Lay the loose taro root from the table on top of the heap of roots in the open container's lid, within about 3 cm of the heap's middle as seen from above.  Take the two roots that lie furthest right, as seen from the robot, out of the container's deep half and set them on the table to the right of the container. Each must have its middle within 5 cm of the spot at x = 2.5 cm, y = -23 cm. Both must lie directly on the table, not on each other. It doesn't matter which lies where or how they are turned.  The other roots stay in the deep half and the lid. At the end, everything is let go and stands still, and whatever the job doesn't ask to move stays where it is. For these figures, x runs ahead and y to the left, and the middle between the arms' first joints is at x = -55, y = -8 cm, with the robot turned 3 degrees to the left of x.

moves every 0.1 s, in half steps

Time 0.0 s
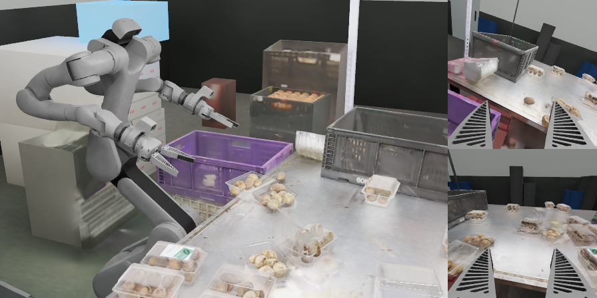C520 R470658637587537467465498406119e325616711 L513660758586538467479470407119e357616801

L516508490509512501460
L529516481518526502460
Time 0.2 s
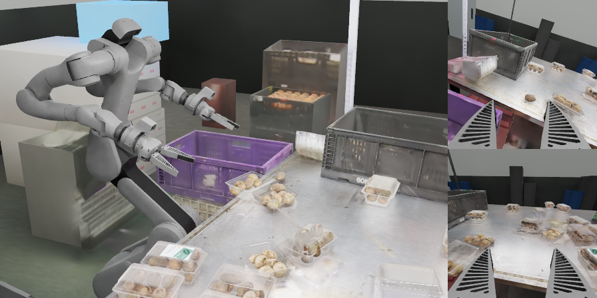C520 R470658637587537467465498406119e325616711 L514663758584542465474474407087e360620804

L540508469519532500460e596586583
L542506464518532498483e610576586
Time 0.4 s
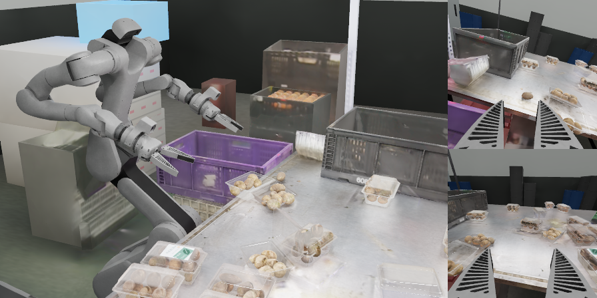C520 R470658637587537467465498406119e325616711 L518664755580544459464480409061e370628812

L542516468519532500492
L540516471520532501500
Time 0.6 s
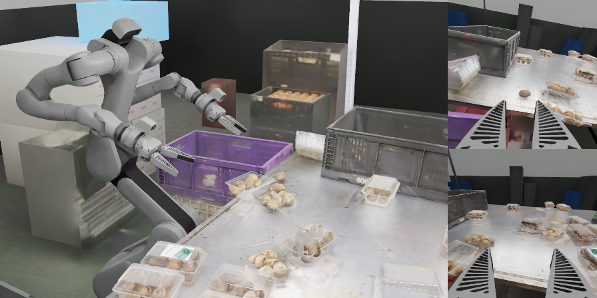C520 R470658637587537467465498406119e325616711 L521666753574548453454486412057e381634819

L541514472522532501500
L541514472521534499500
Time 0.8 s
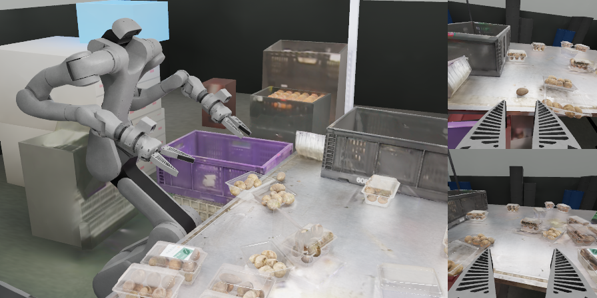C520 R470658637587537467465498406119e325616711 L525668750568552448444491418057e394637825

L542516474521532499500
L541518479522530501500
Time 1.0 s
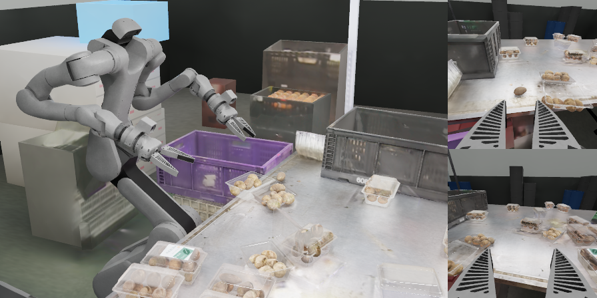C520 R470658637587537467465498406119e325616711 L528670748562556445435497424057e406637832

L541518477522532501500e634462565
L541518479522532501500e630444562
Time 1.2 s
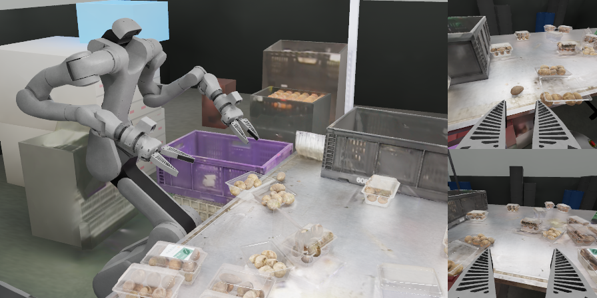C520 R470658637587537467465498406119e325616711 L532673745555561442427501432057e419633838

L545520482523532500500
L544518480522532501500
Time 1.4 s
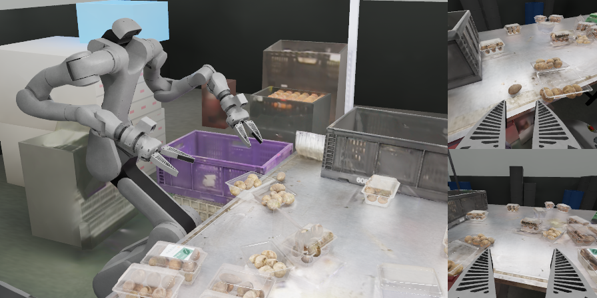C520 R470658637587537467465498406119e325616711 L535676743547566441419505441057e432627842

L546516481521530499500
L551514482523530498500
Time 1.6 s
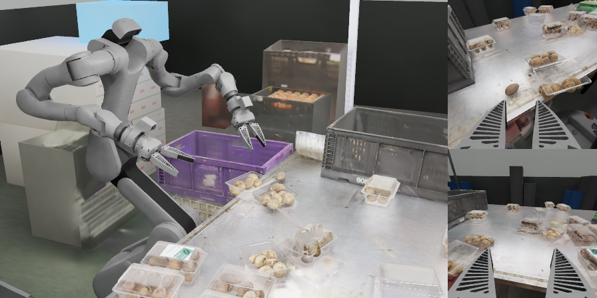C520 R470658637587537467465498406119e325616711 L537679740539571441413508451057e443621843

L554512485523530498500e616416499
L560508489522530496500
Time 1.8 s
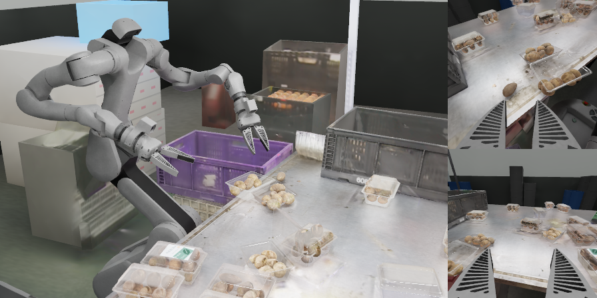C520 R470658637587537467465498406119e325616711 L540683738531576443408510463057e455613843

L559506487519530495500
L565500487519528495500
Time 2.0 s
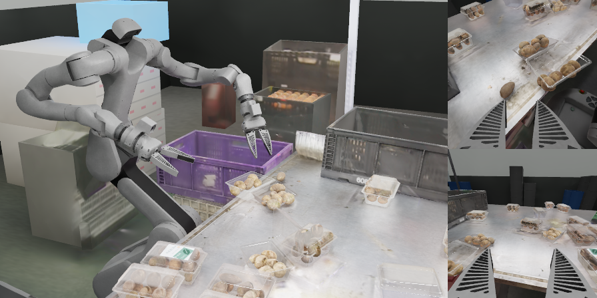C520 R470658637587537467465498406119e325616711 L543687737523580445404511475057e465607840

L569496484519528495500
L575486479517528494500
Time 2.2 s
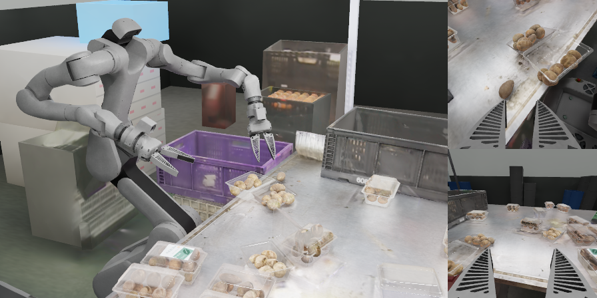C520 R470658637587537467465498406119e325616711 L547691736517585450402512486057e474604835

L570484475514526493500
L556484473511522494500
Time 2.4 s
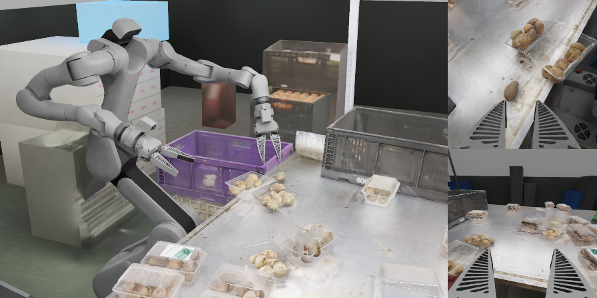C520 R470658637587537467465498406119e325616711 L552691734513588454401513496057e481602830

L542488476509518497500
L529488485503510497500
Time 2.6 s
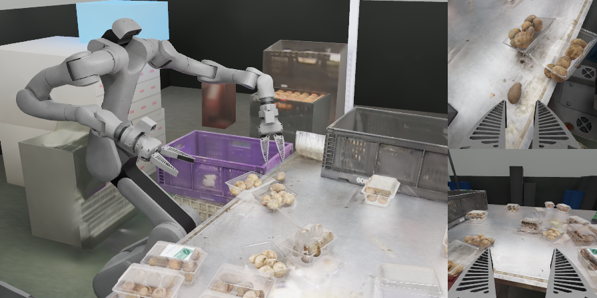C520 R470658637587537467465498406119e325616711 L555691733511589456401514502057e485602826

L522490486501508497500
L516504492506510500500
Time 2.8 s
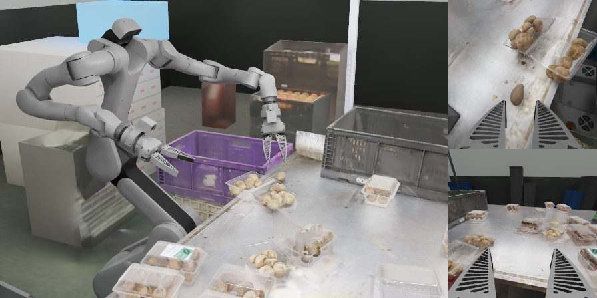C520 R470658637587537467465498406119e325616711 L557691732510590457401514506057e487601824

L517502489506510500500e527480475
L517496489504508499500e523476481
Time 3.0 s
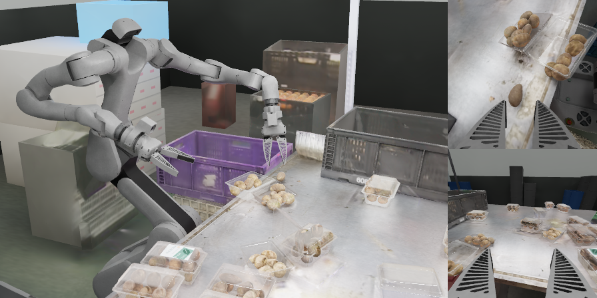C520 R470658637587537467465498406119e325616711 L557693731508591459401513510057e490600821

L523490492503506497500
L519496493504506499500
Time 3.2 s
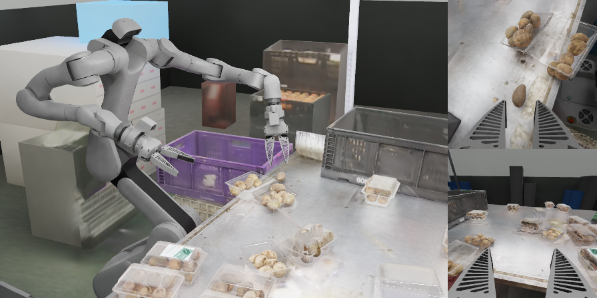C520 R470658637587537467465498406119e325616711 L559693731507591460402513512057e491599820

L514500491504508499500
L512500492502506499500
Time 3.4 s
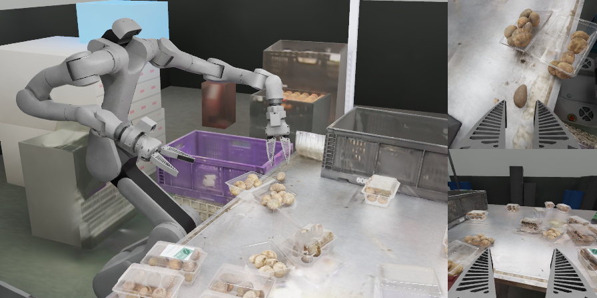C520 R470658637587537467465498406119e325616711 L560693730506592461402513514057e493598818

L507498495e510480492
L504498499e506480498
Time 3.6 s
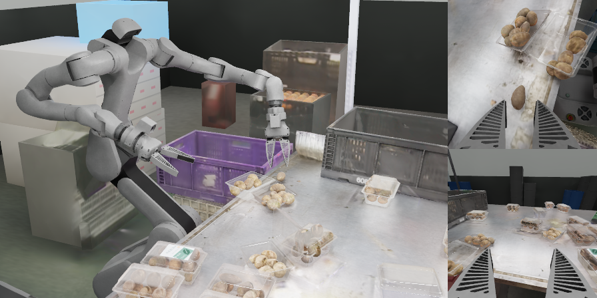C520 R470658637587537467465498406119e325616711 L559694730505592461402512515057e494597817

L513488502
L506494500
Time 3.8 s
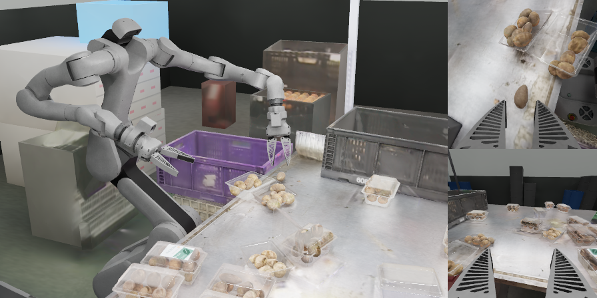C520 R470658637587537467465498406119e325616711 L560693730506592461402513515057e494596817

hold
hold
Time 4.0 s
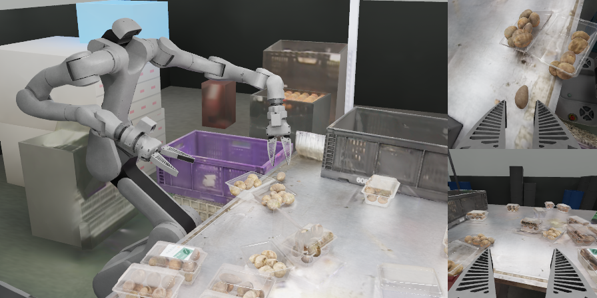C520 R470658637587537467465498406119e325616711 L561693730506592461402513515057e494596817

hold
L500518494
L500532487
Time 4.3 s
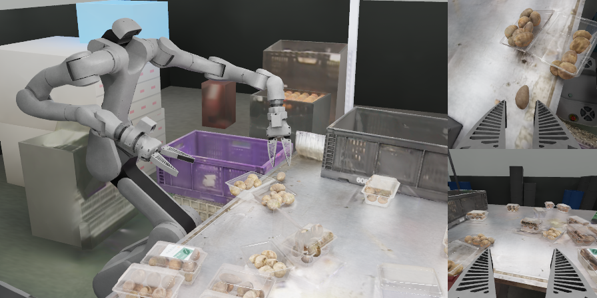C520 R470658637587537467465498406119e325616711 L561694729507592461402513515057e494597816

L497536486
L497524492
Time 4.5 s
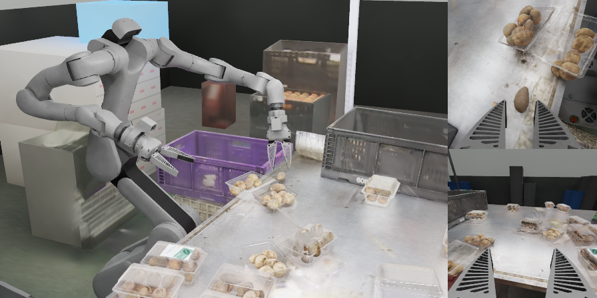C520 R470658637587537467465498406119e325616711 L561697728506592461402513515057e494598815

L500520494
L500520494e507494491
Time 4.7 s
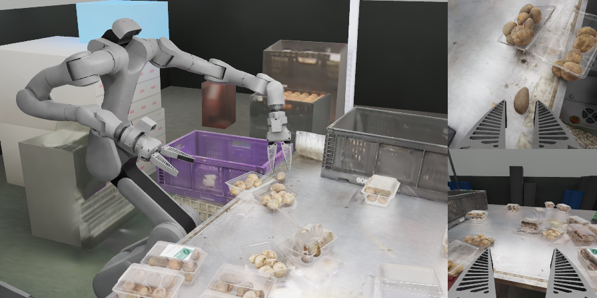C520 R470658637587537467465498406119e325616711 L560700727506592461402513515057e495599814

L500520494e507492491
L511504494
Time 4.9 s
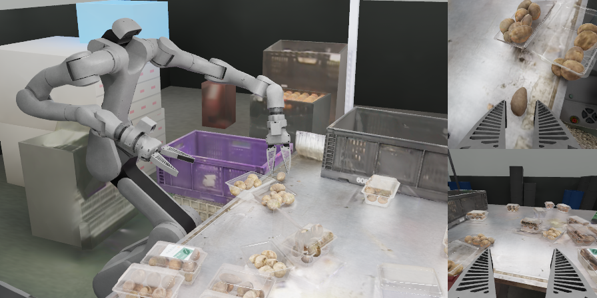C520 R470658637587537467465498406119e325616711 L560701727506592461402513515057e495598814

L506506494
L500510494
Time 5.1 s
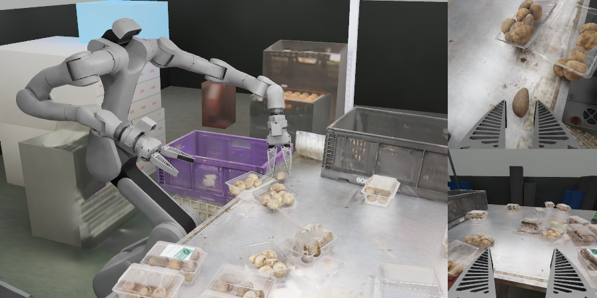C520 R470658637587537467465498406119e325616711 L561702726506592461402513515057e496598813

L500510494
L498512494
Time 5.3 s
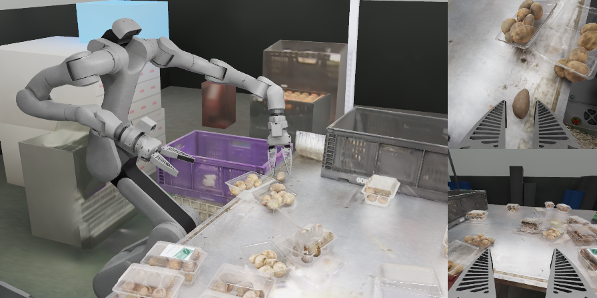C520 R470658637587537467465498406119e325616711 L561703725506592461402513515057e496599813

L499510496
L500508500502500499495
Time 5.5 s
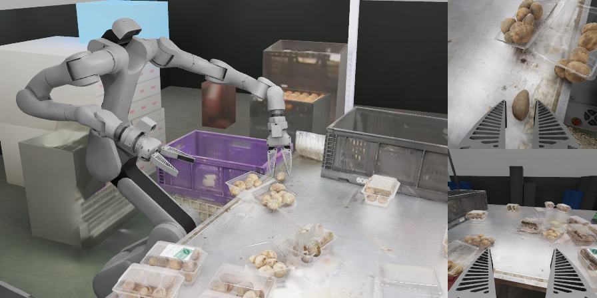C520 R470658637587537467465498406119e325616711 L561703725506592461402513515055e496599812

L501506502502500499495
L499502503500500500492
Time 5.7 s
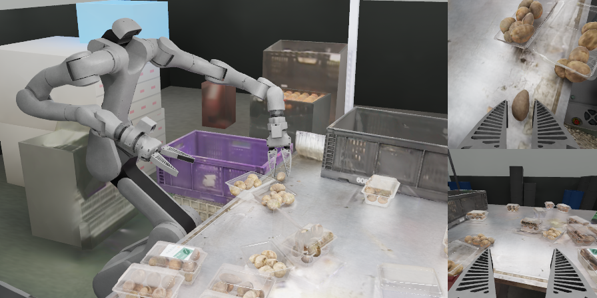C520 R470658637587537467465498406119e325616711 L561704725506592461402513515050e496599812

L501502502500500500492
L500502500500500500492
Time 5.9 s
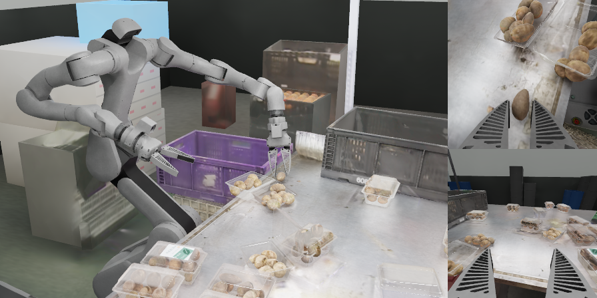C520 R470658637587537467465498406119e325616711 L561704725506592461402513515043e496599812

L500502500500500500492
L500500500500500500492
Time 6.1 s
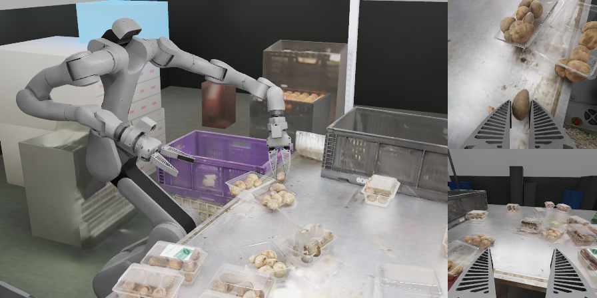C520 R470658637587537467465498406119e325616711 L561704725506592461402513515037e496599812

L500500500500500500492
L498502501500500500492
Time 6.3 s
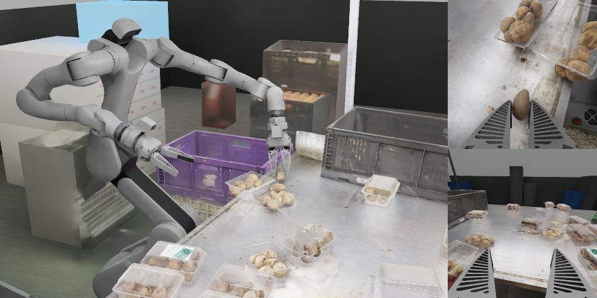C520 R470658637587537467465498406119e325616711 L561704725506592461402513515036e496599812

L498500501500500500495
L500500500500500500495
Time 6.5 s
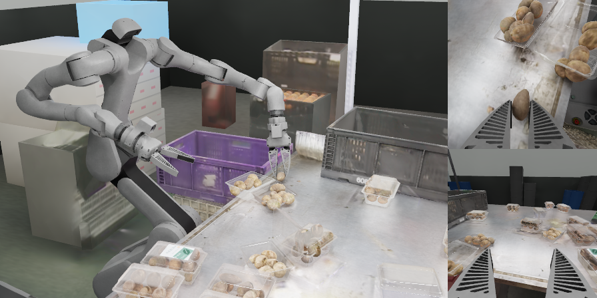C520 R470658637587537467465498406119e325616711 L561704725506592461402513515035e496599812

L500500500500500500506
hold
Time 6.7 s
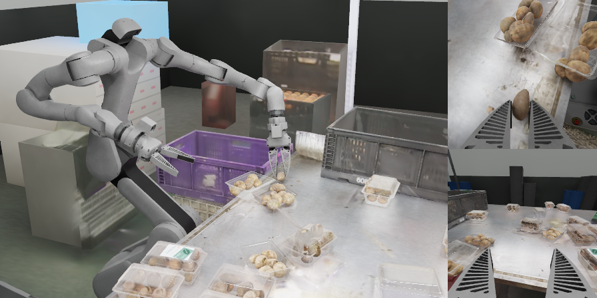C520 R470658637587537467465498406119e325616711 L561704725506592461402513515036e496599812

hold
hold
L498458482500488500500
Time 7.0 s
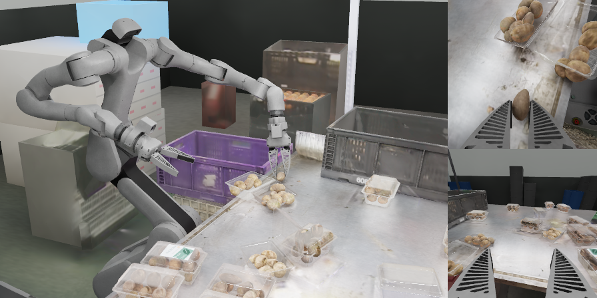C520 R470658637587537467465498406119e325616711 L561703725507592461402513514036e496599812

L495416463500474500500
L496402436500468500500
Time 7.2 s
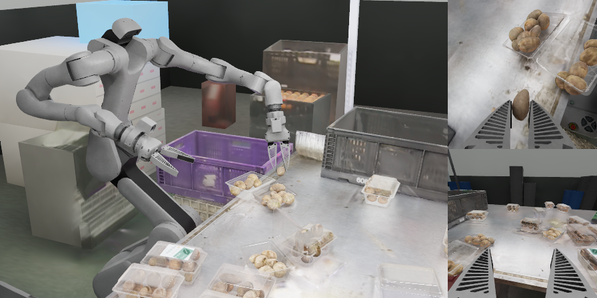C520 R470658637587537467465498406119e325616711 L560695721511592463401513503036e497598811

L494414419500466500500
L490442414499472498500
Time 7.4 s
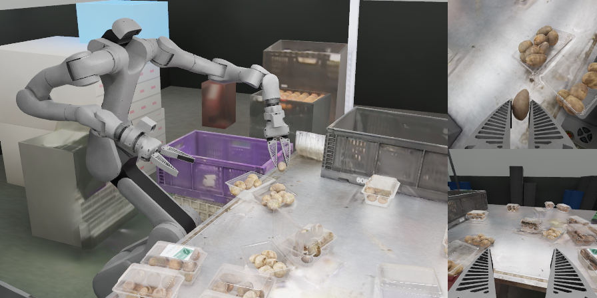C520 R470658637587537467465498406119e325616711 L560687713516592465401513491036e499598806

L489468417499476498500
L485480418498478501500
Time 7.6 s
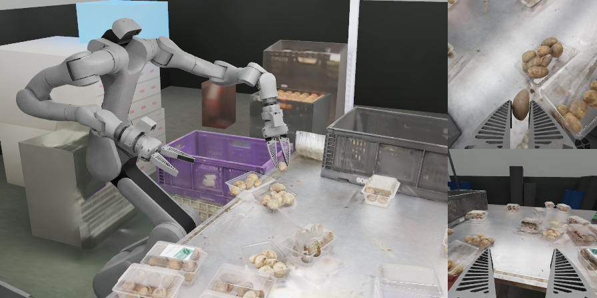C520 R470658637587537467465498406119e325616711 L559685705519592466403514482036e501599800

L489486446498488501500
L490494448501488502500
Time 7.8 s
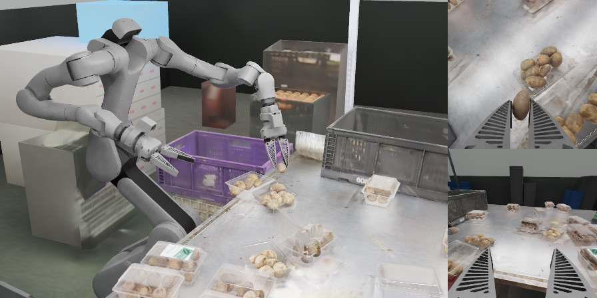C520 R470658637587537467465498406119e325616711 L557685700519592466403512479036e502600795

L497496439500480500500
L511482424501472496500e530414423
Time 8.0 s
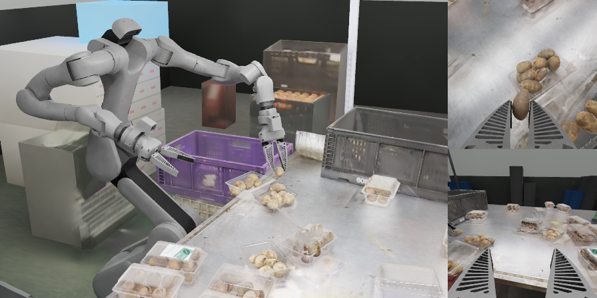C520 R470658637587537467465498406119e325616711 L555686696519592467404511475036e504595792

L514478438501476496500e521432433
L510480428501474496500e514456421
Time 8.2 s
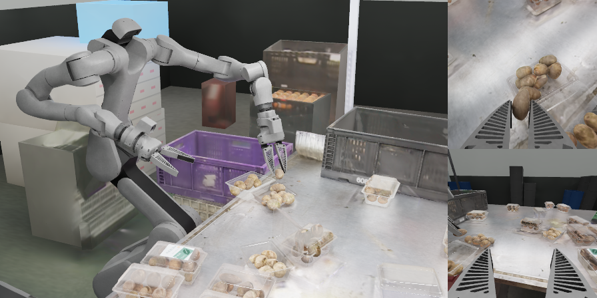C520 R470658637587537467465498406119e325616711 L555686690522592469406511468036e506591786

L511482419501474496500e507480408
L501492419501478497500e499500409
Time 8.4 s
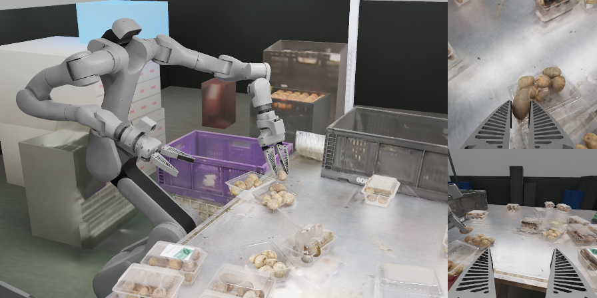C520 R470658637587537467465498406119e325616711 L556685683526592471410513459036e506589777

L495496444499486498500
L493514464500492500500
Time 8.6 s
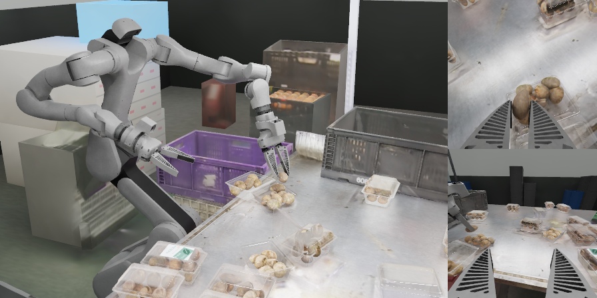C520 R470658637587537467465498406119e325616711 L556685678528592472412514455036e506590772

L491530476e497492469
L493528475500496500500e499482473
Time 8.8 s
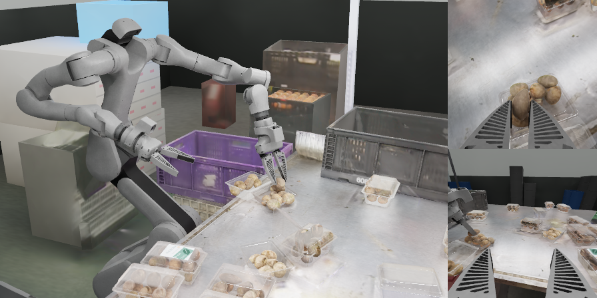C520 R470658637587537467465498406119e325616711 L554690676527593474412513454036e505590769

L509506478497494497500
L510504481
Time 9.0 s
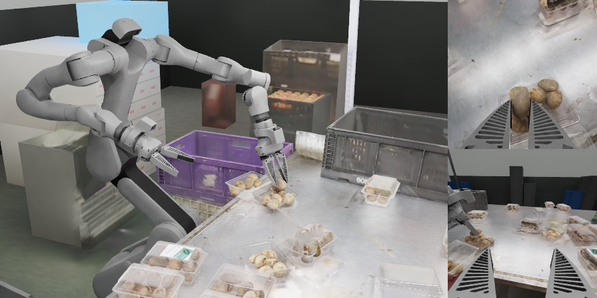C520 R470658637587537467465498406119e325616711 L555690674529592473413513453036e505589767

L502510487
L500510489500498500500e500478481
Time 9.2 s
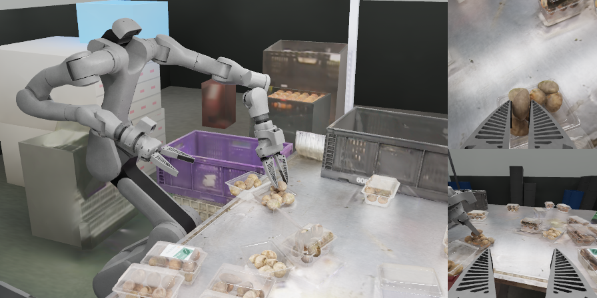C520 R470658637587537467465498406119e325616711 L554692673528592474413513452036e505589766

L500508489e500474481
L512492487
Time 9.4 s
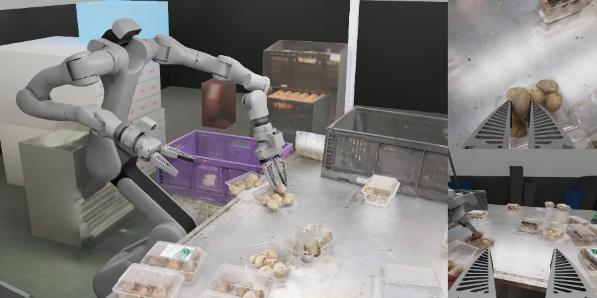C520 R470658637587537467465498406119e325616711 L555693672529592474413514452036e505587764

L504498488498498501500
L500504489
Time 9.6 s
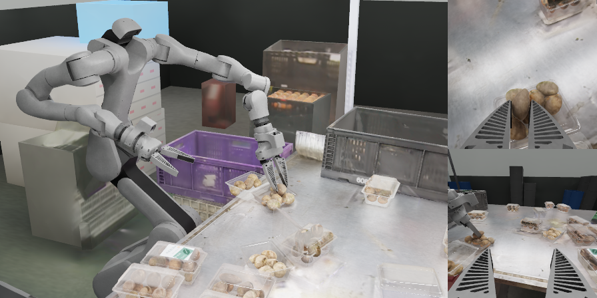C520 R470658637587537467465498406119e325616711 L554694671528592474414513451036e505587763

L502502493
L502498495e500486494
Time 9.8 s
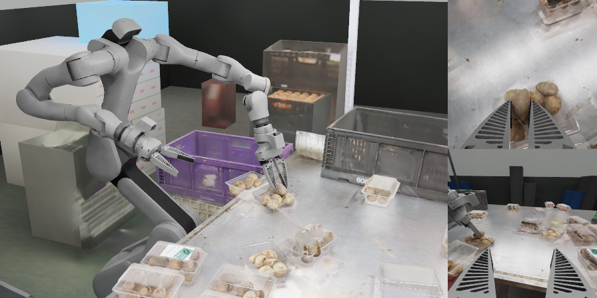C520 R470658637587537467465498406119e325616711 L554694671528592474414513451036e505586762

L503498497e501486496
L504494499
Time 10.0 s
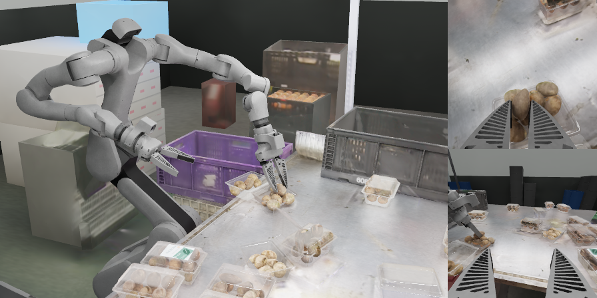C520 R470658637587537467465498406119e325616711 L554694671529592474414513451036e505585762

L504496499
L504496499
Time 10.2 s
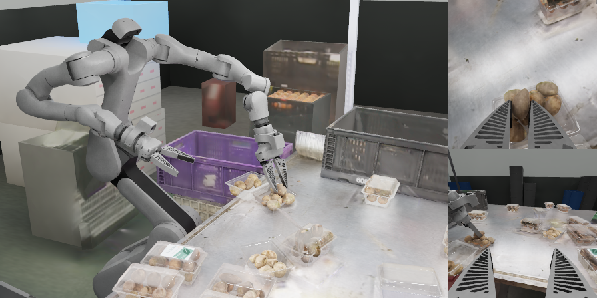C520 R470658637587537467465498406119e325616711 L554694671528592474414513451036e505585762

L502496499
hold
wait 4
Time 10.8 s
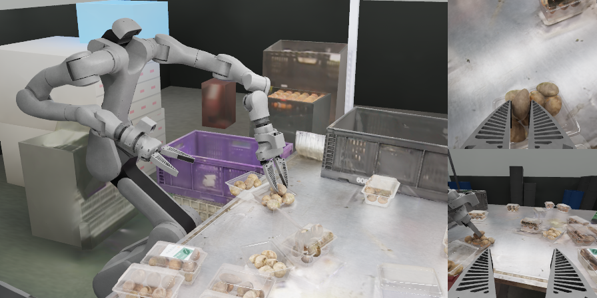C520 R470658637587537467465498406119e325616711 L555694671529592474414513451036e505585762

L500500500500498500516
L500498500500498500516
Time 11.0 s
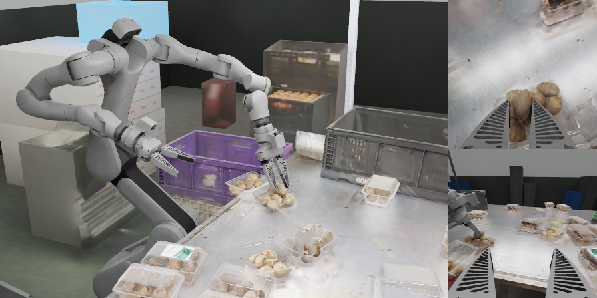C520 R470658637587537467465498406119e325616711 L555693671529592474414513451045e505585762

L497498499500500500510
L497496499
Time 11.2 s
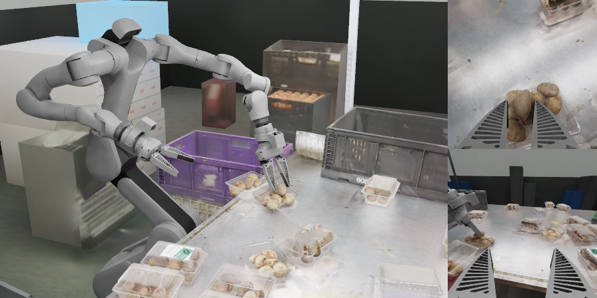C520 R470658637587537467465498406119e325616711 L555693671529592474414513451050e505585763

L474464518501498502500e508480529
L451434537501494504500e514472557
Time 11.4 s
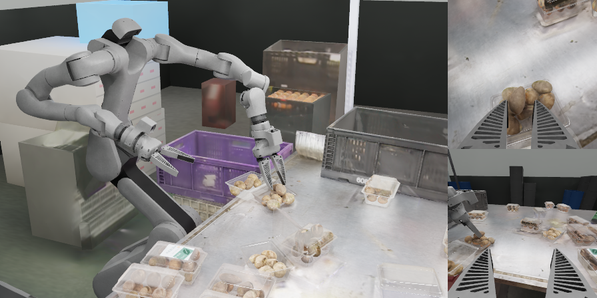C520 R470658637587537467465498406119e325616711 L550689672527593474414511449050e506583766

L454444549501490502495
L454472549501486504495
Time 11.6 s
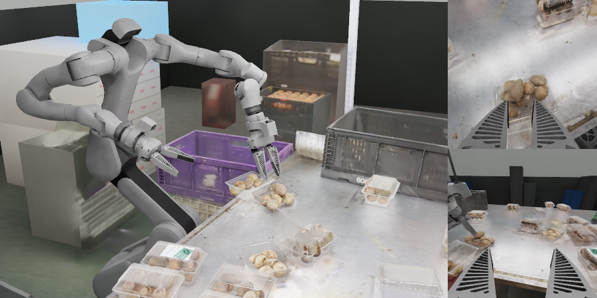C520 R470658637587537467465498406119e325616711 L545684677527593475416510446046e507582771

L449490546503486508492e505488543
L445498543501486508494e504480541
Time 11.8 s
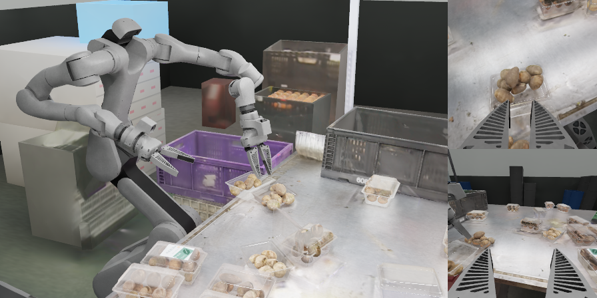C520 R470658637587537467465498406119e325616711 L538684681525594477419507442040e507581776

L454496542499484504500
L452500543500486506500
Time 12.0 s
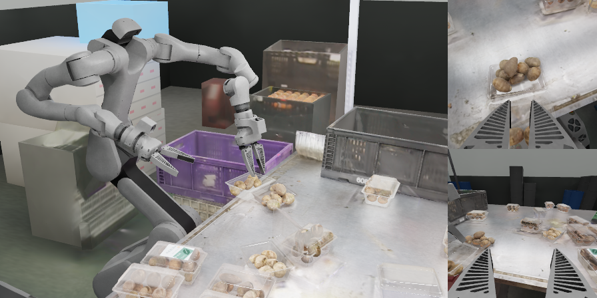C520 R470658637587537467465498406119e325616711 L532685685523595479422505438039e507579780

L451504541500486506500
L456504537499484504500e497446522
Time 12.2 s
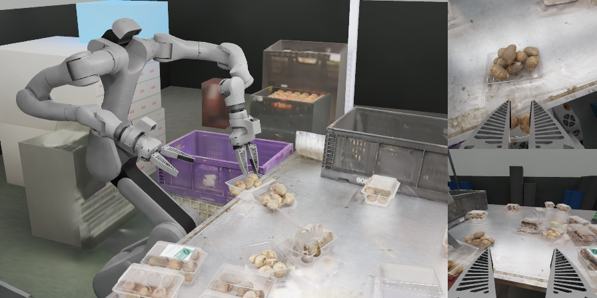C520 R470658637587537467465498406119e325616711 L525687690521596481425503434039e507575783

L460500531499486504500e498452518
L480490516499490503500
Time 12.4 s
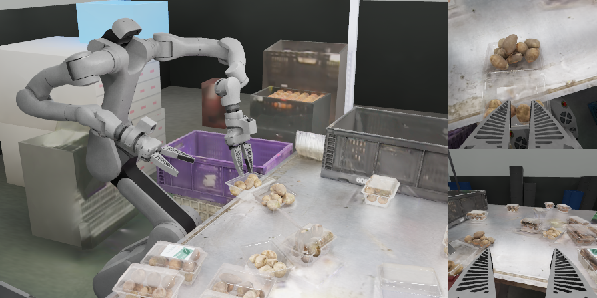C520 R470658637587537467465498406119e325616711 L522687693520596481428502431039e507571784

L483504512499494503500
L481520518501494502500
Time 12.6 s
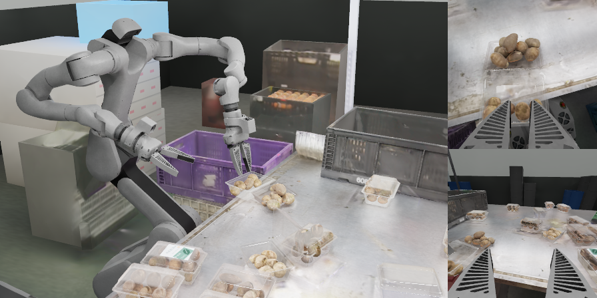C520 R470658637587537467465498406119e325616711 L520687693520596481429501429039e507570785

L479526518501494502500e498480494
L484522514e499470490
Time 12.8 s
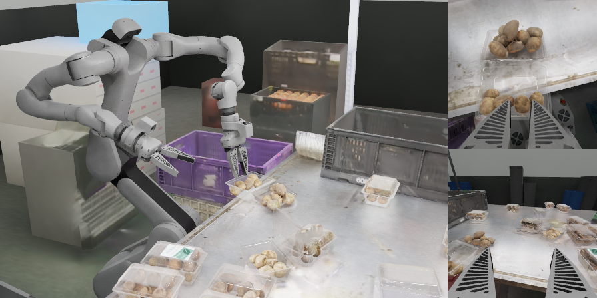C520 R470658637587537467465498406119e325616711 L517691696519597482431501428039e507569785

L496500501500498500500
L494502502
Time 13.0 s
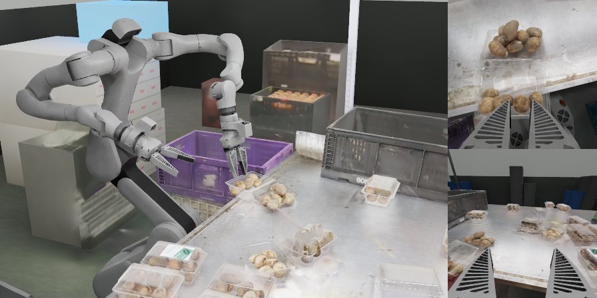C520 R470658637587537467465498406119e325616711 L517691696519597482431500428039e507567784

L493508505501498502500
L494510506e497472486
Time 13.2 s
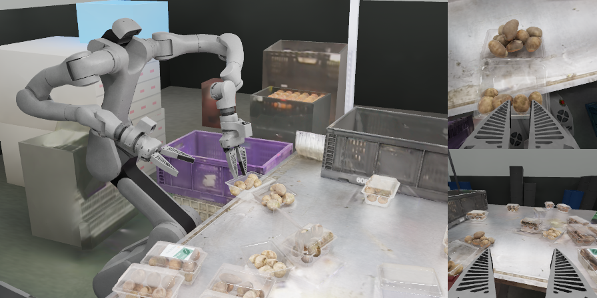C520 R470658637587537467465498406119e325616711 L516693697518597483431500427039e507567784

L491512510501496502500e496464482
L501494497
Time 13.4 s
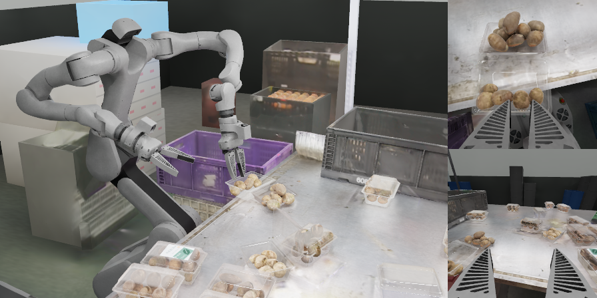C520 R470658637587537467465498406119e325616711 L515693698518597483432500426039e506564782

L497498499
L494504502e498482488
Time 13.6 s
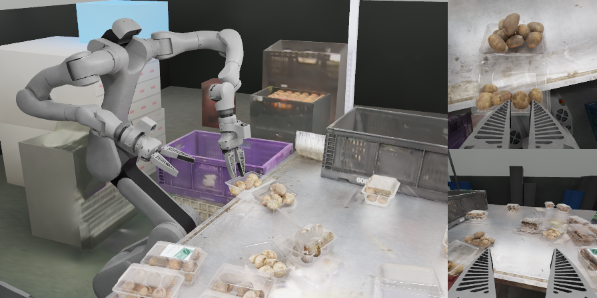C520 R470658637587537467465498406119e325616711 L515694698518597483433499426039e506563782

L499502503e498482488
L503492497
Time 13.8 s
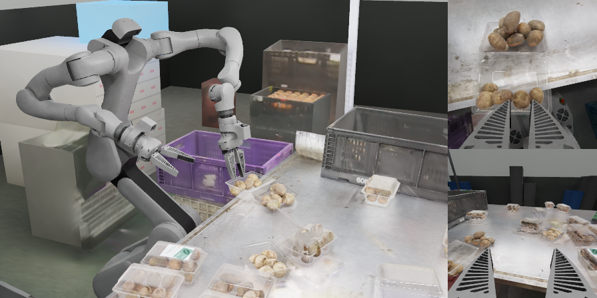C520 R470658637587537467465498406119e325616711 L515694698518597483433500426039e506561781

hold
hold
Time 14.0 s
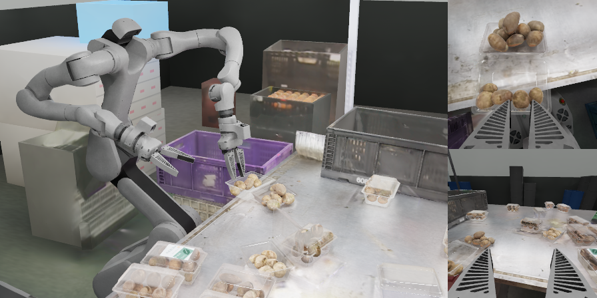C520 R470658637587537467465498406119e325616711 L515694698518597483432500426039e506561781

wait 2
L502506499
L504514499
L506520498e498490477
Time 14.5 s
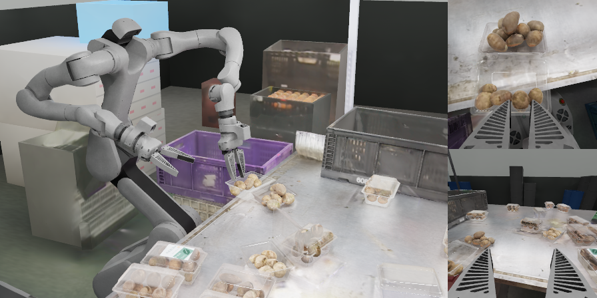C520 R470658637587537467465498406119e325616711 L514696698518597483432499426039e506561780

L506524498e496486472
L512512492
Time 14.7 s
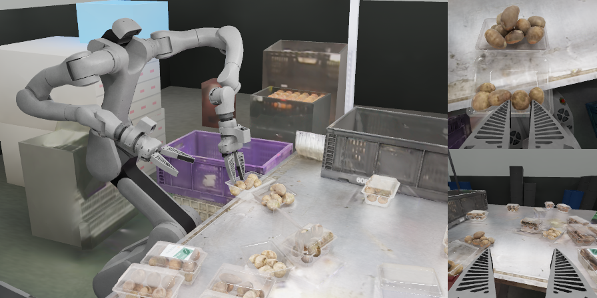C520 R470658637587537467465498406119e325616711 L515697697518597483432499426039e506560777

L509516495
L508518497
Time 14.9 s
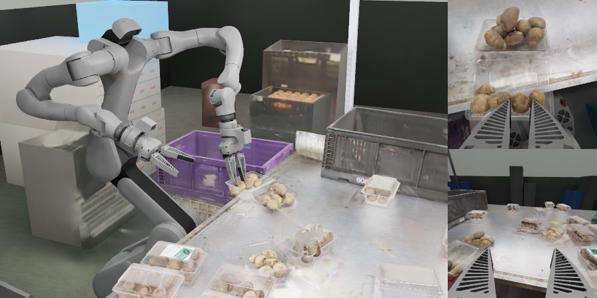C520 R470658637587537467465498406119e325616711 L516699697518597483432499426039e506561776

L504516501e498496482
L503512501e496494484
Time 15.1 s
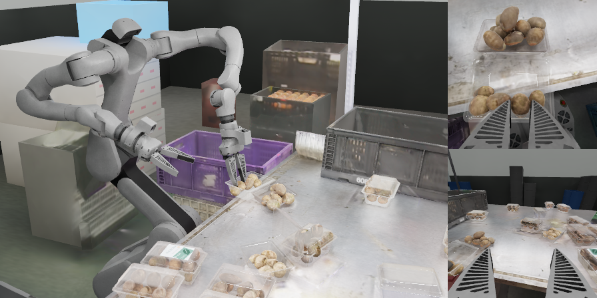C520 R470658637587537467465498406119e325616711 L516699696518597482432499426039e506560775

L502514506e498496488
L502514506e499498490
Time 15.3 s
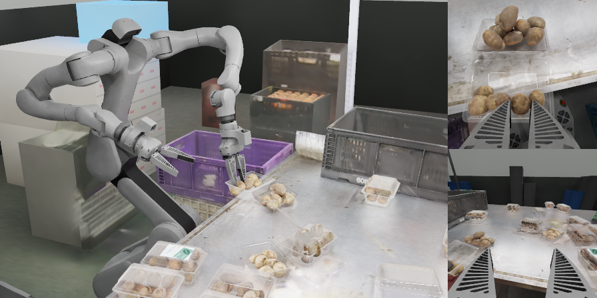C520 R470658637587537467465498406119e325616711 L516698696518597482432499426039e505560775

L503506503502498499495
L503524509503498501495e499504485
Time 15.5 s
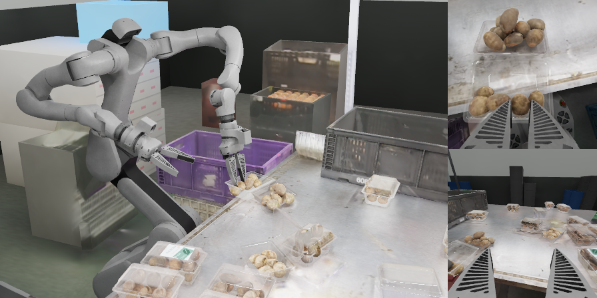C520 R470658637587537467465498406119e325616711 L516699696519597482433499426035e505560775

L502516506503500501492e499500490
L498516507501500502492e499500492
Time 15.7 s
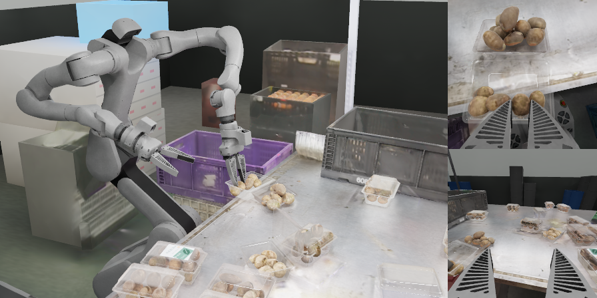C520 R470658637587537467465498406119e325616711 L516699696519597482433499426034e505560775

L502510506500500500495
L501520508503500501495e499502492
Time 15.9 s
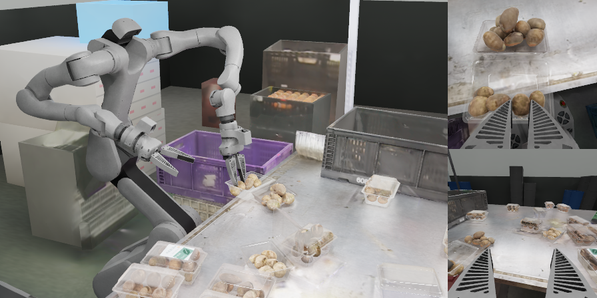C520 R470658637587537467465498406119e325616711 L516699696519597482433499426034e505560775

L500514506503500501506e499498492
L501514508e499500490
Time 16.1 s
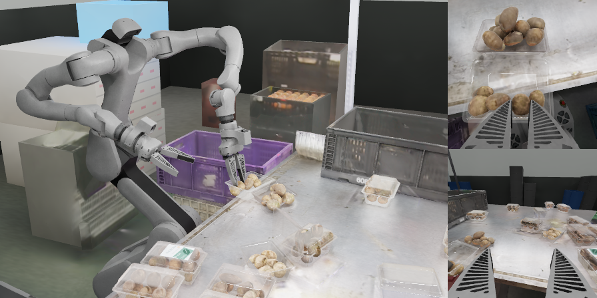C520 R470658637587537467465498406119e325616711 L516699696518597482433499426034e505560775

L505516507e499500490
L504512505
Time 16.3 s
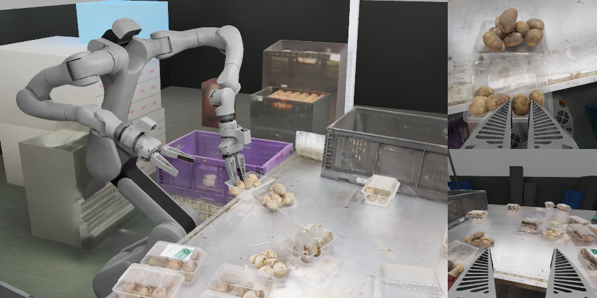C520 R470658637587537467465498406119e325616711 L516699696518597482433499426034e505560775

L500500500500500500500
L500500500
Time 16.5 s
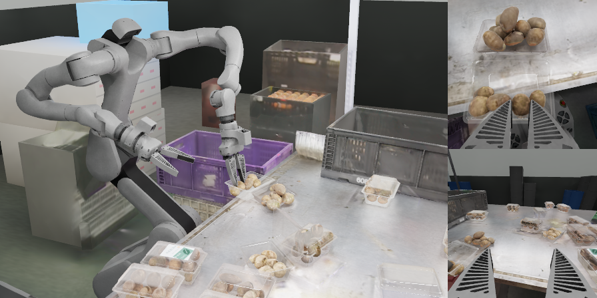C520 R470658637587537467465498406119e325616711 L515699696518597482433499426034e505560775

hold
L503502501
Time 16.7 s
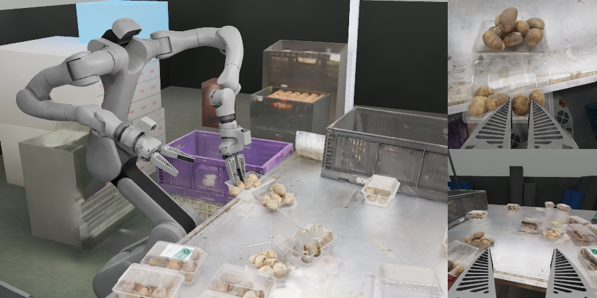C520 R470658637587537467465498406119e325616711 L516699696518597482432499426034e505560776

L503502501
L503502501
L503502501
L503502501
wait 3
L508456493
L517410483496500501500
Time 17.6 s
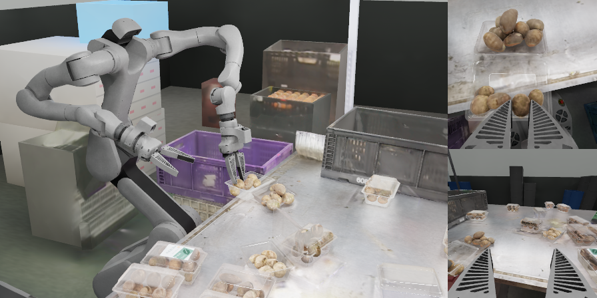C520 R470658637587537467465498406119e325616711 L516694695517597481433498426034e505558776

L528412458493502498500
L525444444491504499500
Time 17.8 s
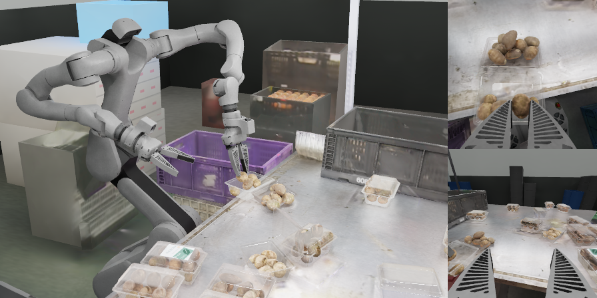C520 R470658637587537467465498406119e325616711 L519686690518596478432496427034e504554777

L516462439491504499500
L513478436494502500500e491486458
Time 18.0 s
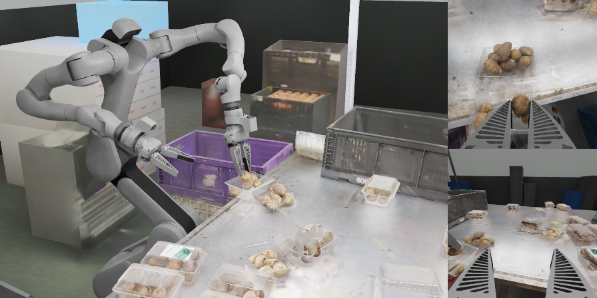C520 R470658637587537467465498406119e325616711 L520683684517595475431494428034e503553774

L510492428492502501500e493496450
L512496426492504501500
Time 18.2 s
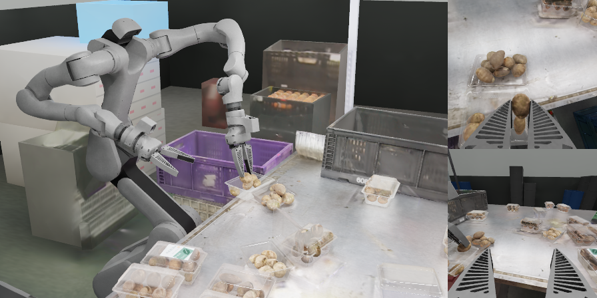C520 R470658637587537467465498406119e325616711 L522683677517595472431491428034e503552769

L506498451
L504500452496502499500
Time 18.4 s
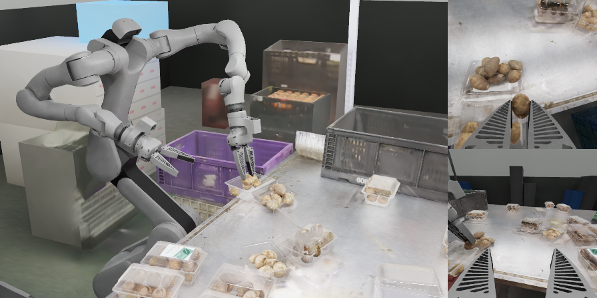C520 R470658637587537467465498406119e325616711 L523682672517594471430490429034e502553765

L505500437494504500500
L507500425492504501500
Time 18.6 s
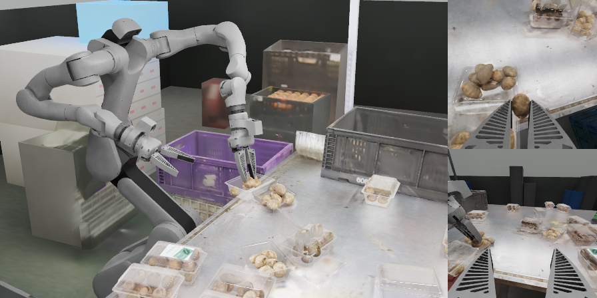C520 R470658637587537467465498406119e325616711 L524682665516593468430488430034e502555762

L502502453
L502504453496502499500
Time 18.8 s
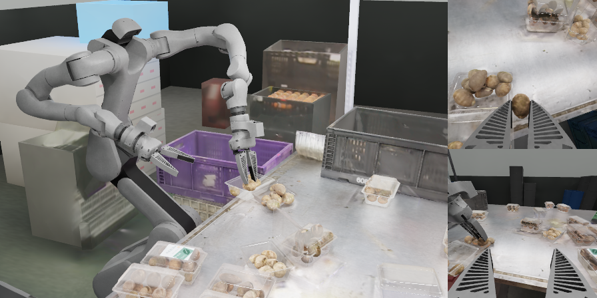C520 R470658637587537467465498406119e325616711 L525682661516593466429487430034e501556758

L505502437494504500500
L505502426492504501500e493534458
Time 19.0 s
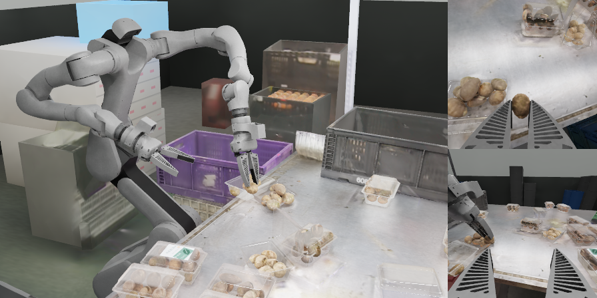C520 R470658637587537467465498406119e325616711 L526682653516592463428485432034e500558755

L501502451e497528474
L498524458497502503500
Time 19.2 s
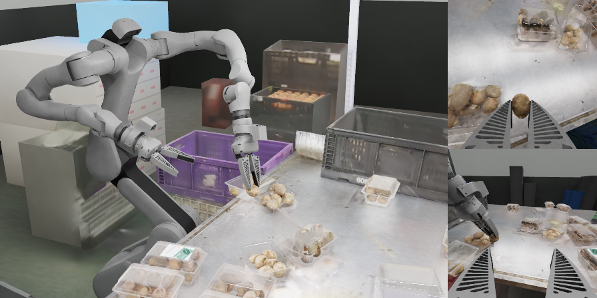C520 R470658637587537467465498406119e325616711 L527683649516591462428484432034e500561751

L504534446494504502500
L502536442494504502500
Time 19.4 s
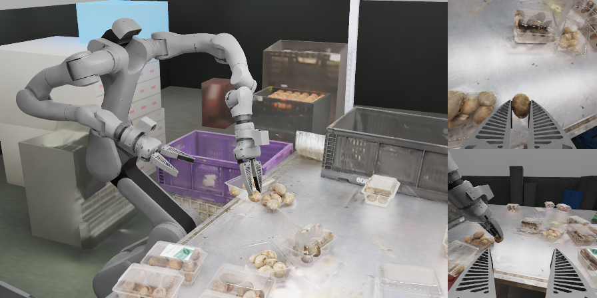C520 R470658637587537467465498406119e325616711 L528686643515590459427482434034e498565747

L497526461
L496530478
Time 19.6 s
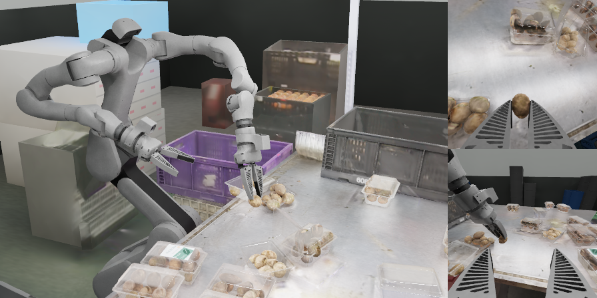C520 R470658637587537467465498406119e325616711 L528689639514590459427481434034e497568743

L496536484
L495536487e495534485
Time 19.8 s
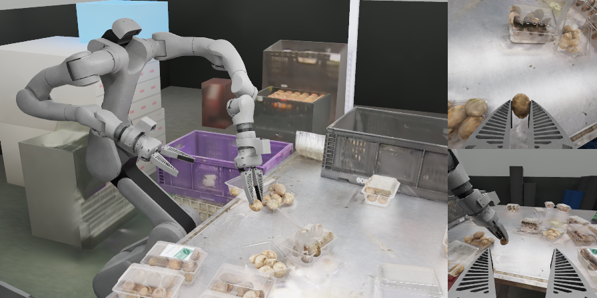C520 R470658637587537467465498406119e325616711 L529692638515590459427482434034e496570741

L496530489e497528491
L494528494
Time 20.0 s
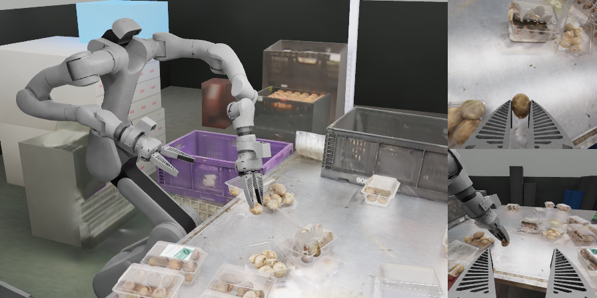C520 R470658637587537467465498406119e325616711 L529695637514590459427481434034e495573740

L495520493
L496514495
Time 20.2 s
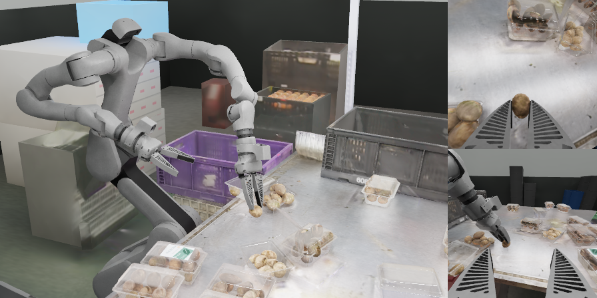C520 R470658637587537467465498406119e325616711 L529696636514590459427481434034e494575739

L496512495498500501500
L496512495
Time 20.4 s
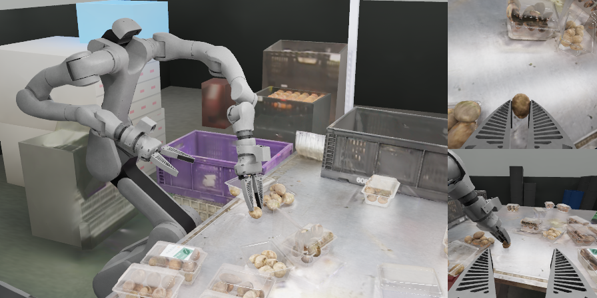C520 R470658637587537467465498406119e325616711 L529697636514590458427481434034e494576738

L498514494
L500512494
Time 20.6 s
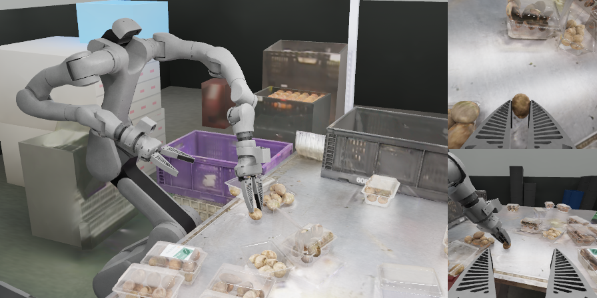C520 R470658637587537467465498406119e325616711 L529699636514590458427481434034e494576738

L499508496
L497504499
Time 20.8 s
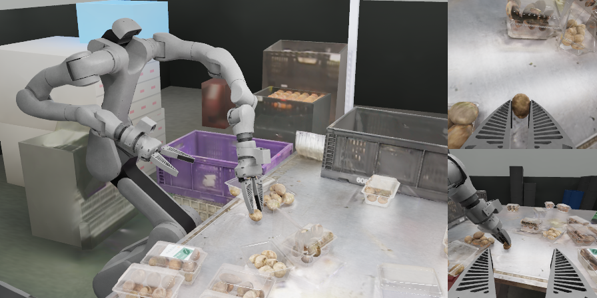C520 R470658637587537467465498406119e325616711 L529699635514590458427480434034e493577737

hold
hold
hold
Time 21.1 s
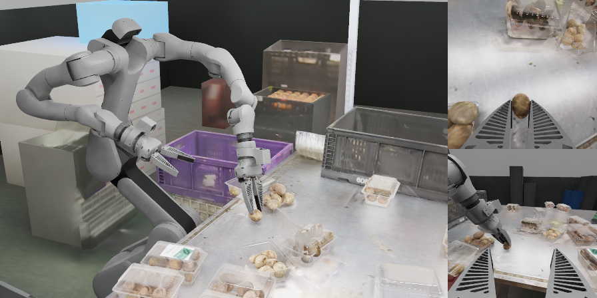C520 R470658637587537467465498406119e325616711 L529699635514590458427480434034e493577737

L499498498500500500517
L500498500500500500517
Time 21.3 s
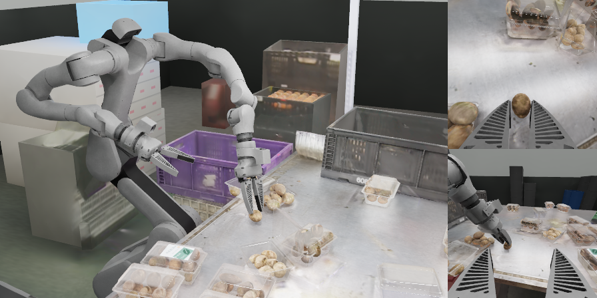C520 R470658637587537467465498406119e325616711 L529699635514590458427481434044e493577737

L498496501500500500511
L498494501
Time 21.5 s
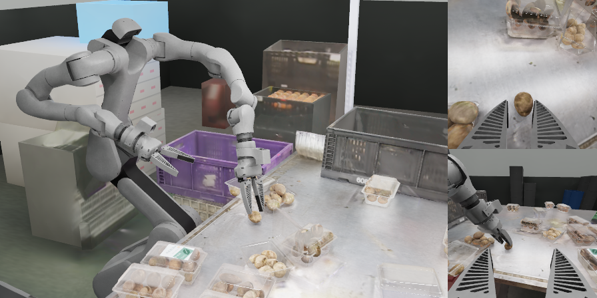C520 R470658637587537467465498406119e325616711 L528700636514590458427481434050e494577738

L498452505498502505500
L495408510494504513500
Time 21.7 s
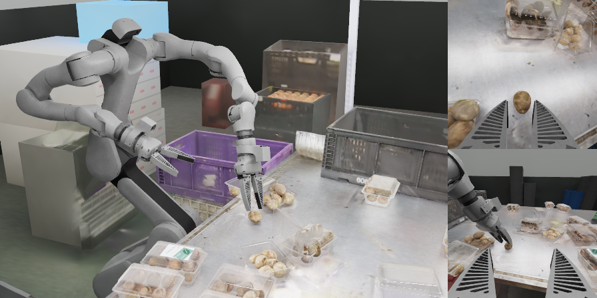C520 R470658637587537467465498406119e325616711 L527694636511590457427478435050e495574740

L496418536493504515495
L493452558495504515495
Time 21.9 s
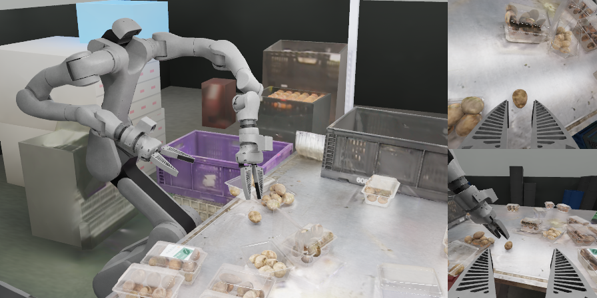C520 R470658637587537467465498406119e325616711 L527687641505589455427472437047e499569746

L489470564495504515492
L487478564494502513495e533498586
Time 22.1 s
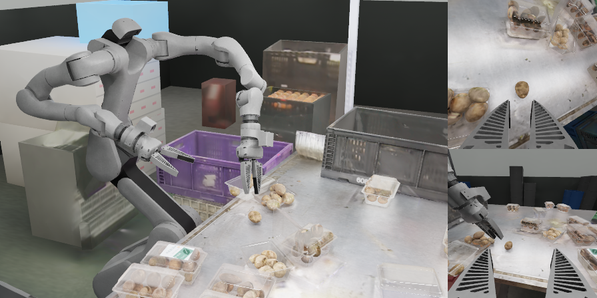C520 R470658637587537467465498406119e325616711 L525685646500588453428467439041e502568754

L486488569496502512500e530506589
L483504578497502514500
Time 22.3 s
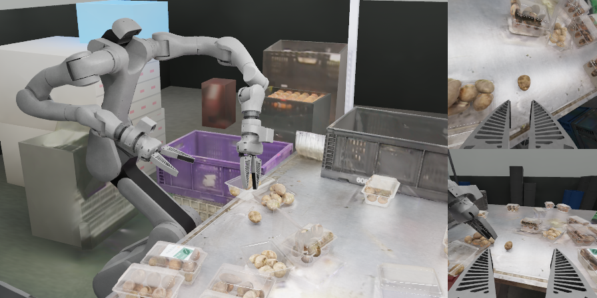C520 R470658637587537467465498406119e325616711 L524684654496588452429464440040e505568763

L480502575497504514500
L482498574497504514500
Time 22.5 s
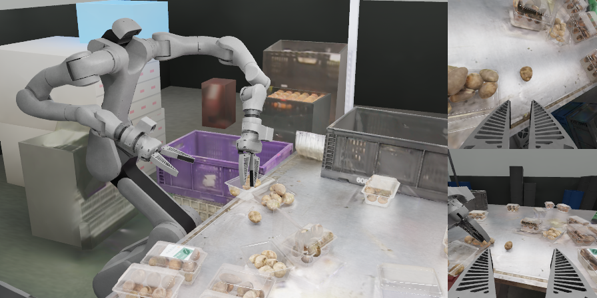C520 R470658637587537467465498406119e325616711 L522684661491586450430459441040e506569770

L482498574496502512500
L493498545496500508500
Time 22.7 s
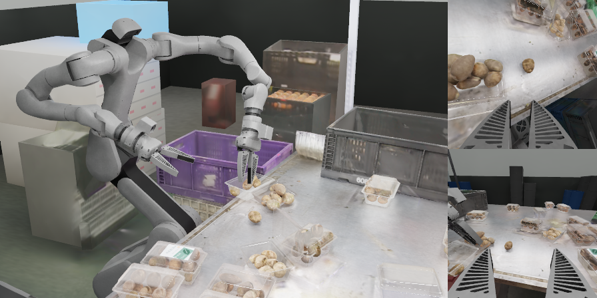C520 R470658637587537467465498406119e325616711 L520684667487585449431456442040e507569776

L491496546496502508500
L484498561495504510500
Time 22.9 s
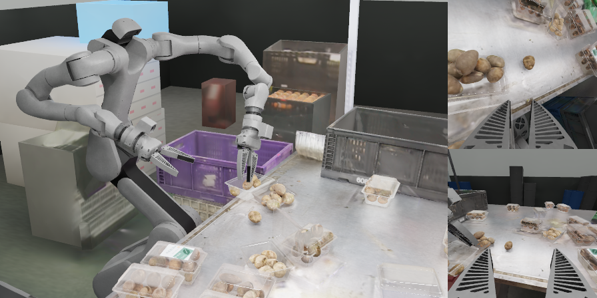C520 R470658637587537467465498406119e325616711 L519684672484584448432453444040e507569780

L483500572496504512500
L483502572497502514500
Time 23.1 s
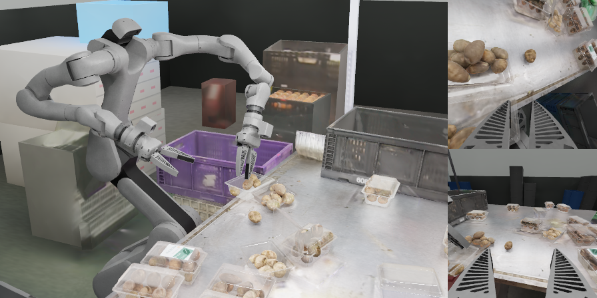C520 R470658637587537467465498406119e325616711 L518684679480582447434449446040e507569786

L481506573497502514500e494522560
L481508566497502514500e494524553
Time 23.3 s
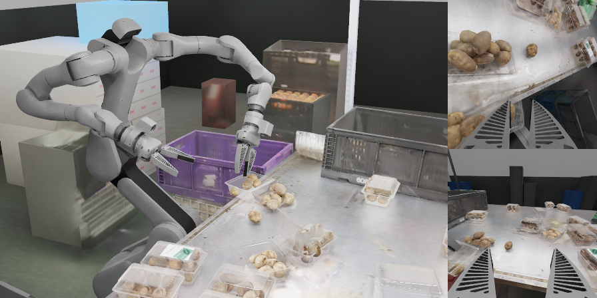C520 R470658637587537467465498406119e325616711 L516684686476581446435445447040e506571792

L483508547498502511500
L492518526500502506500
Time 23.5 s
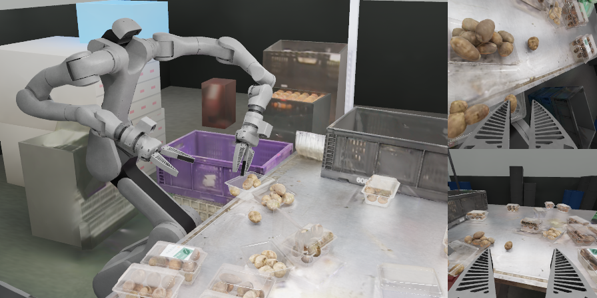C520 R470658637587537467465498406119e325616711 L515685690473579446437443448040e506573794

L498526513499500503500
L496528512499500503500
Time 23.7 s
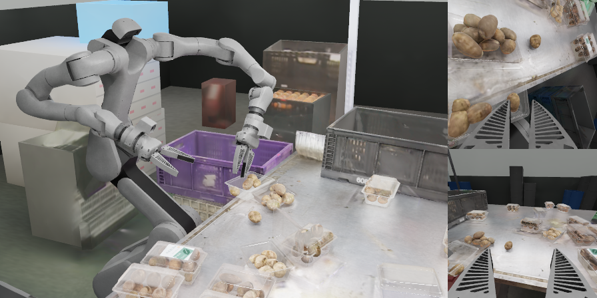C520 R470658637587537467465498406119e325616711 L514688691472579446437442448040e506574795

L495524510499500503500
L498518507499500503500
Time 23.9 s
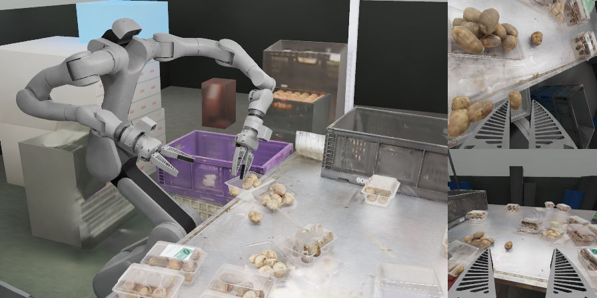C520 R470658637587537467465498406119e325616711 L514690692471579445437441449040e506575795

L500516506
L502514506
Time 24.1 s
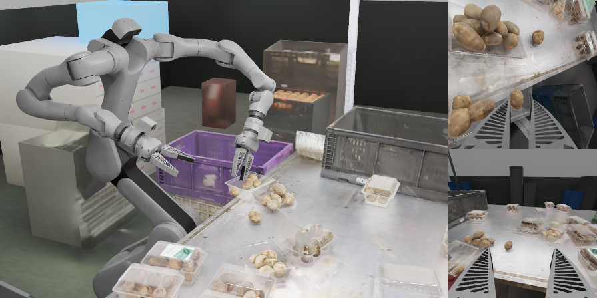C520 R470658637587537467465498406119e325616711 L514691693470578445438441449040e506576795

L501512504499500503500
L501510504
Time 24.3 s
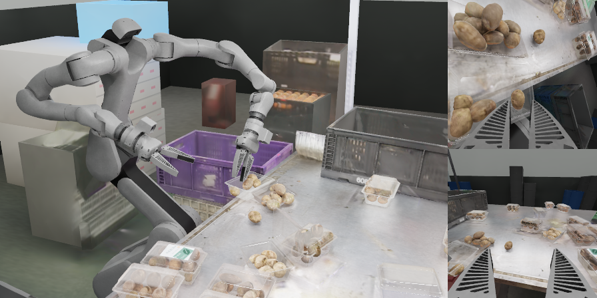C520 R470658637587537467465498406119e325616711 L514692693470578445438440449040e506577795

L499512504
L497510503
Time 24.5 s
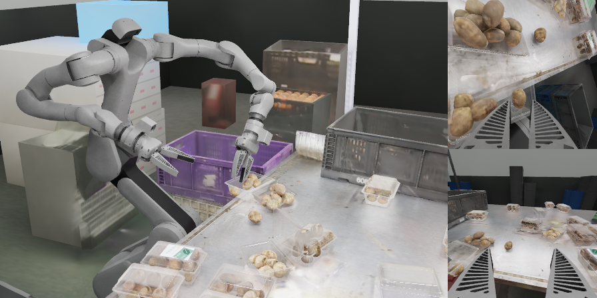C520 R470658637587537467465498406119e325616711 L514694694469578445438440449040e506577794

L501504502
hold
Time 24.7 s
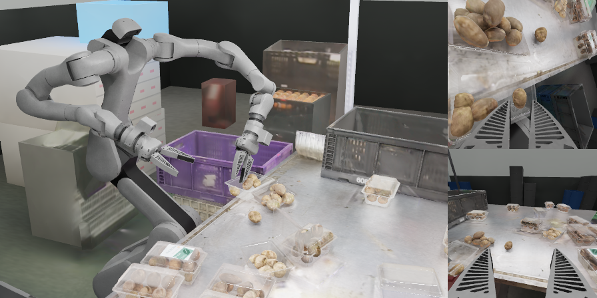C520 R470658637587537467465498406119e325616711 L514694694469578445438440449040e506578794

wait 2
L501508496
L497518492
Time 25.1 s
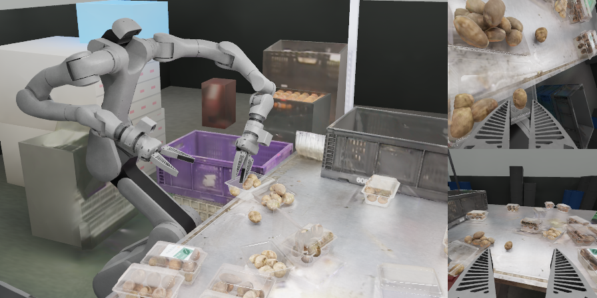C520 R470658637587537467465498406119e325616711 L514695694470578445438440449040e506578794

L496522489499500503500
L496522489
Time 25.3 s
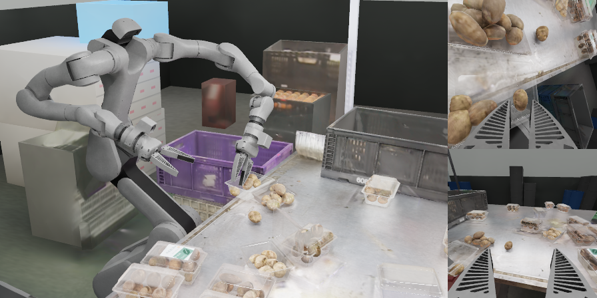C520 R470658637587537467465498406119e325616711 L513697692469577445439439450040e506580793

L496520489
L495516491
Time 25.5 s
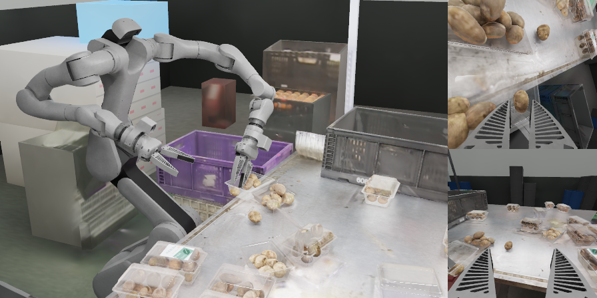C520 R470658637587537467465498406119e325616711 L513699691469577444439439450040e506581791

L497514492
L499510496
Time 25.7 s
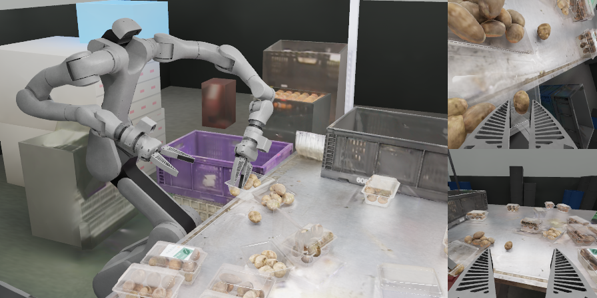C520 R470658637587537467465498406119e325616711 L512700691469577445439439450040e506581791

L498508494
L498508494
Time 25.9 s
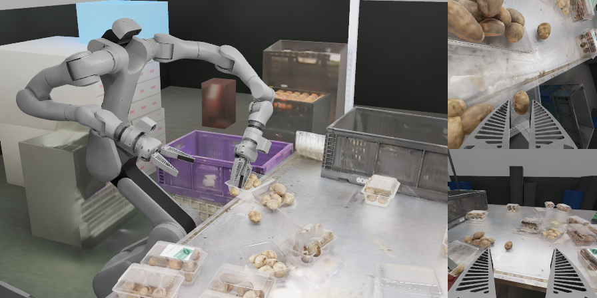C520 R470658637587537467465498406119e325616711 L512701690468577444439439450040e506582790

L497510492
L498512494
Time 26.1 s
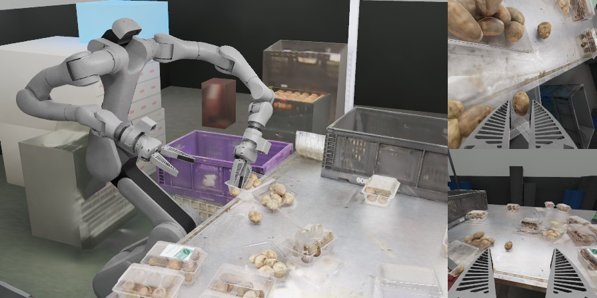C520 R470658637587537467465498406119e325616711 L512701690468577444439439450040e506582790

L501508496
L502504499500500500495
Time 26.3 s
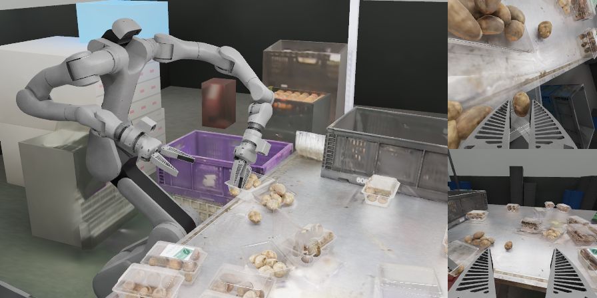C520 R470658637587537467465498406119e325616711 L512702689468577444439439450038e506583789

L502500499500500500495
L500500500500500500492
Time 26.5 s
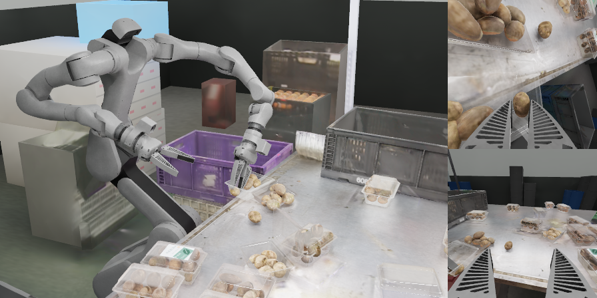C520 R470658637587537467465498406119e325616711 L512702689468577444439439450033e506583789

L500500500500500500492
L500500500500500500492
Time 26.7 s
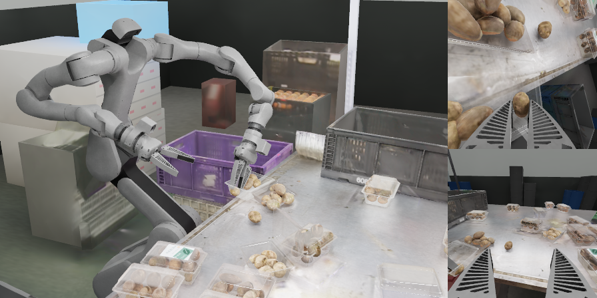C520 R470658637587537467465498406119e325616711 L512702689468577444439439450032e506583789

L500500500500500500495
L500500500500500500495
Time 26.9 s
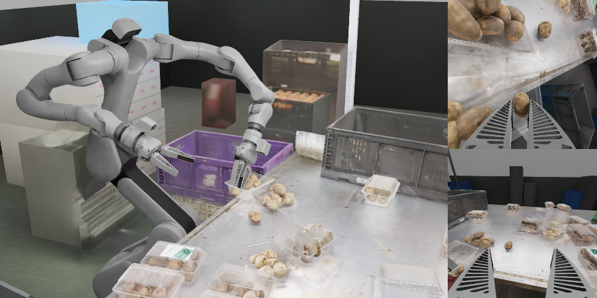C520 R470658637587537467465498406119e325616711 L512702689468577444439439450032e506583789

L500500500500500500506
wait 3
L509460497501498497500
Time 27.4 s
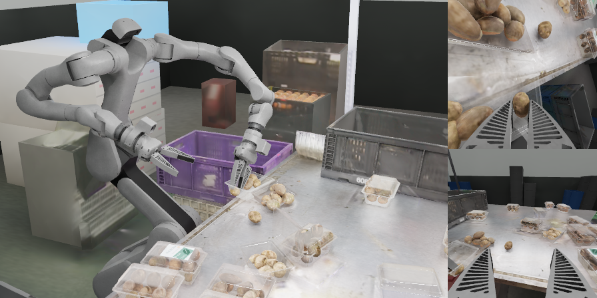C520 R470658637587537467465498406119e325616711 L512701690469577445439439449032e506582790

L518420491501496497500
L522400473501494496500
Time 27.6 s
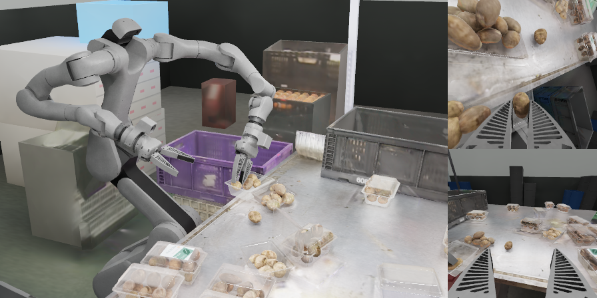C520 R470658637587537467465498406119e325616711 L514693688471578445440440447032e506578791

L521406465502492495500
L510442445502492495500
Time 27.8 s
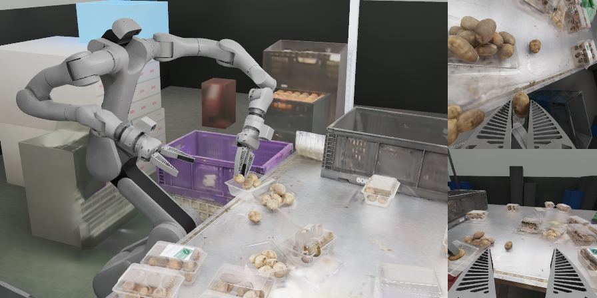C520 R470658637587537467465498406119e325616711 L516686684474579445441441444032e506574791

L505476430502492493500e504504475
L498490429502492493500e505514473
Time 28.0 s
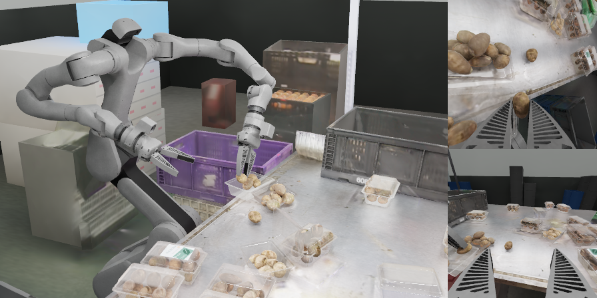C520 R470658637587537467465498406119e325616711 L517684677478580445441444442032e507574788

L488502432503490497500
L492500424502490495500
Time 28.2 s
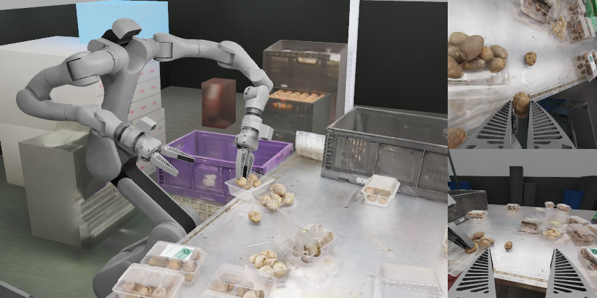C520 R470658637587537467465498406119e325616711 L517684671482582445443446438032e507575784

L494494425501492496500
L493498428501490496500
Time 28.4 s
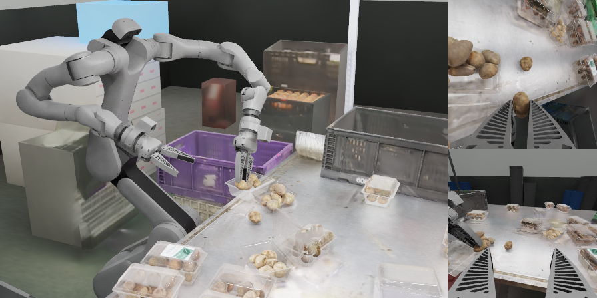C520 R470658637587537467465498406119e325616711 L516684664485582445444447436032e507576780

L499504426502488495500
L496504429502490495500
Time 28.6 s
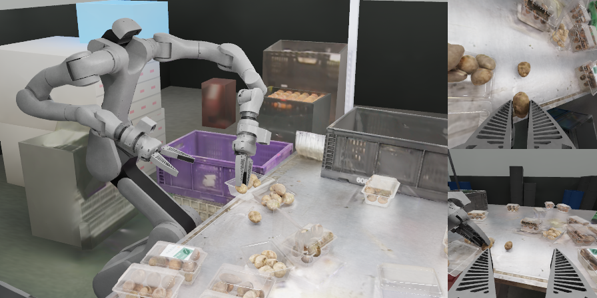C520 R470658637587537467465498406119e325616711 L517685657489583446446449433032e507577775

L497520437501492496500e496530453
L497538446501494497500e492540454
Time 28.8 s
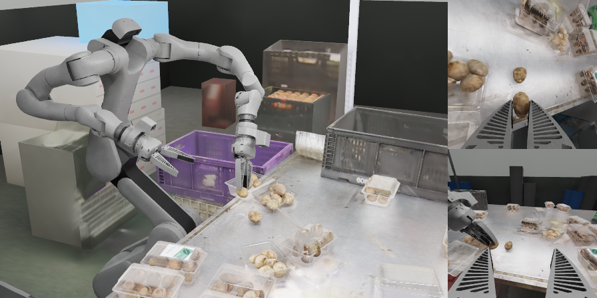C520 R470658637587537467465498406119e325616711 L517687651492584446447450431032e507579770

L493550458502494499500
L494528470
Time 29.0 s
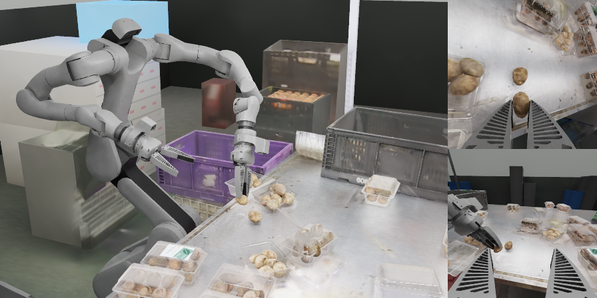C520 R470658637587537467465498406119e325616711 L516692647493584446448451430032e506583766

L498524482
L502528489
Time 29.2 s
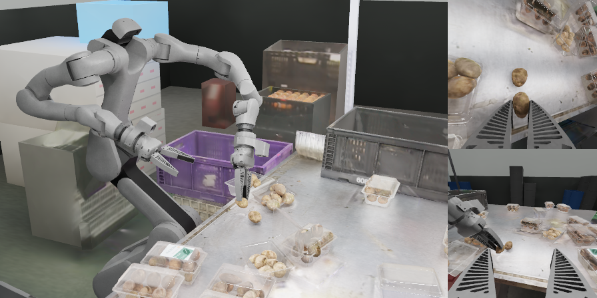C520 R470658637587537467465498406119e325616711 L517694646494584446448451430032e505584764

L499530492
L497524492
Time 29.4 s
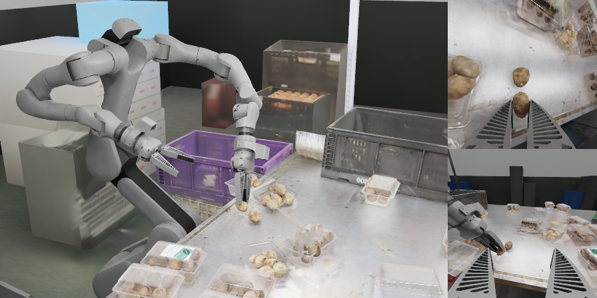C520 R470658637587537467465498406119e325616711 L517697645494584446448451430032e505586763

L499520492
L500516494
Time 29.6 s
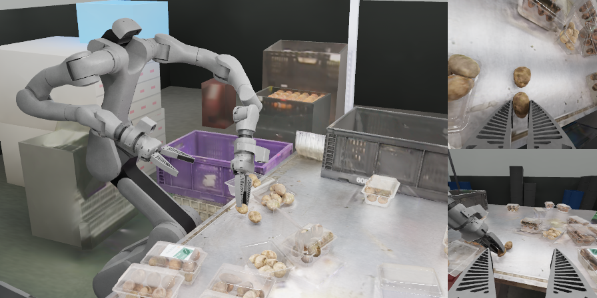C520 R470658637587537467465498406119e325616711 L517699645494584446448451430032e504587762

L499512496
L499512496
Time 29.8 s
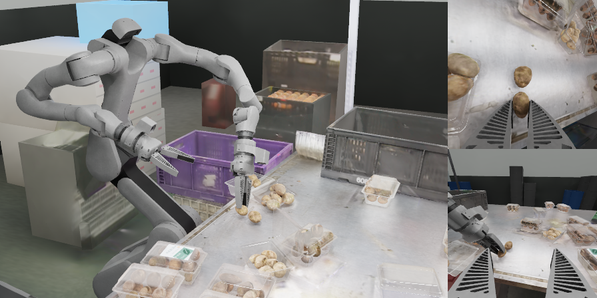C520 R470658637587537467465498406119e325616711 L517700644494584446448451430032e504587761

L500512494
L498512494
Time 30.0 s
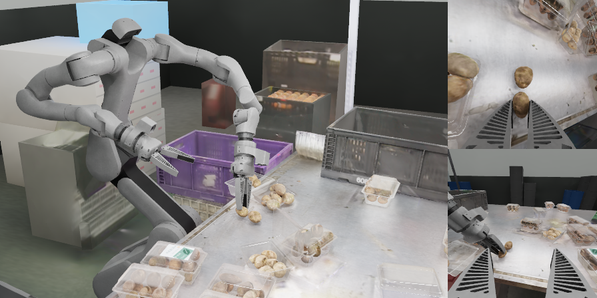C520 R470658637587537467465498406119e325616711 L517701644494584446448451430032e504588760

L499508496
L499504498
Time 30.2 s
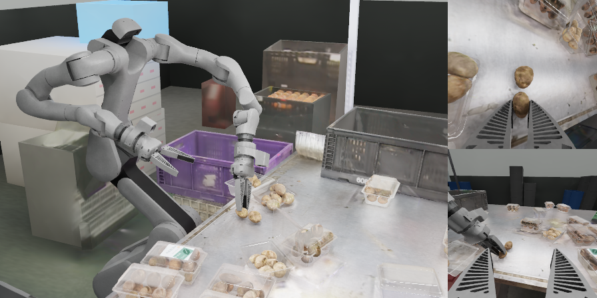C520 R470658637587537467465498406119e325616711 L517702644494584446448451430032e504588760

hold
hold
hold
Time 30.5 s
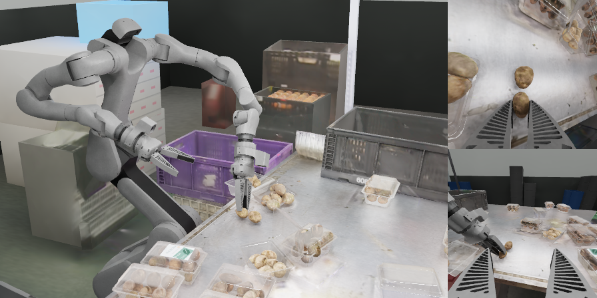C520 R470658637587537467465498406119e325616711 L517702643494584446448451430032e504588759

L498500501502500499520
L498498501502500499520
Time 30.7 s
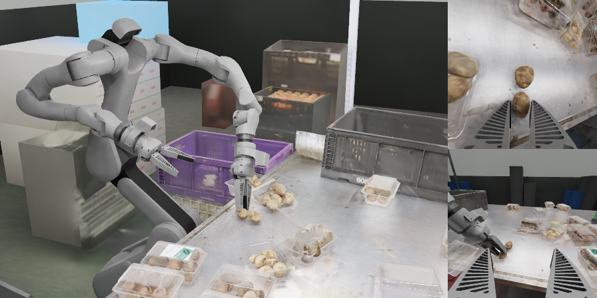C520 R470658637587537467465498406119e325616711 L517702644494584446448451430044e504588759

L498496501500500500512
L499494503
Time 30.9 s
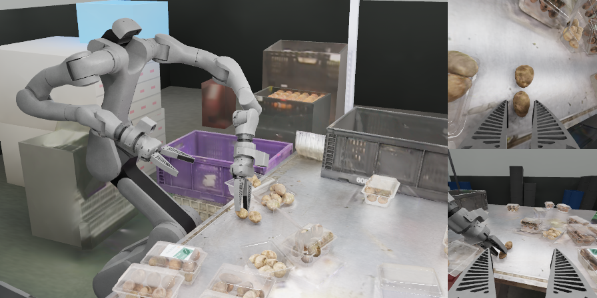C520 R470658637587537467465498406119e325616711 L516703644494584446448451430050e504588760

L501460508
L503426514
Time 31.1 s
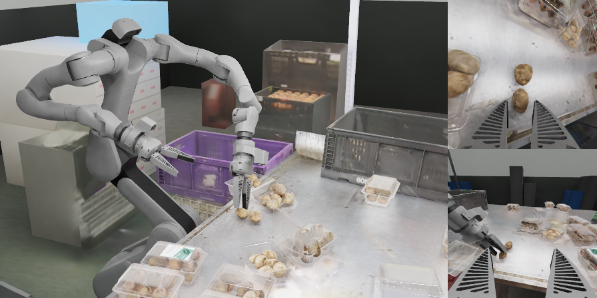C520 R470658637587537467465498406119e325616711 L516698645493584447448451430050e505586762

L509410514506500487500
L510414516511502477500
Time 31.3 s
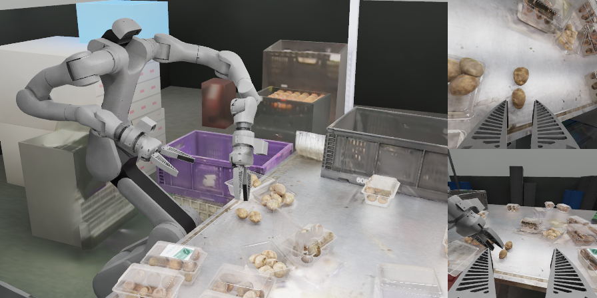C520 R470658637587537467465498406119e325616711 L516691647498586450446457428050e506582765

L505408509512504474500e505454515
L507408508512504474500e502450506
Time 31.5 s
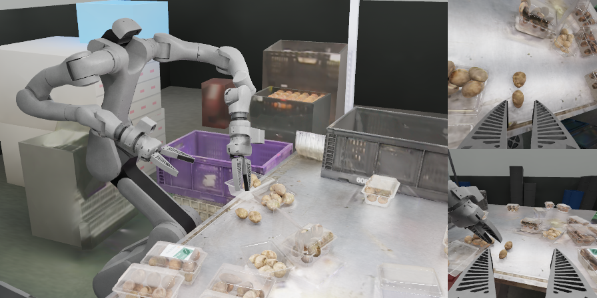C520 R470658637587537467465498406119e325616711 L517682649505589454441465427050e506577766

L501446504507504485500
L502476499502502493500
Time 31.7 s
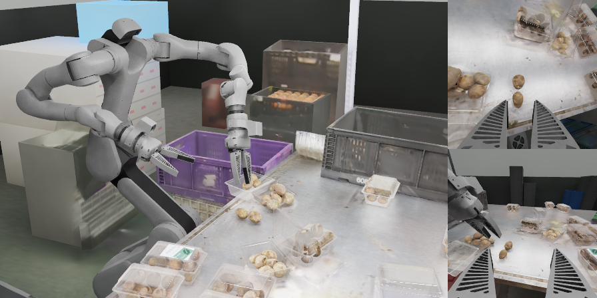C520 R470658637587537467465498406119e325616711 L517678649508589455439469427050e506574766

L500496500
hold
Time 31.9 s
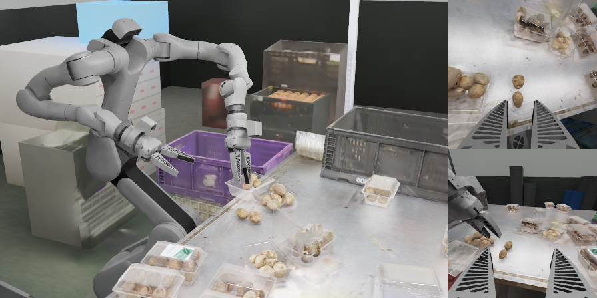C520 R470658637587537467465498406119e325616711 L517678649509589455439469427050e506574766

hold
hold
hold
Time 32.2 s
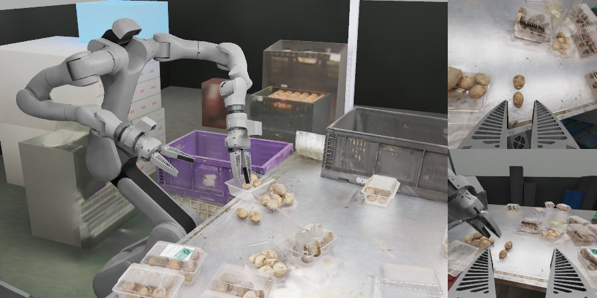C520 R470658637587537467465498406119e325616711 L518677649509589455439470427050e506574766

hold
hold
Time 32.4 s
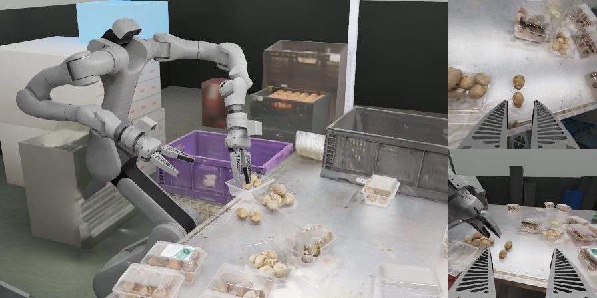C520 R470658637587537467465498406119e325616711 L518677649509589455439470427050e506574766

hold
hold
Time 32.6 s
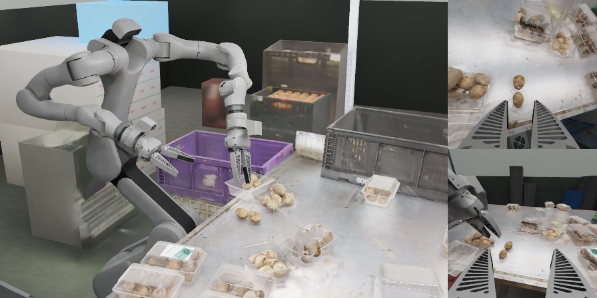C520 R470658637587537467465498406119e325616711 L517677649509589455439470427050e506574766

hold
hold
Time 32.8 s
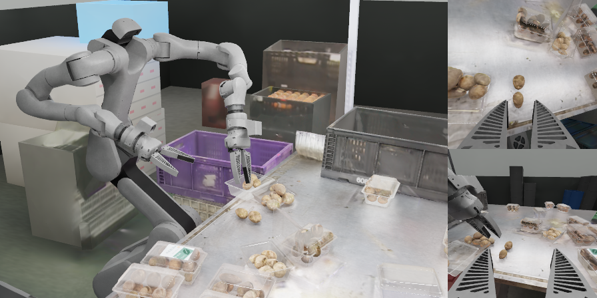C520 R470658637587537467465498406119e325616711 L517677649509589455439470427050e506574766

hold
hold
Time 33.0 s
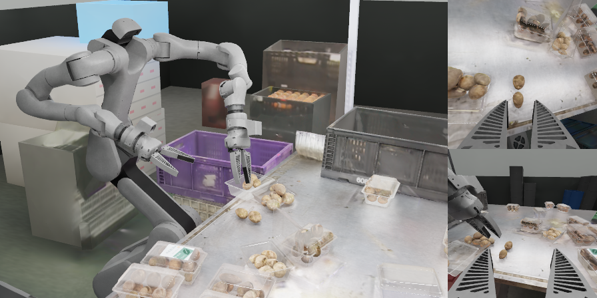C520 R470658637587537467465498406119e325616711 L517677649509589455439470427050e506574766

hold
hold
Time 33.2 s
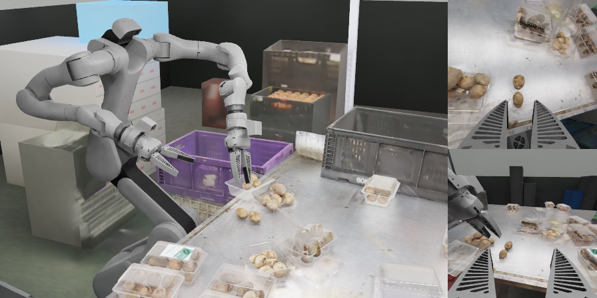C520 R470658637587537467465498406119e325616711 L517677649509589455439470427050e506574766

done
